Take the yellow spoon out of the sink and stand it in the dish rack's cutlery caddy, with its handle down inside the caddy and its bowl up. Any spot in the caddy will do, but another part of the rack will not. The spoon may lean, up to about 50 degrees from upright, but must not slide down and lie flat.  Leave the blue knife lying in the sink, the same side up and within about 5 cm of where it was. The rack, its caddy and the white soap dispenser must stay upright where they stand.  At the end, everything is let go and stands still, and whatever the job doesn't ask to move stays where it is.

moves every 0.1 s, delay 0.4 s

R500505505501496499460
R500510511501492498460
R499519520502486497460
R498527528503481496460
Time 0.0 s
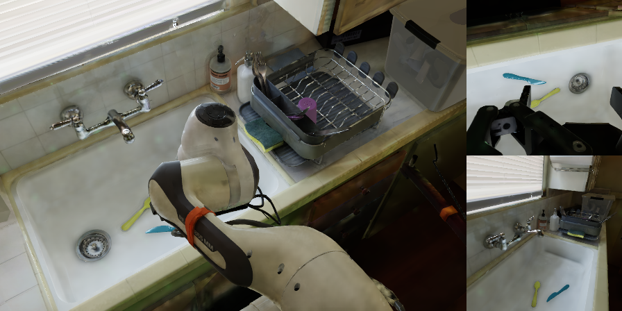C553 R466725374475597500412477459085e540649268

R496533534504477495468
R493537538504474494476
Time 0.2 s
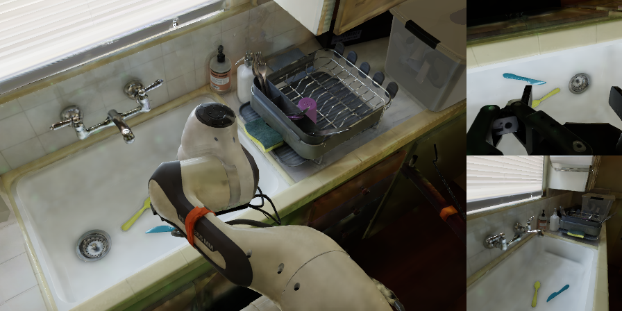C553 R466725374476597500412478457074e539648269

R494527530503481495485
R492527531503480495493
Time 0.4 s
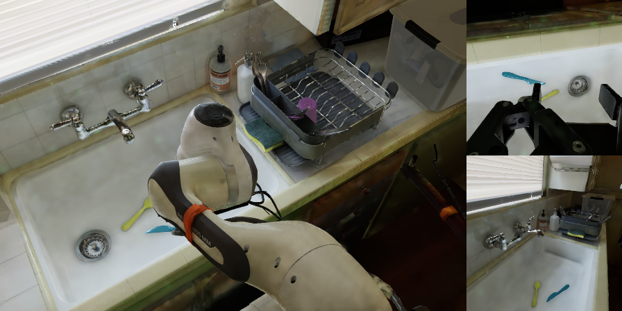C553 R466729376477597499416480450056e538646272

R491528533504478495500
R493520528504482496500
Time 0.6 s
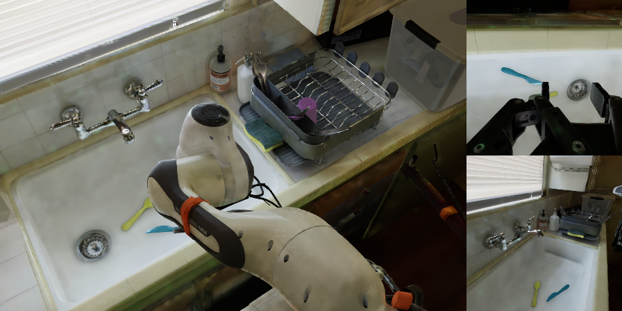C553 R466734380479598499422482440039e537643278

R491525530504481496500
R489528532505478495500
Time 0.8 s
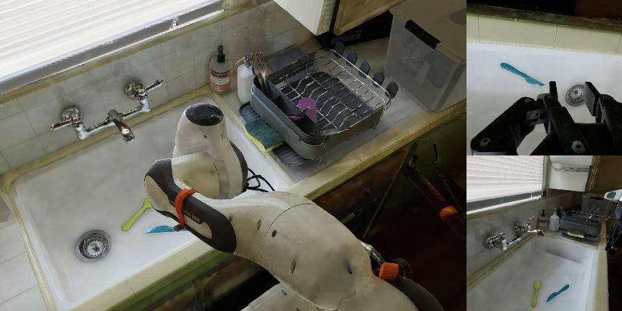C553 R464739383482598497427484433032e534640285

R491522527504482496500
R490526528504481496500
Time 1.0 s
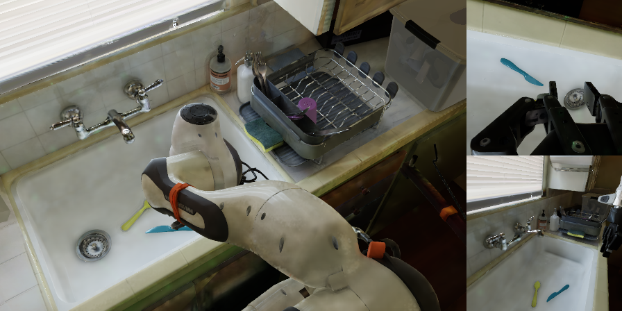C553 R463742387484599497434487426032e531637290

R488529531504478495500
R491522527504483496500
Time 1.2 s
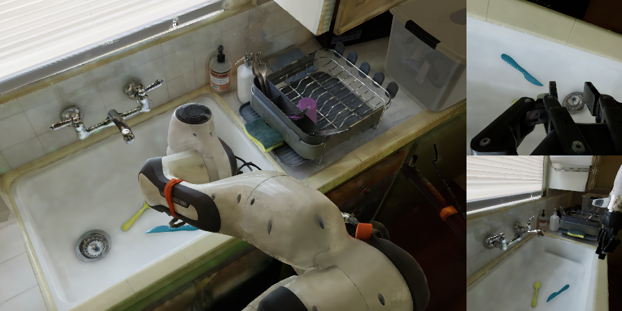C553 R462746390485599498441489420032e528636296

R489526529504481496500
R486530531505478495500
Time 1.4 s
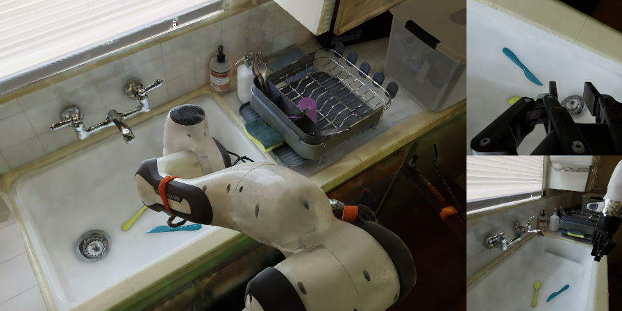C553 R461750392487599497447491415032e525634301

R489523526504482496500
R487527528504481495500
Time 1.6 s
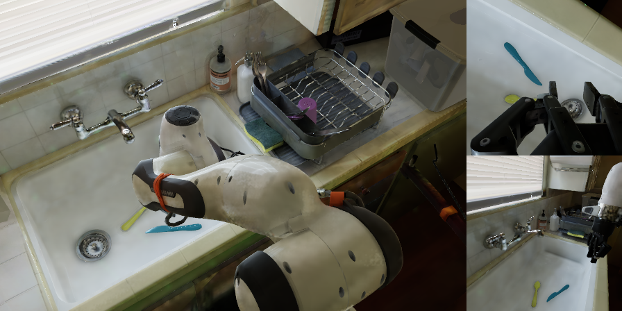C553 R459754395489599498456493411032e522634306

R485530530505478495500
R488522527505482497500
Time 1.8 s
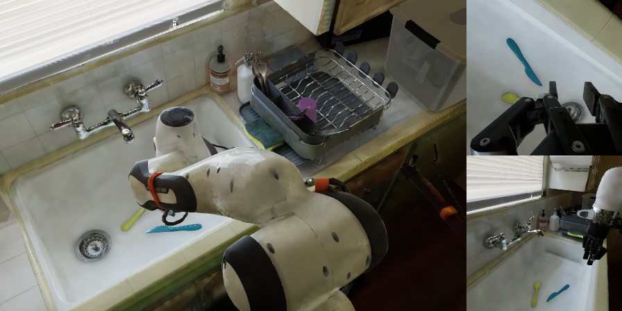C553 R457757398491600498464495407032e518633310

R486526528505480496500
R484529530505478495500
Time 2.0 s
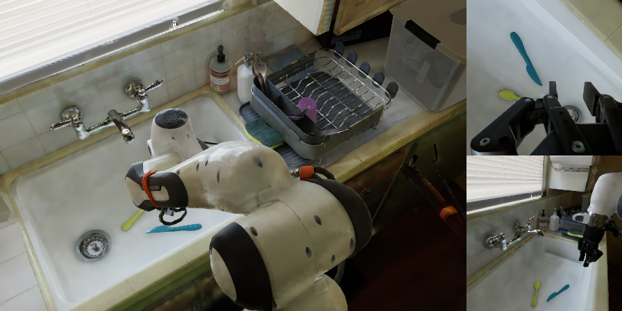C553 R456762400493600499472497404032e513633315

R487522525504483496500
R485526527505481496500
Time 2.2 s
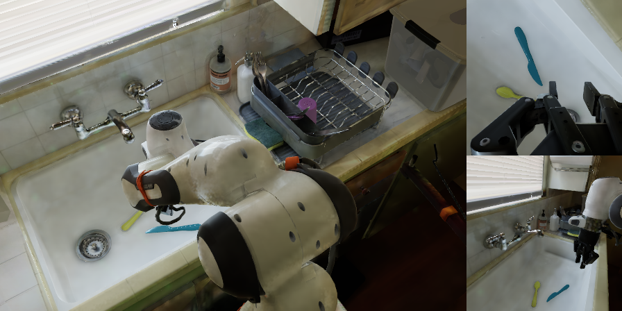C553 R454766403495600500482499402032e509634319

R483530529505478496500
R486522525505482497500
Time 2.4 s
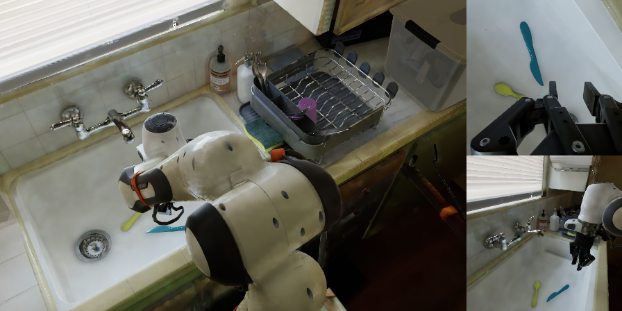C553 R452769405496600501491501400032e505635323

R483526526505480496500
R479529528505478495500
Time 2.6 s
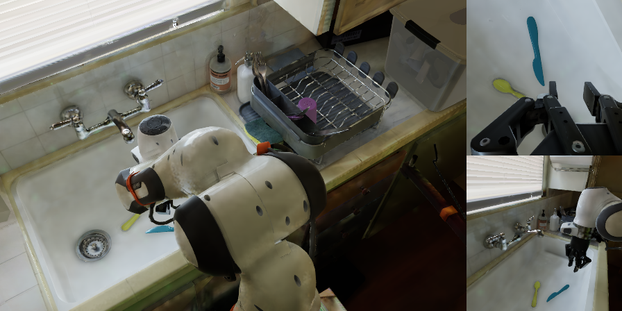C553 R450773407498600502499502400032e501636327

R482522523505482496500
R480526525505480496500
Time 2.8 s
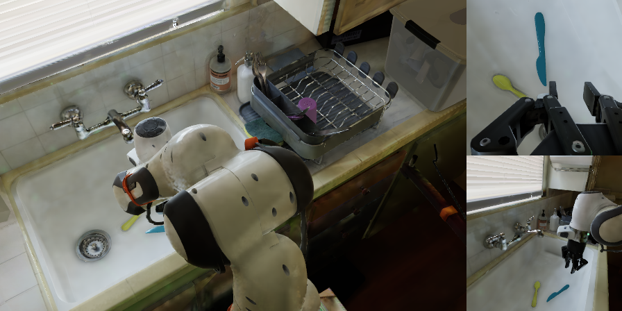C553 R448777410500600503509504400032e497638331

R478529527505478496500
R482522523504482497500
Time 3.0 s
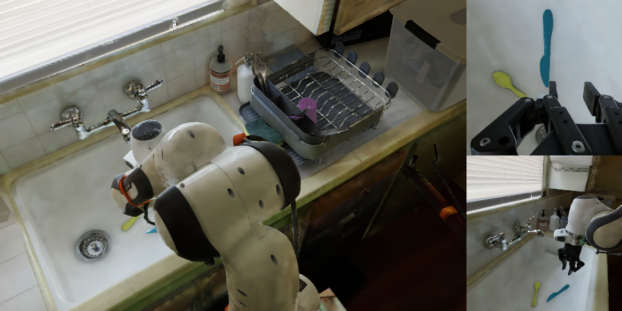C553 R446781413501600505518505402032e493640334

R480526525505481497500
R477529527505478496500
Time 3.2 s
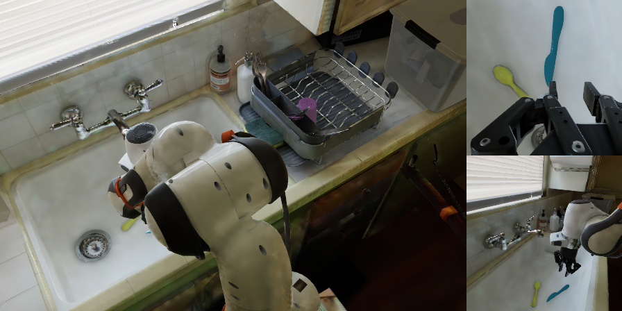C553 R444785415503600507526506404032e489642337

R482521523505482497500
R478525525504480497500
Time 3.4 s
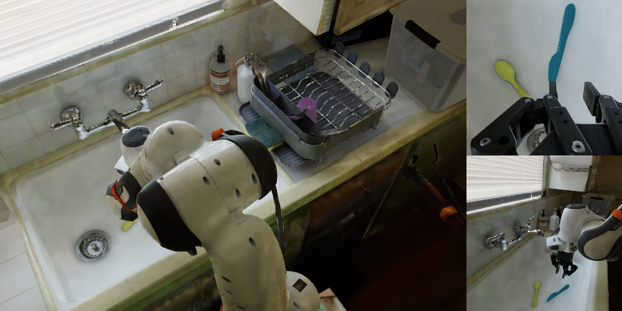C553 R441788417504600508536507407032e485644340

R476528527505478497500
R480521523504482498500
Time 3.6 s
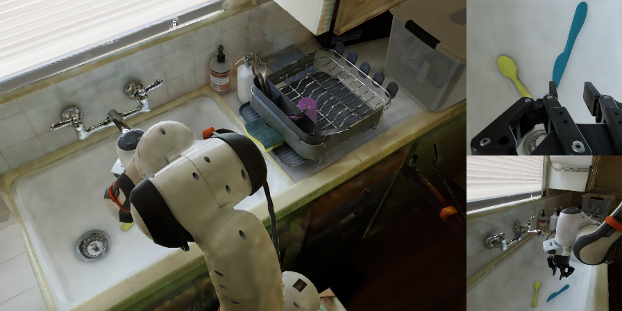C553 R439792420505599510544507411032e482647343

R478525524505481497500
R475528526505478497500
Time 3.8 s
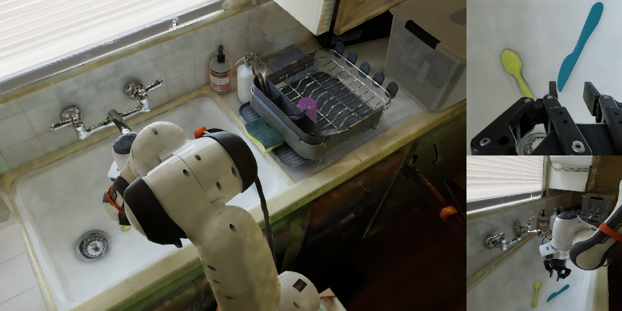C553 R437796422506599512552507415032e479650345

R479521523504482498500
R478522523504484498500
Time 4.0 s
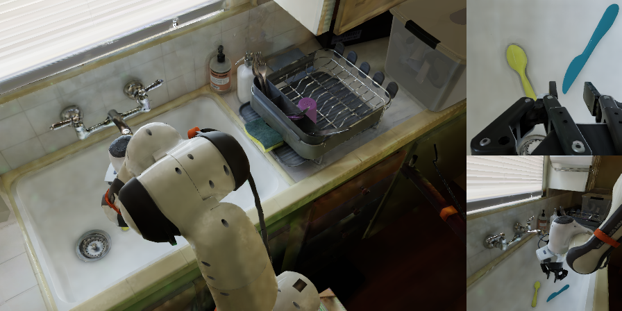C553 R434799424506599514560508421032e476653348

R478521522504485498500
R480518521504487499500
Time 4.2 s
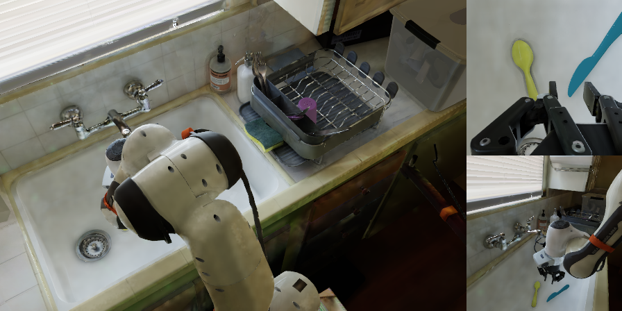C553 R431803426507598516567508426032e473657350

R480516519503490500500
R482514517502494500500
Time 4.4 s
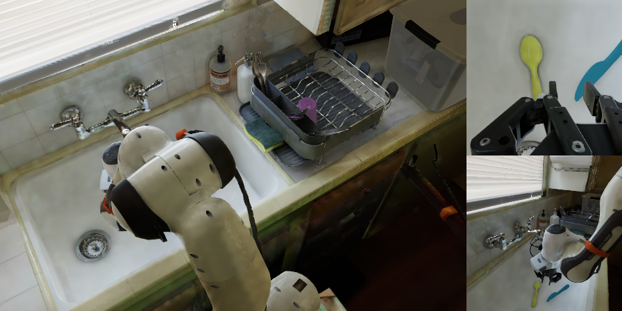C553 R429807428507598518573507432032e471660352

R483512516502496501500
R485509515502497501500
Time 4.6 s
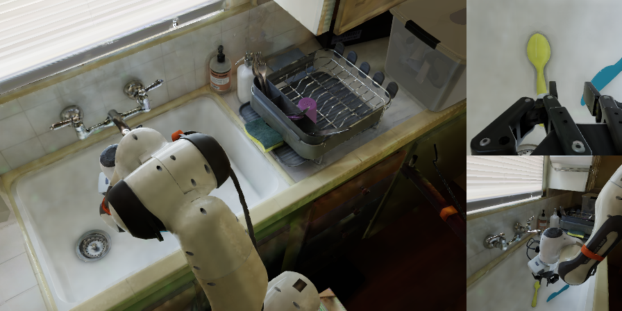C553 R427810430507598519577507437032e469663354

R487508513
R490505511
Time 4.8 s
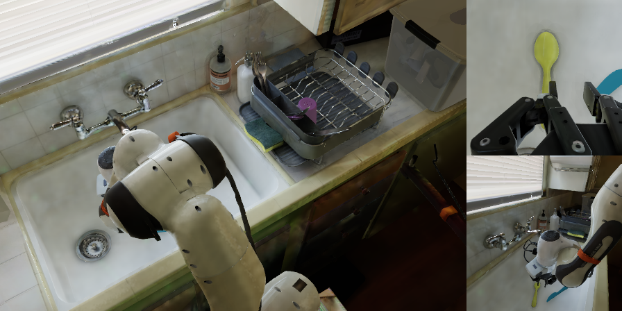C553 R424812432507598520579507439032e467665355

R490504510
R491504510
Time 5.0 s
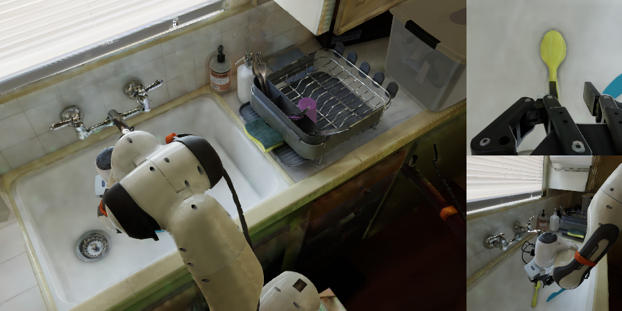C553 R423814433507598521579507440032e466668356

R490504510
R491503509
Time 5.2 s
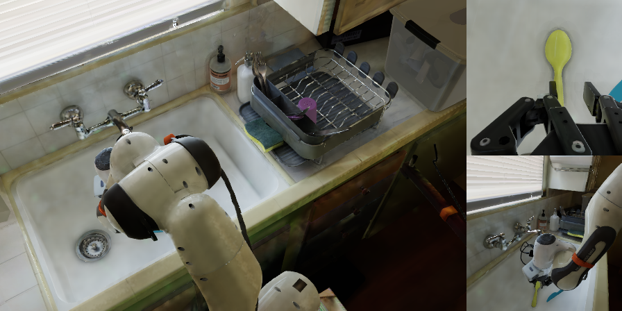C553 R422815434507598521580507440032e465669357

R493502507
R495500506
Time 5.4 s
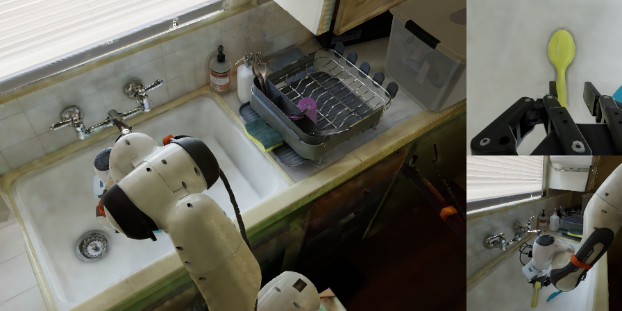C553 R421816434506598521580508440032e465670357

R496499505
R497498505
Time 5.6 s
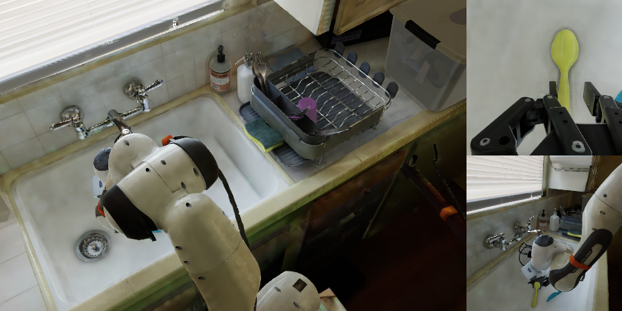C553 R420817435506597521580508440032e464671358

R497498505
R497498504
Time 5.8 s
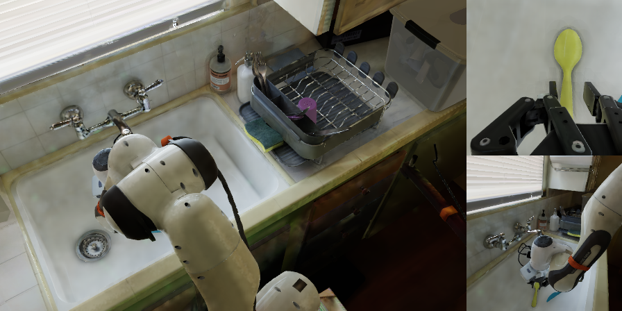C553 R420817435506597521580508441032e464672358

R499499503
hold
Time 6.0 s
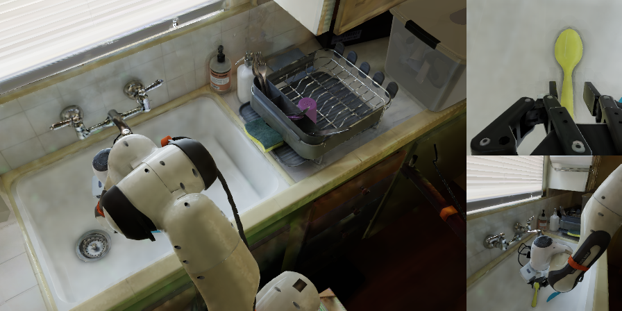C553 R419817436506597522580508441032e464672358

hold
hold
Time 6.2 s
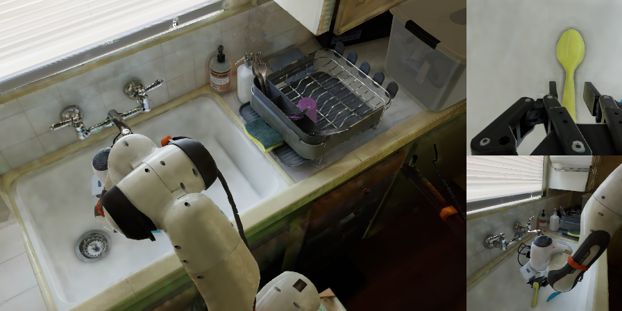C553 R419817436506597522580509441032e464672358

hold
hold
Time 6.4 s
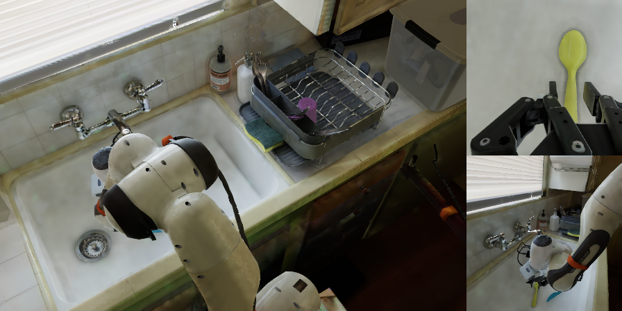C553 R419817437505597522580509441032e464672359

hold
hold
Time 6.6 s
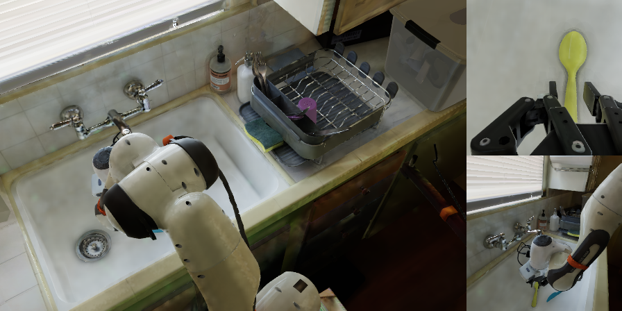C553 R419817437505597522580509441032e464672359

hold
R503504500
R506508501
R507513501500501500500
R507517502
R505514502
R502513503
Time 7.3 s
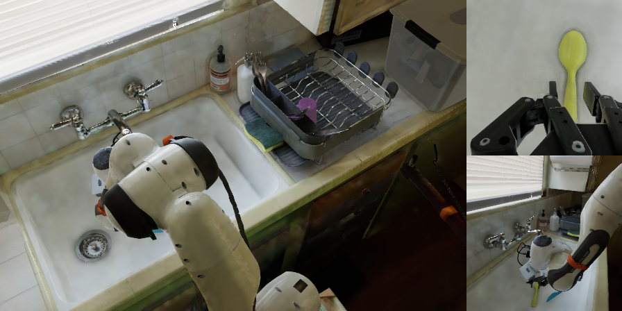C553 R419817436506597522580508441032e464672359

R500512503
R499508503
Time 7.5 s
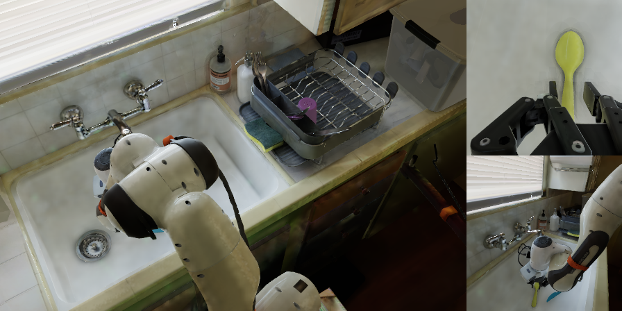C553 R421819436506598521580508441032e464673360

R499508503
R499507503
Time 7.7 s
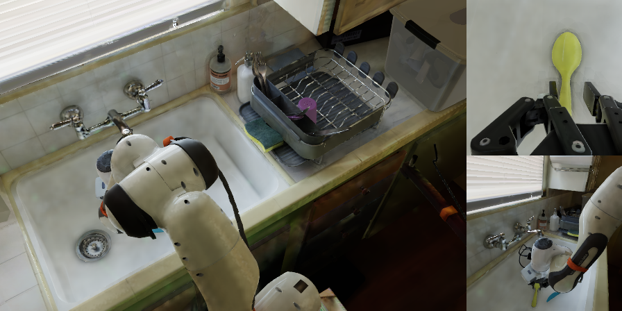C553 R421822436506598521580507441032e464675360

R499507503
R499506503
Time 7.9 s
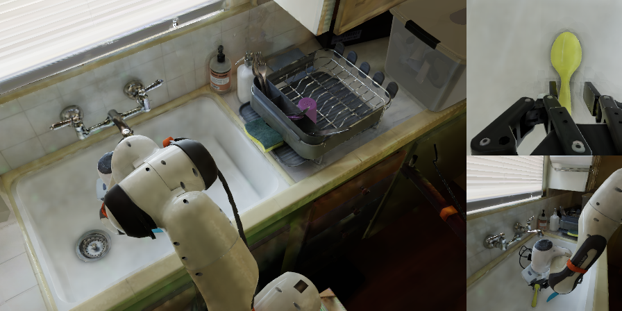C553 R421823436506598521580507441032e463676361

R499506503
R499505503
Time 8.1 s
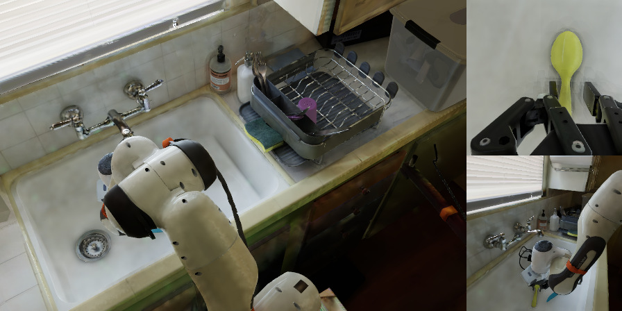C553 R421824436506598521580507441032e463676361

R499505503
R499504503
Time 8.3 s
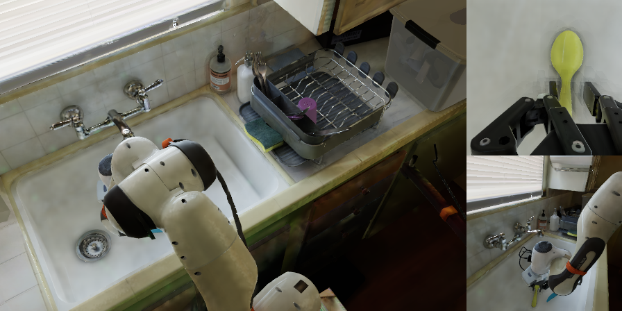C553 R421825436506598521580507441032e463677361

R499504503
R499503503
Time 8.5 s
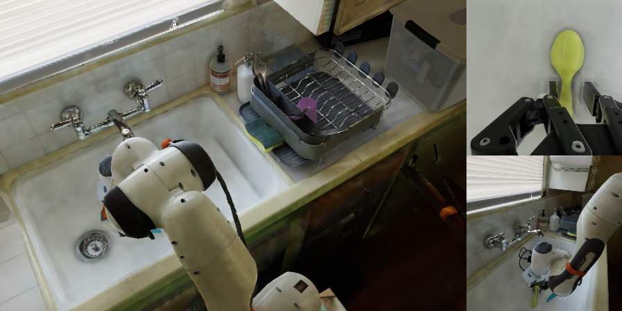C553 R421826436506598521581507441032e463678361

R500502503
R500501503
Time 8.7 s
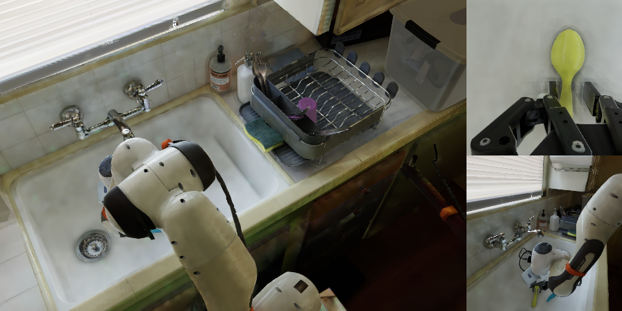C553 R421826436506598521581507441032e463678362

R500501503
hold
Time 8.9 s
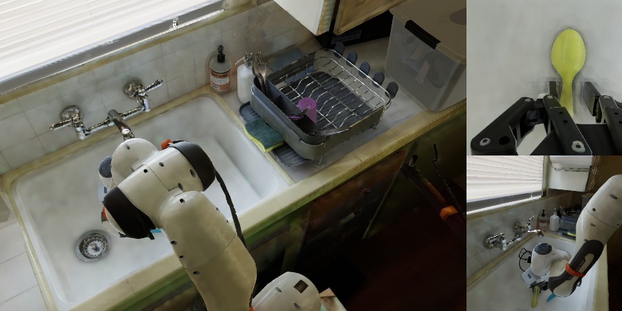C553 R421827436506598521581507441032e462678362

R500500501500501500468
R500500500500501500468
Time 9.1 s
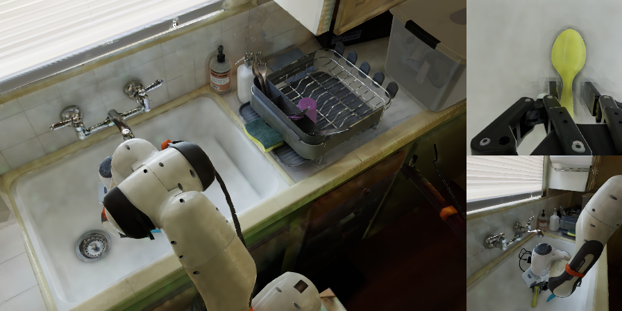C553 R421827436506598521581508441032e462679362

R500500500500501500471
R500501499500501500480
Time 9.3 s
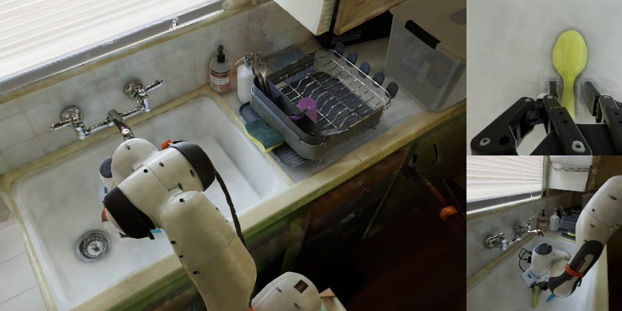C553 R421827437506598521580508441032e462679362

R500501499500500500488
R501501499500500499488
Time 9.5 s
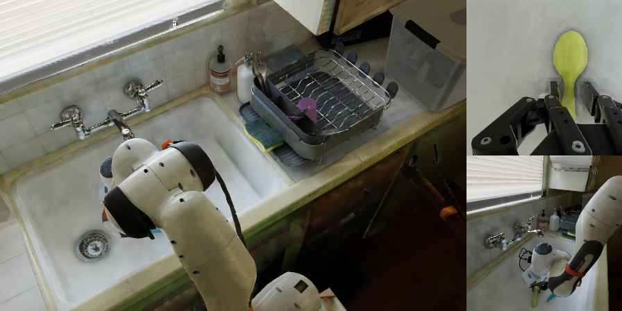C553 R421827437505598521580508441021e462679362

R501501499500500499488
hold
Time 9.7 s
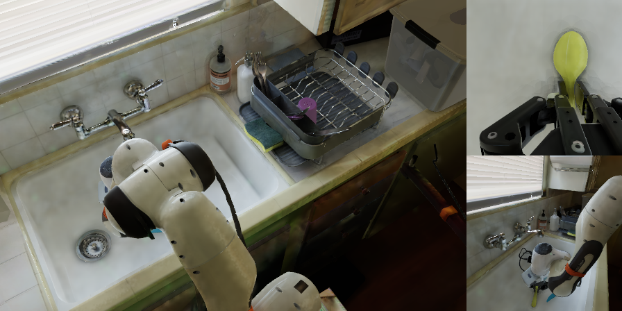C553 R421827437505598521580509441012e462679362

hold
hold
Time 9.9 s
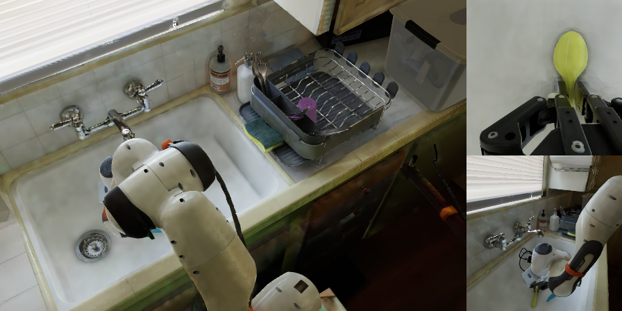C553 R421827437505598522580509441012e462679362

hold
hold
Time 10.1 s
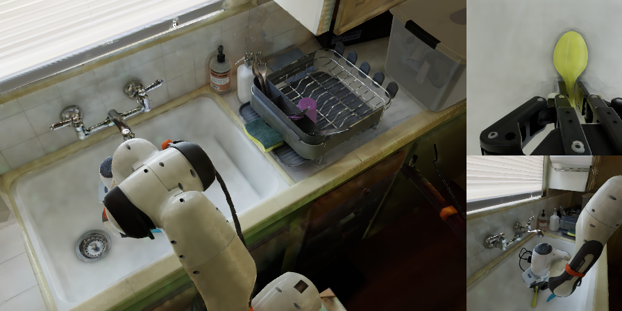C553 R421827437506597522580509441012e462679362

hold
hold
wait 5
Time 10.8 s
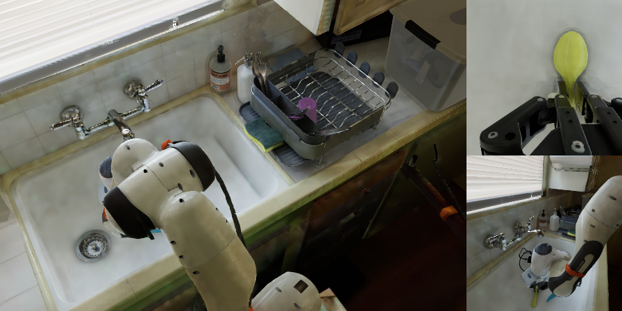C553 R421827437506597522580509441012e462679362

R504495498
R508490496
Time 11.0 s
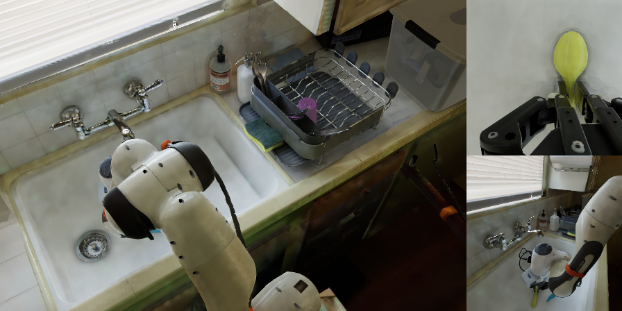C553 R421827437506597522580509441012e462679362

R517478494
R525466491
R536450489501502498490
R541436488503503496490
R546425487504504495490
R534438484503503496490
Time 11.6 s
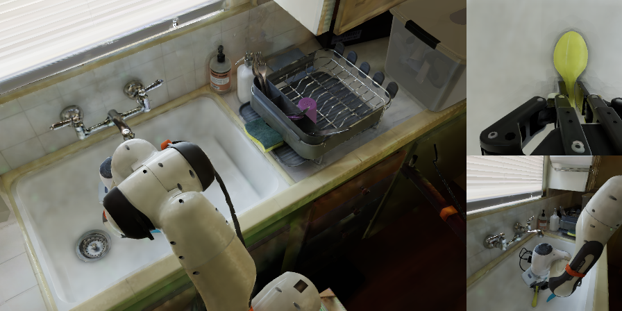C553 R423826437507597522580508440012e463677361

R534438481503504497490
R538438482503504496490
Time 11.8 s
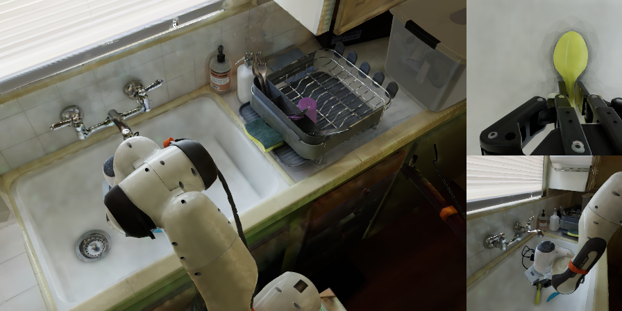C553 R429821438509597523580507440012e464673359

R546433485504505495490
R550429487504505495490
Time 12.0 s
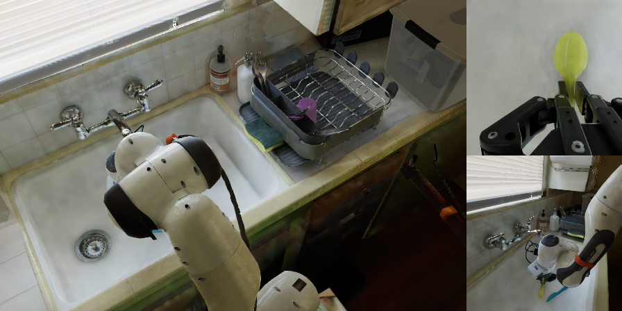C553 R435813438513596526579506438012e466667356

R551426487504506495490
R550427487504505495490
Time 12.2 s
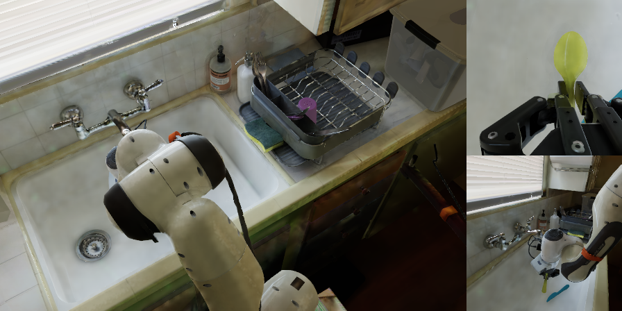C553 R439806438516595528578505437012e468661352

R549428487504505496490
R548430489504505496490
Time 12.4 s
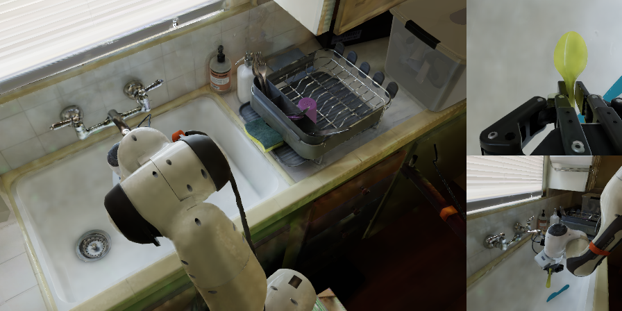C553 R447798438522593530576503435012e472656348

R548432490504505497490
R548434492504505497490
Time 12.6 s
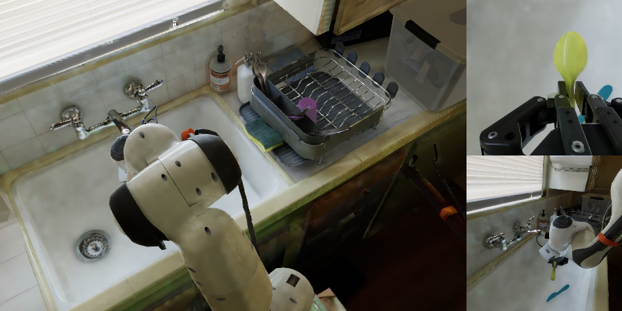C553 R455788439527591532574502433012e476650343

R547435493504505497490
R547436495504504497490
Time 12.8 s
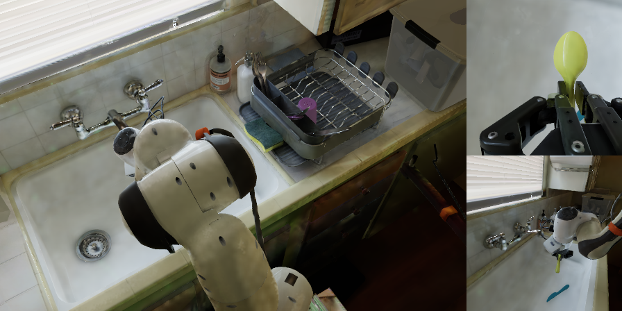C553 R462779440532588534573501431012e482645339

R546437496505504497490
R546438499505504497490
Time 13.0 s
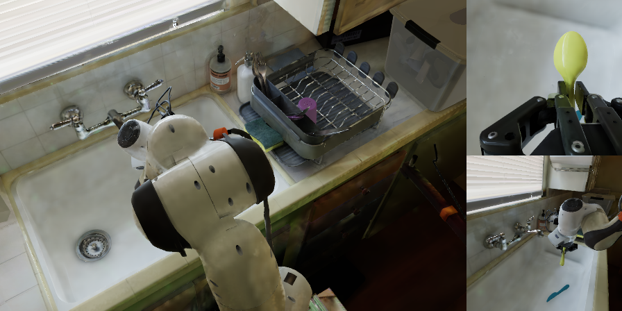C553 R470770441536586536570500429012e489642336

R546440501505504497490
R547441505505504496490
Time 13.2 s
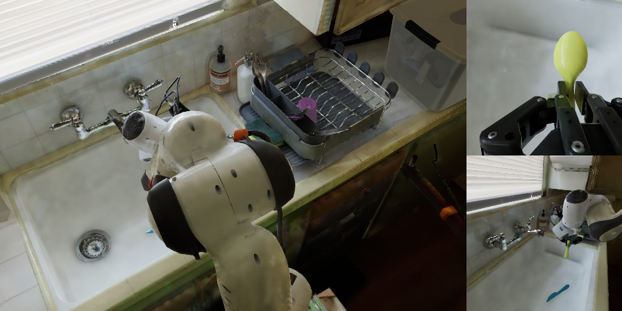C553 R478761443541584537568499427012e495639333

R547440510505504496490
R546440515505503496490
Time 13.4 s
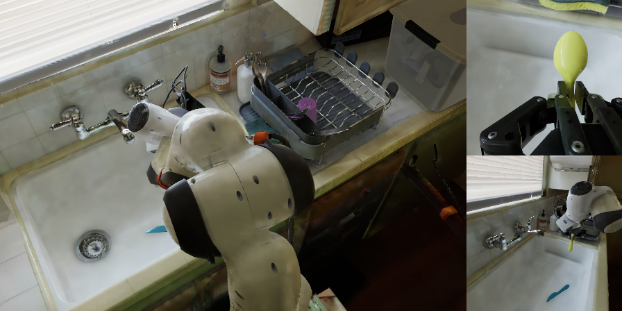C553 R485752444545581538566499425012e502637330

R546441520505503495490
R543446523504502495490
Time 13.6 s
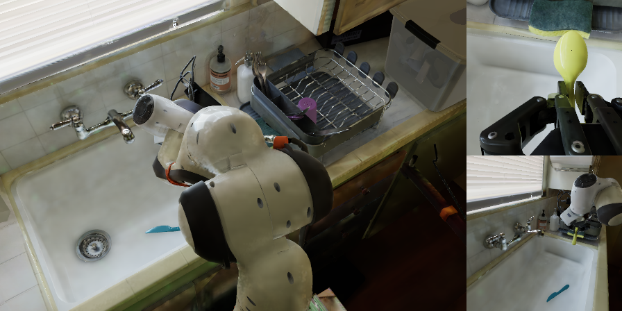C553 R492744446549578539564499423012e507636327

R540451524503502495490
R532460524502501496490
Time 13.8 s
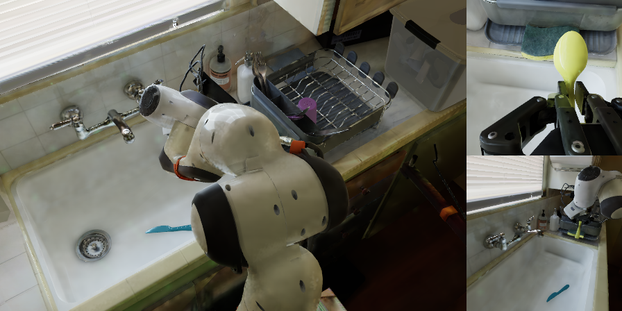C553 R500736448553575540561499421012e511635325

R526467523502500496490
R517477519501499497490
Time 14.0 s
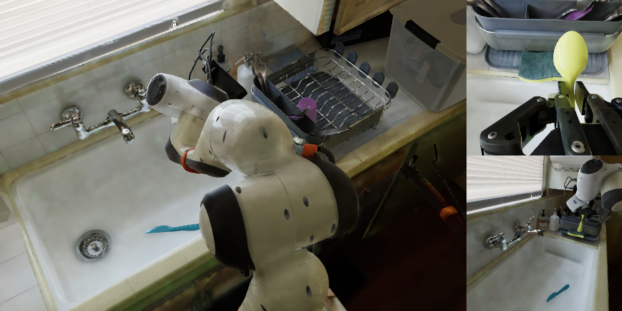C553 R507728452556572541559500419012e513635324

R510486514
R506491511
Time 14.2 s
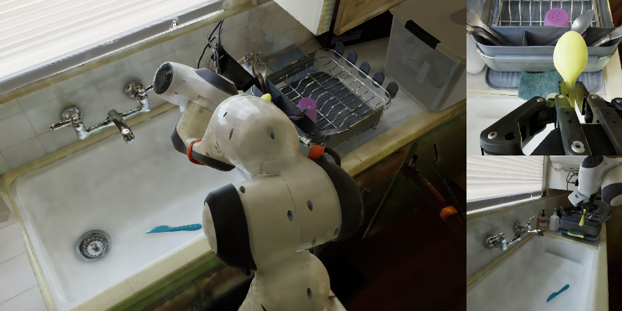C553 R512722456558570541557501418012e513635324

R503494508498498499490
R502496505498498500490
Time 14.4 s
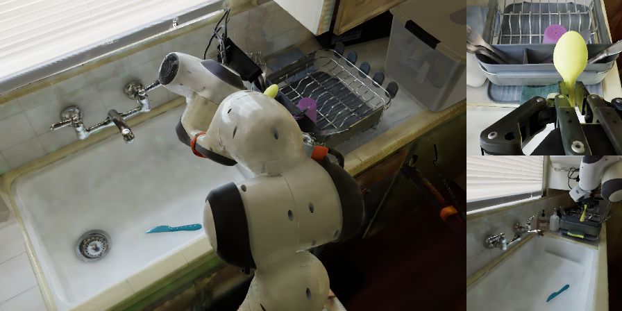C553 R516717459560568542557501418012e513635325

R501497503498498501490
R500498501498498501490
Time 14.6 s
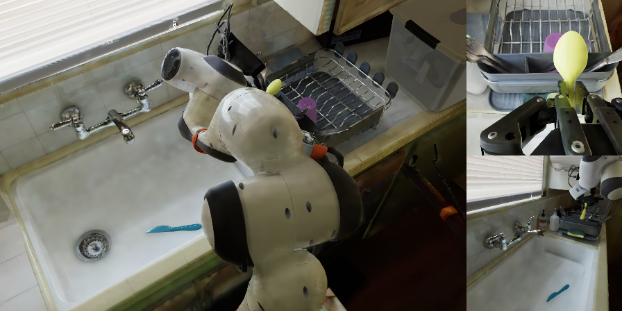C553 R517716461561567542556501417012e513635325

R500498501498498501490
R500498501498498501490
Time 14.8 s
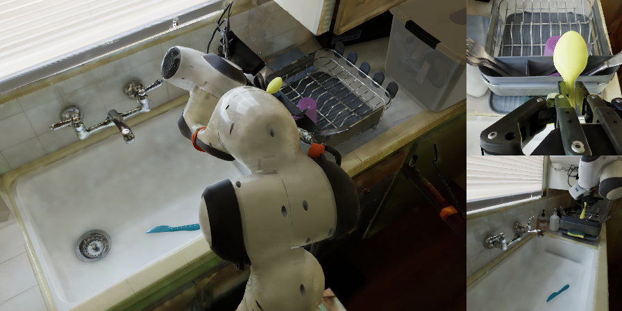C553 R517716462561567542556501417012e512635326

R499499500498498502490
R498500500
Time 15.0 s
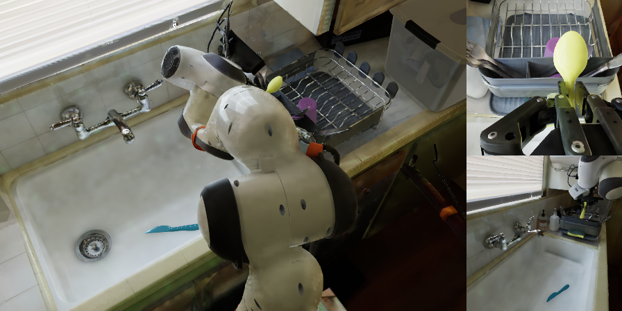C553 R517716462561567542556501417012e512635326

R496501499
R496501499
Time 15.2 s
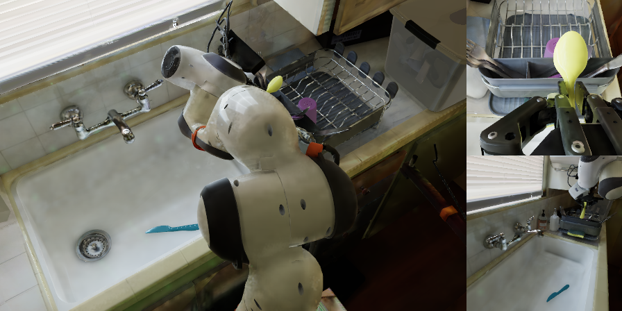C553 R518715462562567542557500418012e512635326

R496501500
R498501500
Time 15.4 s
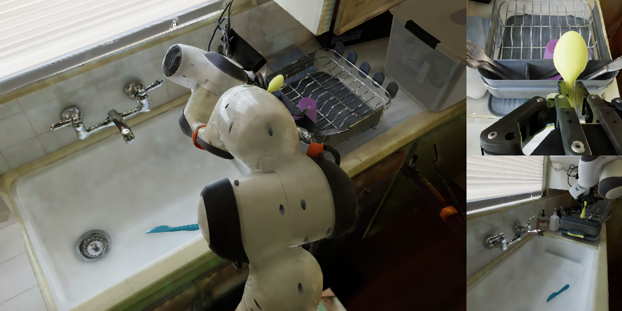C553 R518715462561567542557499418012e512635326

hold
hold
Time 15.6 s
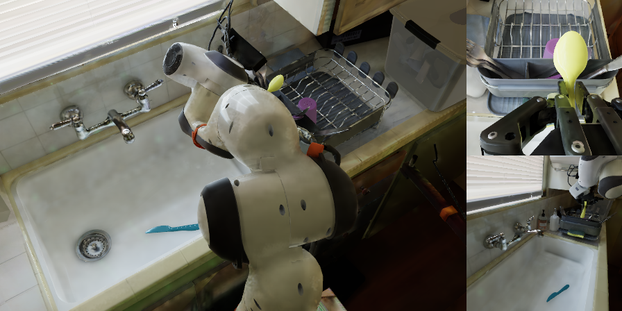C553 R518715462561568542557499418012e512635326

hold
hold
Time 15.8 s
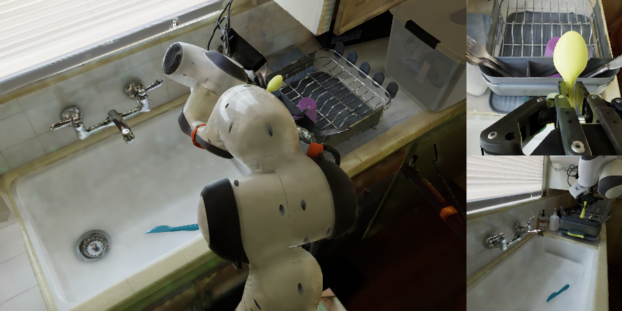C553 R517715462560568542558499418012e512635326

hold
hold
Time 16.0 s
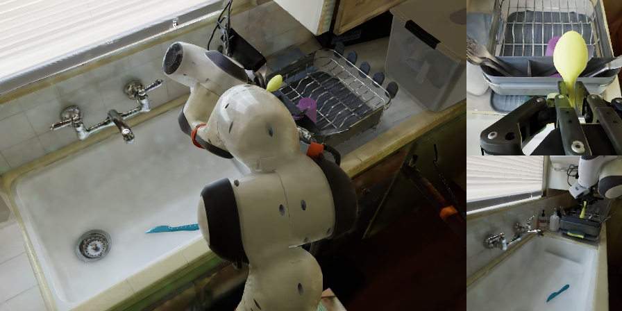C553 R517715462560568542558500418012e512635326

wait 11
R505497499502500496490
R510495499505500493490
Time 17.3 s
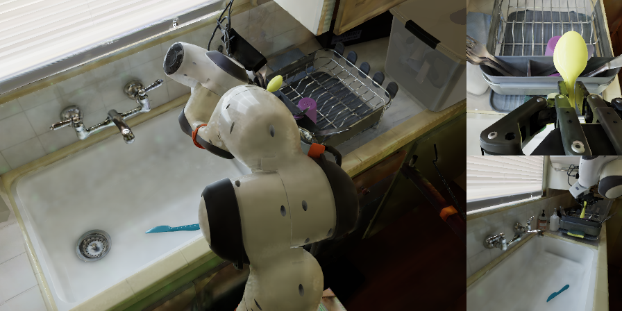C553 R517715462560569542558500418012e512635326

R518491498509500487490
R525488496512500483490
R529486494514501481490
R532485492515502479490
R532484491517502479490
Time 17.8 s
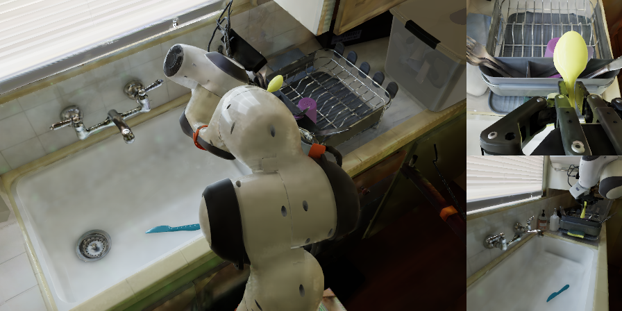C553 R519715462562565544559499419012e513635325

R531484491517502478490
R529484492518501478490
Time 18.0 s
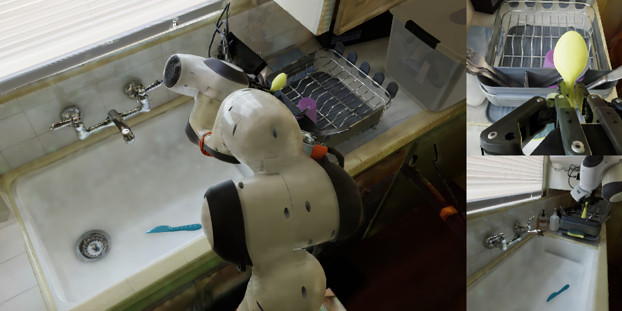C553 R522714462567557548559499420012e514635324

R528484492518501478490
R528484493518501478490
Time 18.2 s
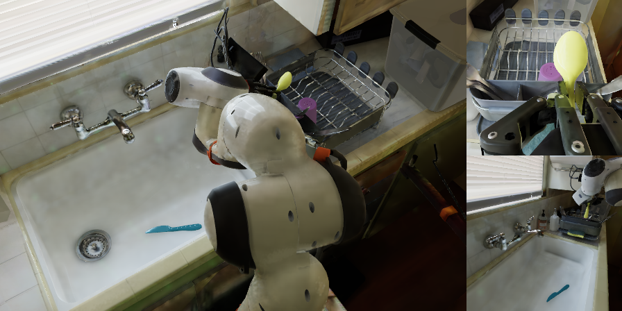C553 R527713461572547551559498419012e514635324

R527485493518500478490
R526487494519500478490
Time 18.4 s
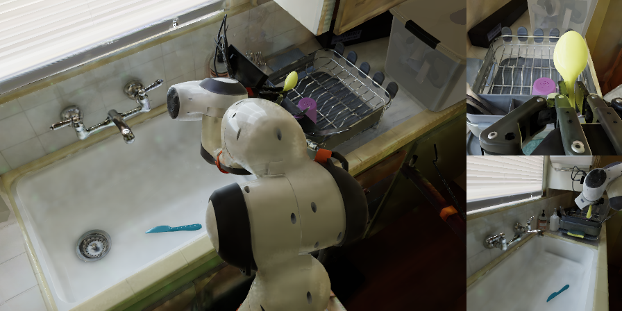C553 R531712460576536554559498419012e515635323

R525489496519500477490
R522492498518500477490
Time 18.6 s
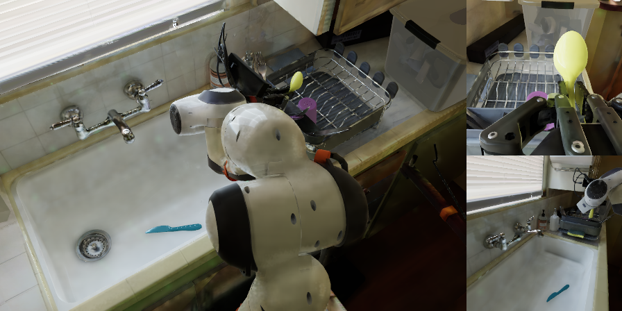C553 R535711458579524556558498419012e515634323

R519493500518499478490
R516503503515499482490
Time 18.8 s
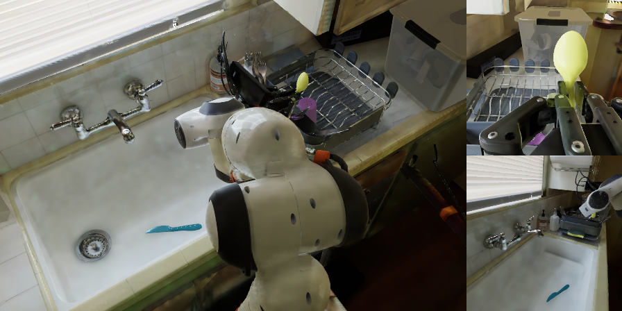C553 R540710456581513557558498419012e514635323

R514513505512498486490
R508521507509498490490
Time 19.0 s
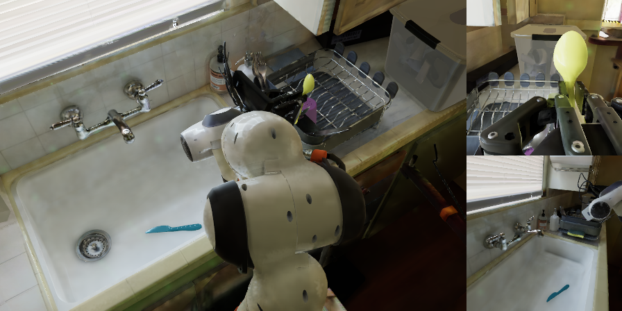C553 R544710455582501557557498418012e513635325

R504525509507498492490
R499526509506497494490
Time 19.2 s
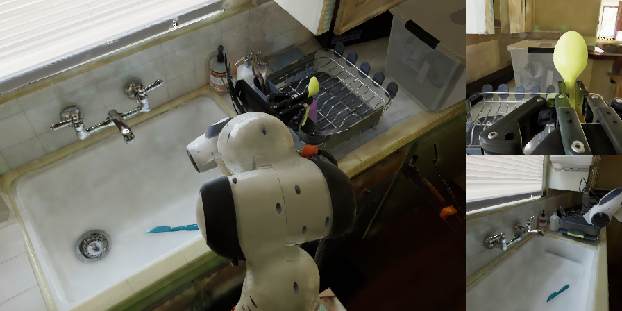C553 R547711453582491556557498418012e509636328

R497525510506498494490
R496528510505498496490
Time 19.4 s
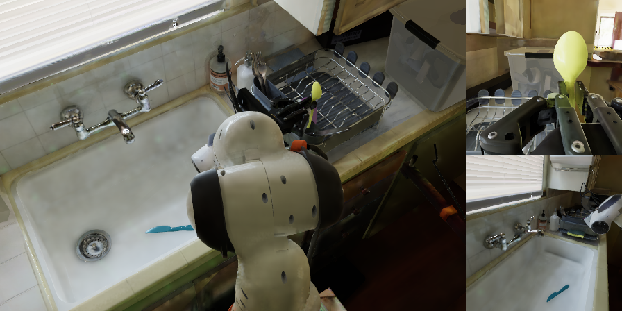C553 R549715453582488556556498417012e506637332

R496537509504498498490
R497528509504498498490
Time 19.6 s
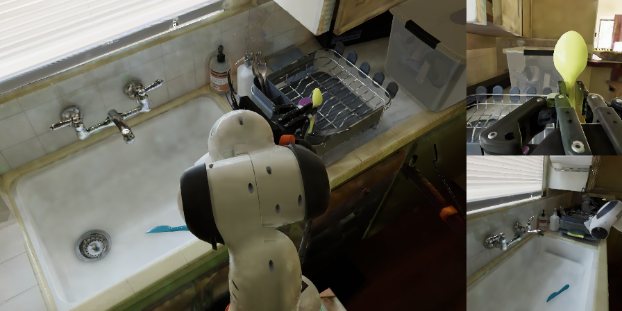C553 R550719452582486556556498417012e502639336

R497523510504499498490
R499519510504499499490
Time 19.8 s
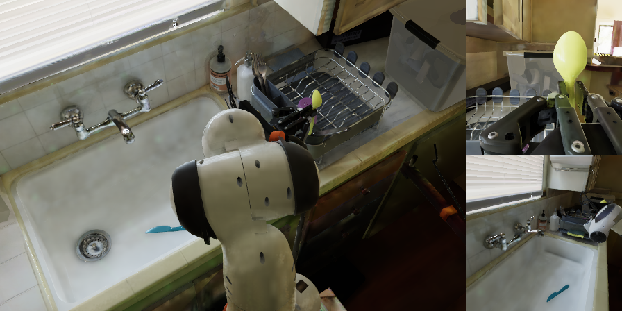C553 R549722453581483556557498418012e499640339

R499516510504500499490
R500514510504500500490
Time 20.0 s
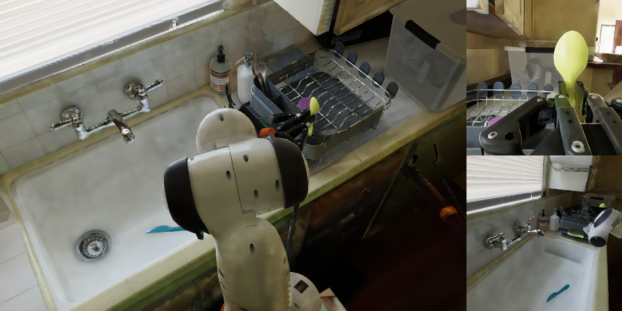C553 R549728452580483557558497418012e496642342

R499512510504500500490
R499511510504500500490
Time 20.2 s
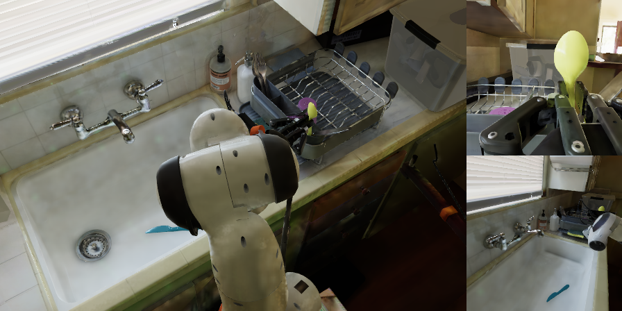C553 R549731452580483557558497419012e493644344

R499510510504499499490
R499507510504499499490
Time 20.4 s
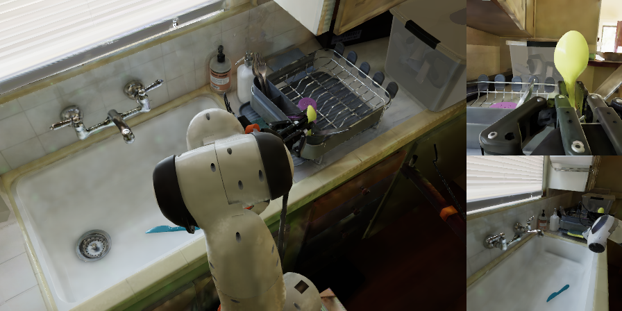C553 R549733452580483557558497418012e492645346

R500507510504499499490
R500507510504500500490
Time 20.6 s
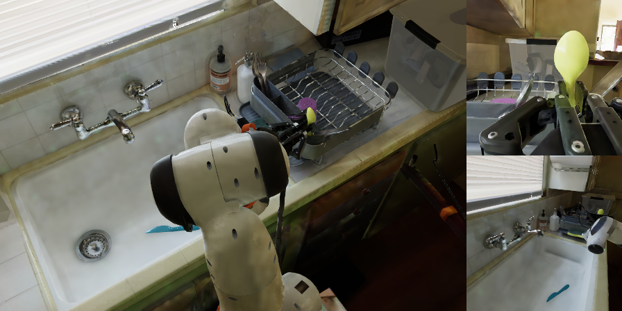C553 R549735452580483557558497418012e491646347

R499505509504500500490
R499503510504500500490
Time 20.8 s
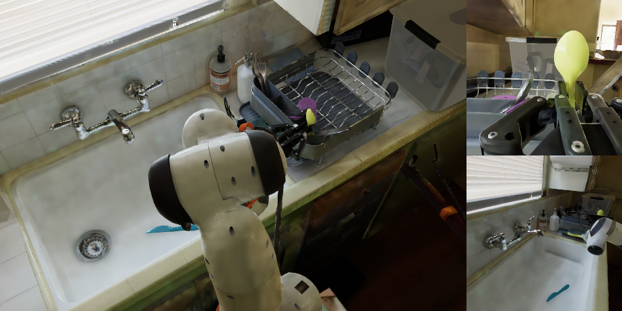C553 R549736452580482557558497418012e490647348

R499501509504499500490
R499500509504499500490
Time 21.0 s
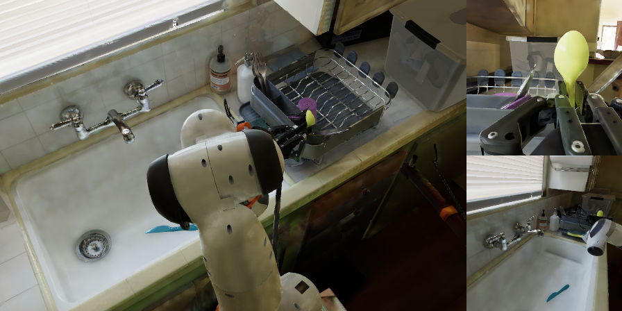C553 R549737452580482557558497418012e489648349

R499499509504499500490
R499499509504499500490
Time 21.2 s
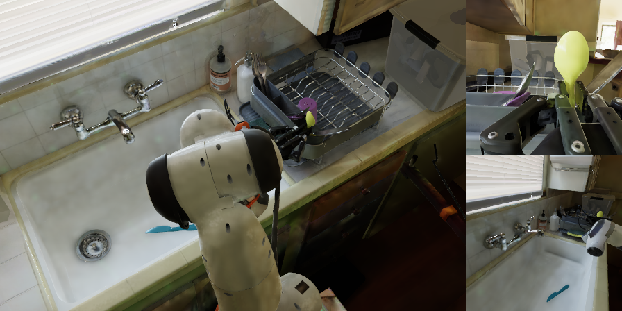C553 R549738452580482557557497418012e489648350

R499499509503499499490
R499500507
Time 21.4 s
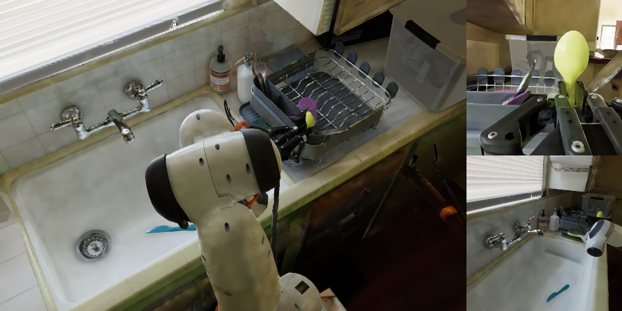C553 R549738452580482557557497418012e488649350

R500500504
hold
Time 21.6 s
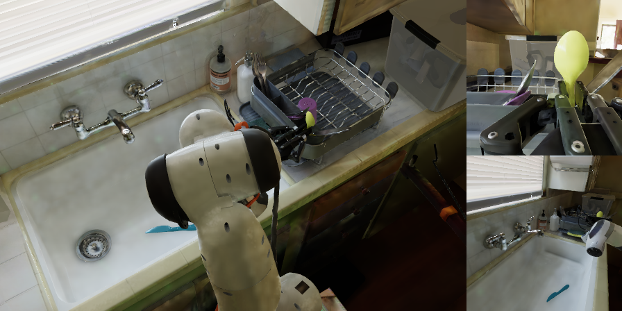C553 R549738453580482557558499418012e488649350

R500498500
R500497499
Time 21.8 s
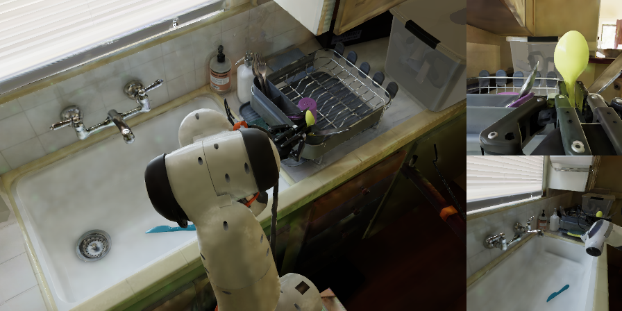C553 R549738454580481557558499419012e488650351

R500496499
R500496499
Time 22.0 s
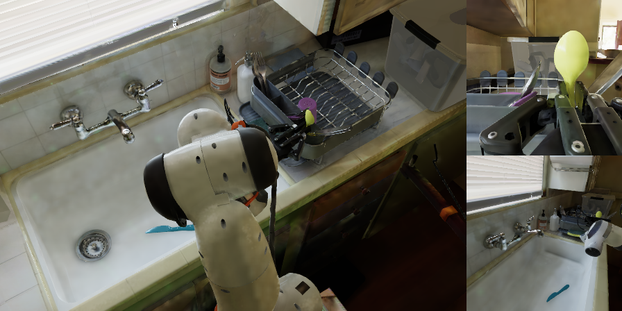C553 R549739455580481557558500419012e487650352

R500496499
R500497499
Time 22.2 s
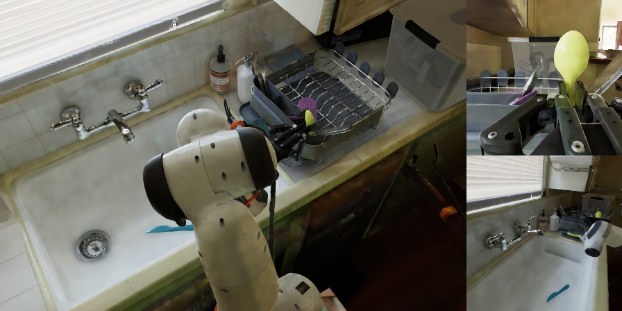C553 R549739455580481557558499419012e487651352

R499497499
R499498499
hold
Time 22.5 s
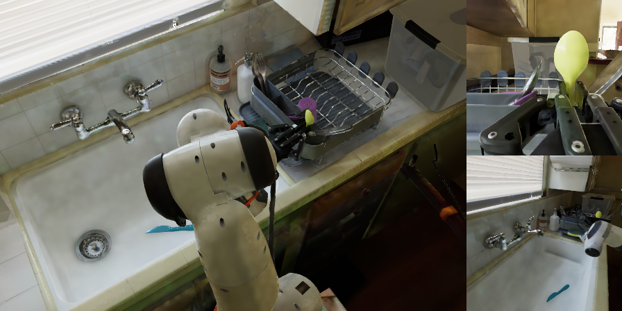C553 R549739455580480557558500419012e487651352

hold
hold
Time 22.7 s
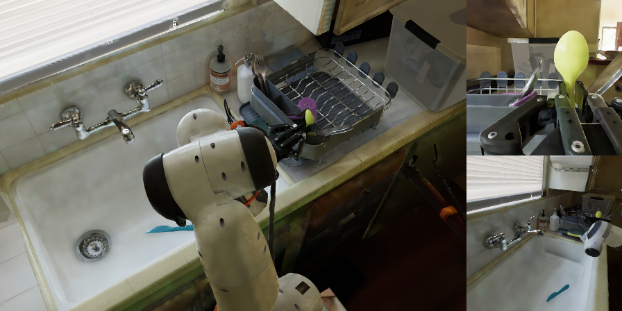C553 R549738455580480557558500419012e487651352

R499499499500500501526
R499499499500500501526
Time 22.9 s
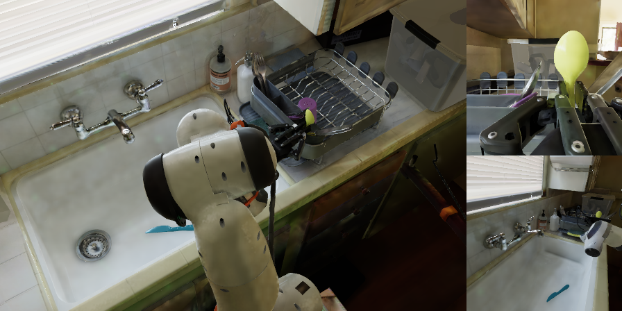C553 R549738455580480557558500419012e487651352

R499499499500500501526
R500500499499500500518
R500501499499500500510
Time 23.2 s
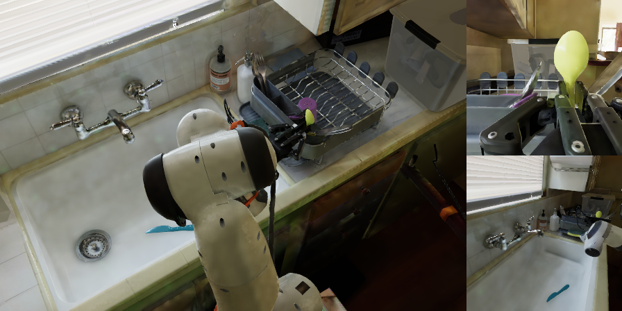C553 R549738455580480557558500419012e487651352

R501501498
R501502498
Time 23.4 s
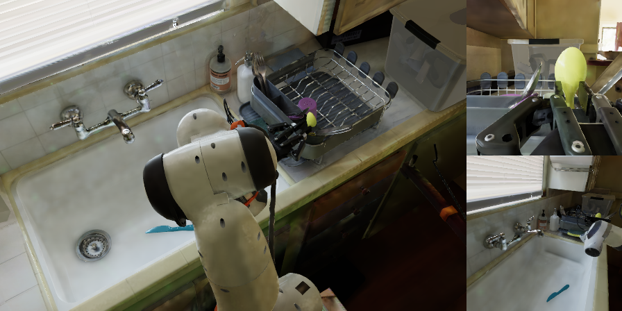C553 R548738455580480557558500419028e487650352

R500501499
hold
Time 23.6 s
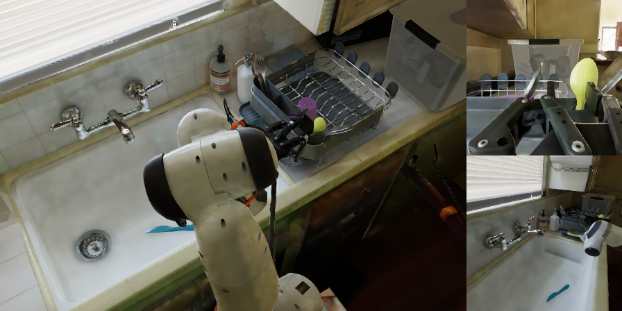C553 R548738455580480557558500419039e487650352

hold
hold
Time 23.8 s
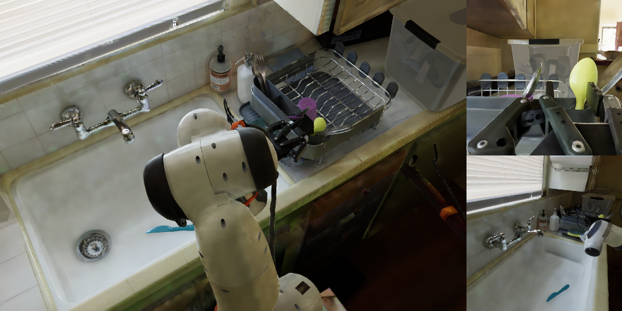C553 R548738455580480557558500419039e487650352

hold
hold
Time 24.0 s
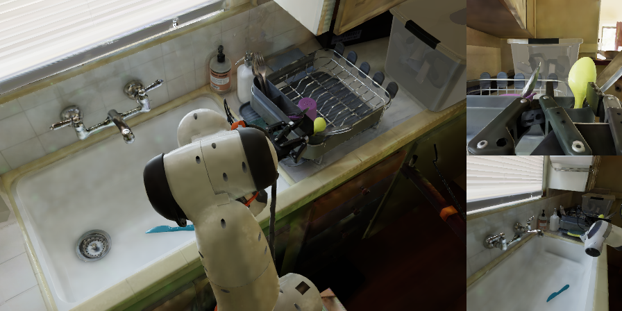C553 R549738455580480557558500419039e487650352

R498500499
R496500498
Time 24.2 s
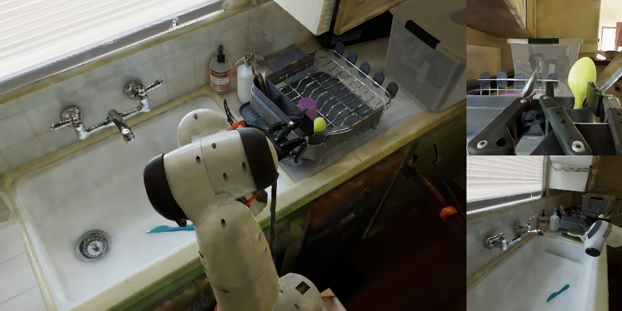C553 R548738455580480557558500419039e487650351

R490497493
R484495489
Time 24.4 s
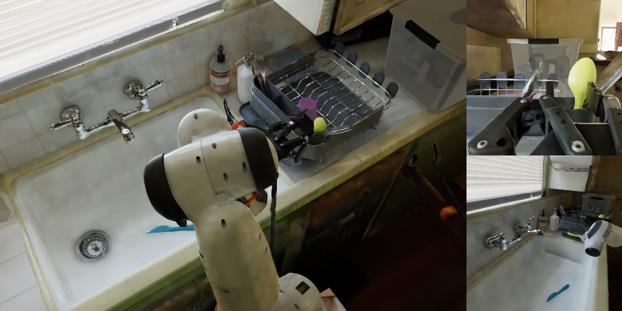C553 R548738455580480557558499419039e487650351

R475488482501500500512
R467483475501501500512
R472484475501502500510
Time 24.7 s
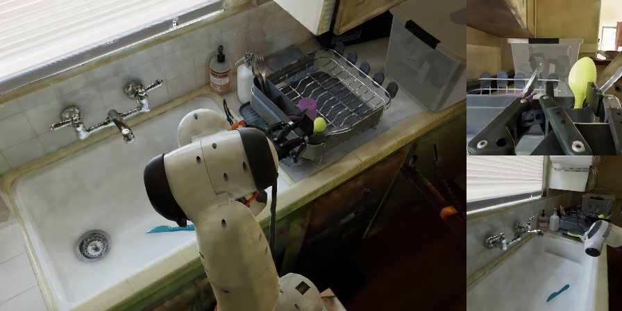C553 R548738454580481557558499419039e488650351

R473482473500502501536
R476482474500503501534
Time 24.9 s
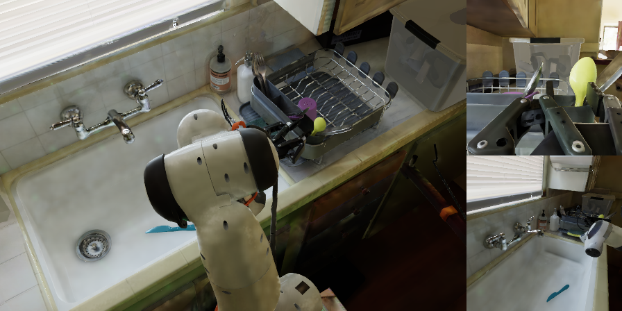C553 R545737454579481558559499420041e488649349

R479482475501503501532
R478480474501503501523
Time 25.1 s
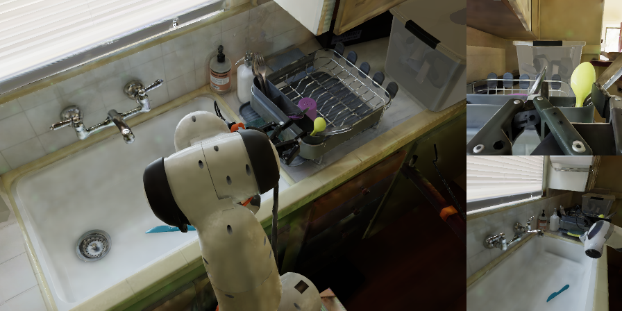C553 R539735451578480559560499420051e488647347

R476478474501503500516
R480481476500503500507
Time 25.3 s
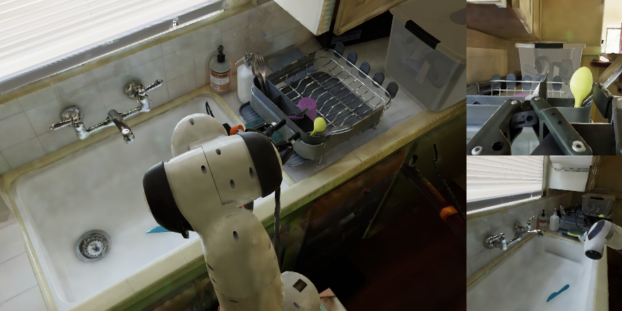C553 R536733448578480559560499420061e489645343

R484484479
R492491485500503501500
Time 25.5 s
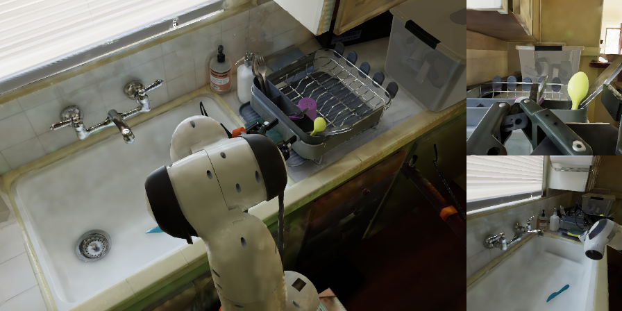C553 R532730446578480559560499420077e491643340

R498495489500503501500
R501499492500503500500
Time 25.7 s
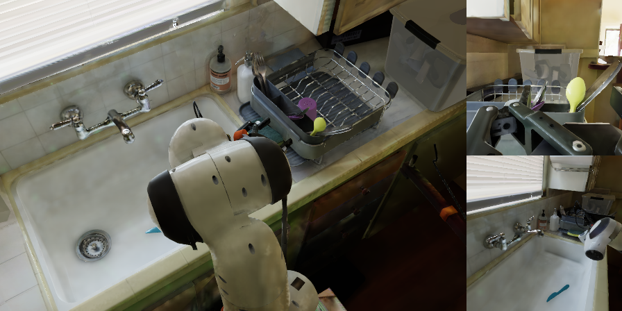C553 R528727443578480559560499420085e492641337

R502500493500503500500
R502501494501503500500
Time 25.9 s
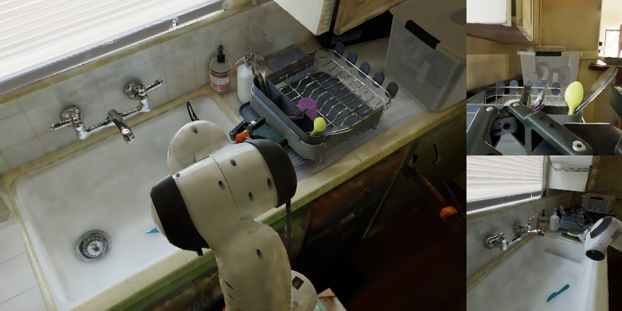C553 R526725441578480559560499420085e494640335

R501500494501503500500
R500500496
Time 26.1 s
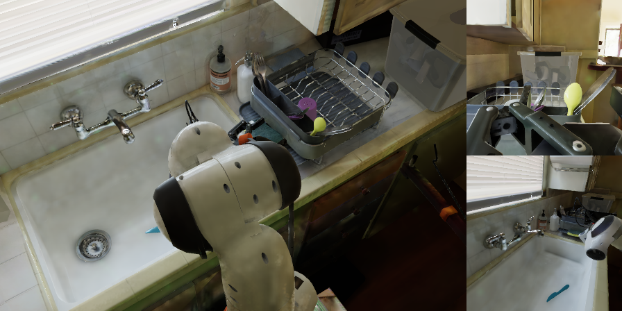C553 R526724441578481559560499420085e495639334

R499500498
R500501499
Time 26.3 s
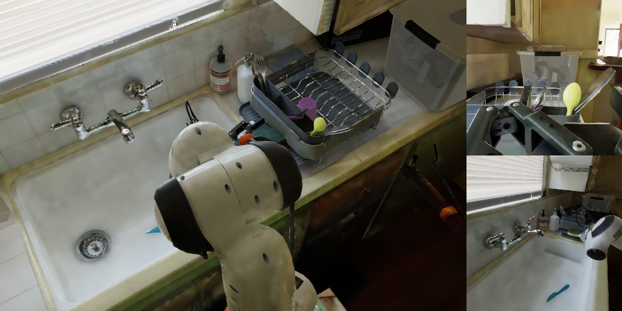C553 R526724440579481559560499420085e495639334

hold
R501501502
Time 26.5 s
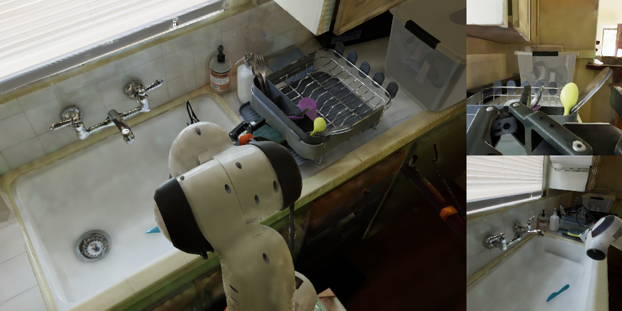C553 R526724439579481558559499419085e495639334

R501501502
R501501502
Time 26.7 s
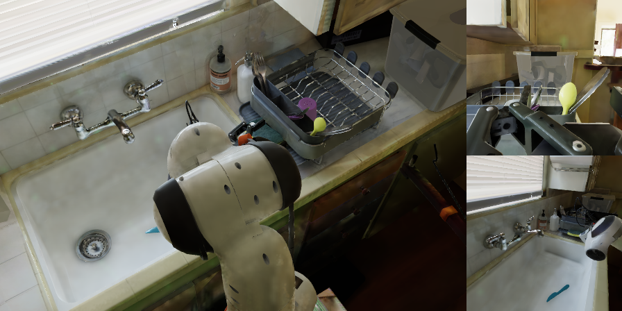C553 R526724439580481557558500419085e495639334

R500501502
R499501502
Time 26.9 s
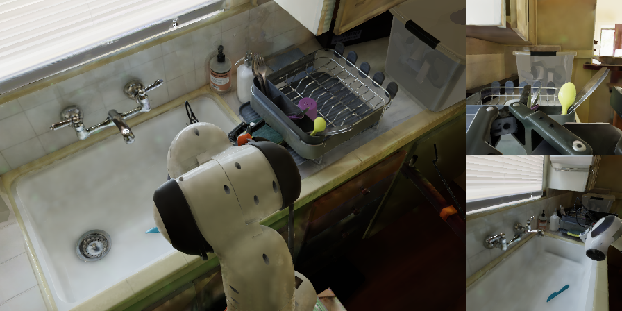C553 R526724438580481557558500419085e495639334

R499501502
R499501502
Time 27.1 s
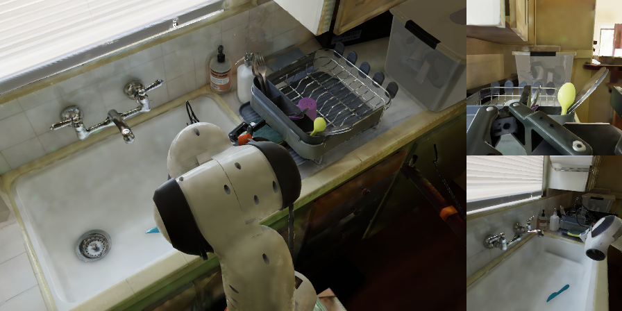C553 R526724438580481557558500418085e495639334

R499500502
hold
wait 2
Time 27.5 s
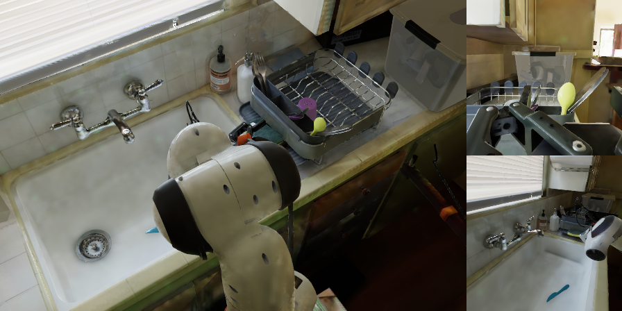C553 R526724439580480557558499418085e494639334

hold
hold
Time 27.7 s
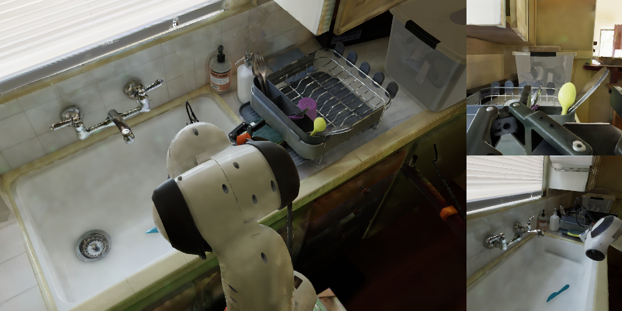C553 R526724439580480557558499418085e494640334

hold
hold
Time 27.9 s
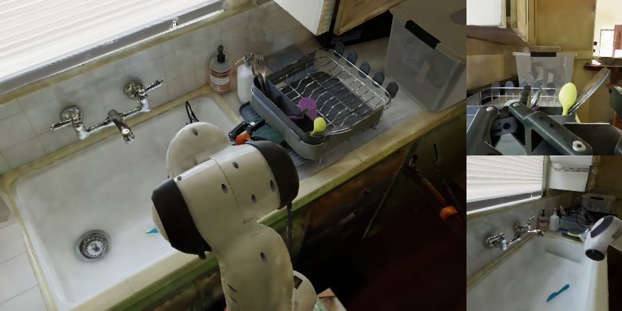C553 R526724439580480557558500419085e494640335

hold
hold
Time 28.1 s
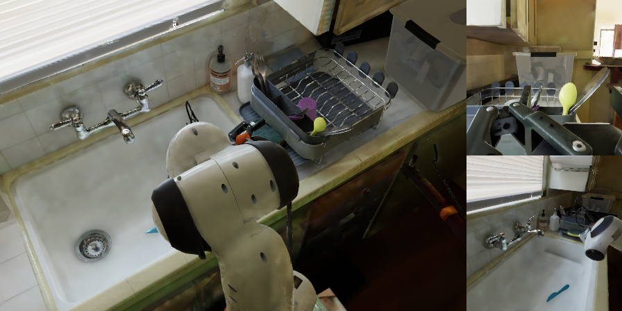C553 R526724439580480557558500419085e494640335

hold
hold
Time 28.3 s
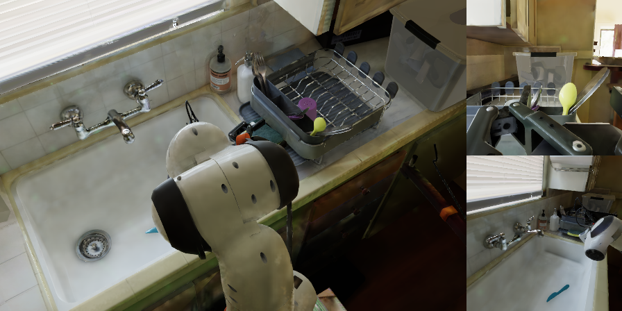C553 R526724439580480557558500419085e494640335

hold
hold
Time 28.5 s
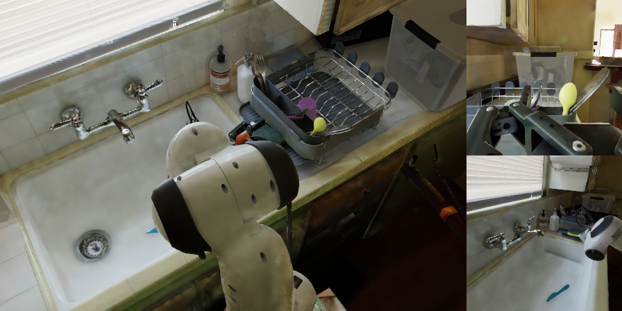C553 R526724439580480557558500419085e494640335

hold
hold
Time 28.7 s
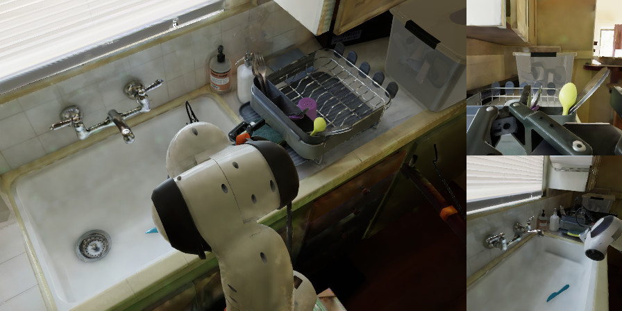C553 R526724439580480557558500419085e494640335

done
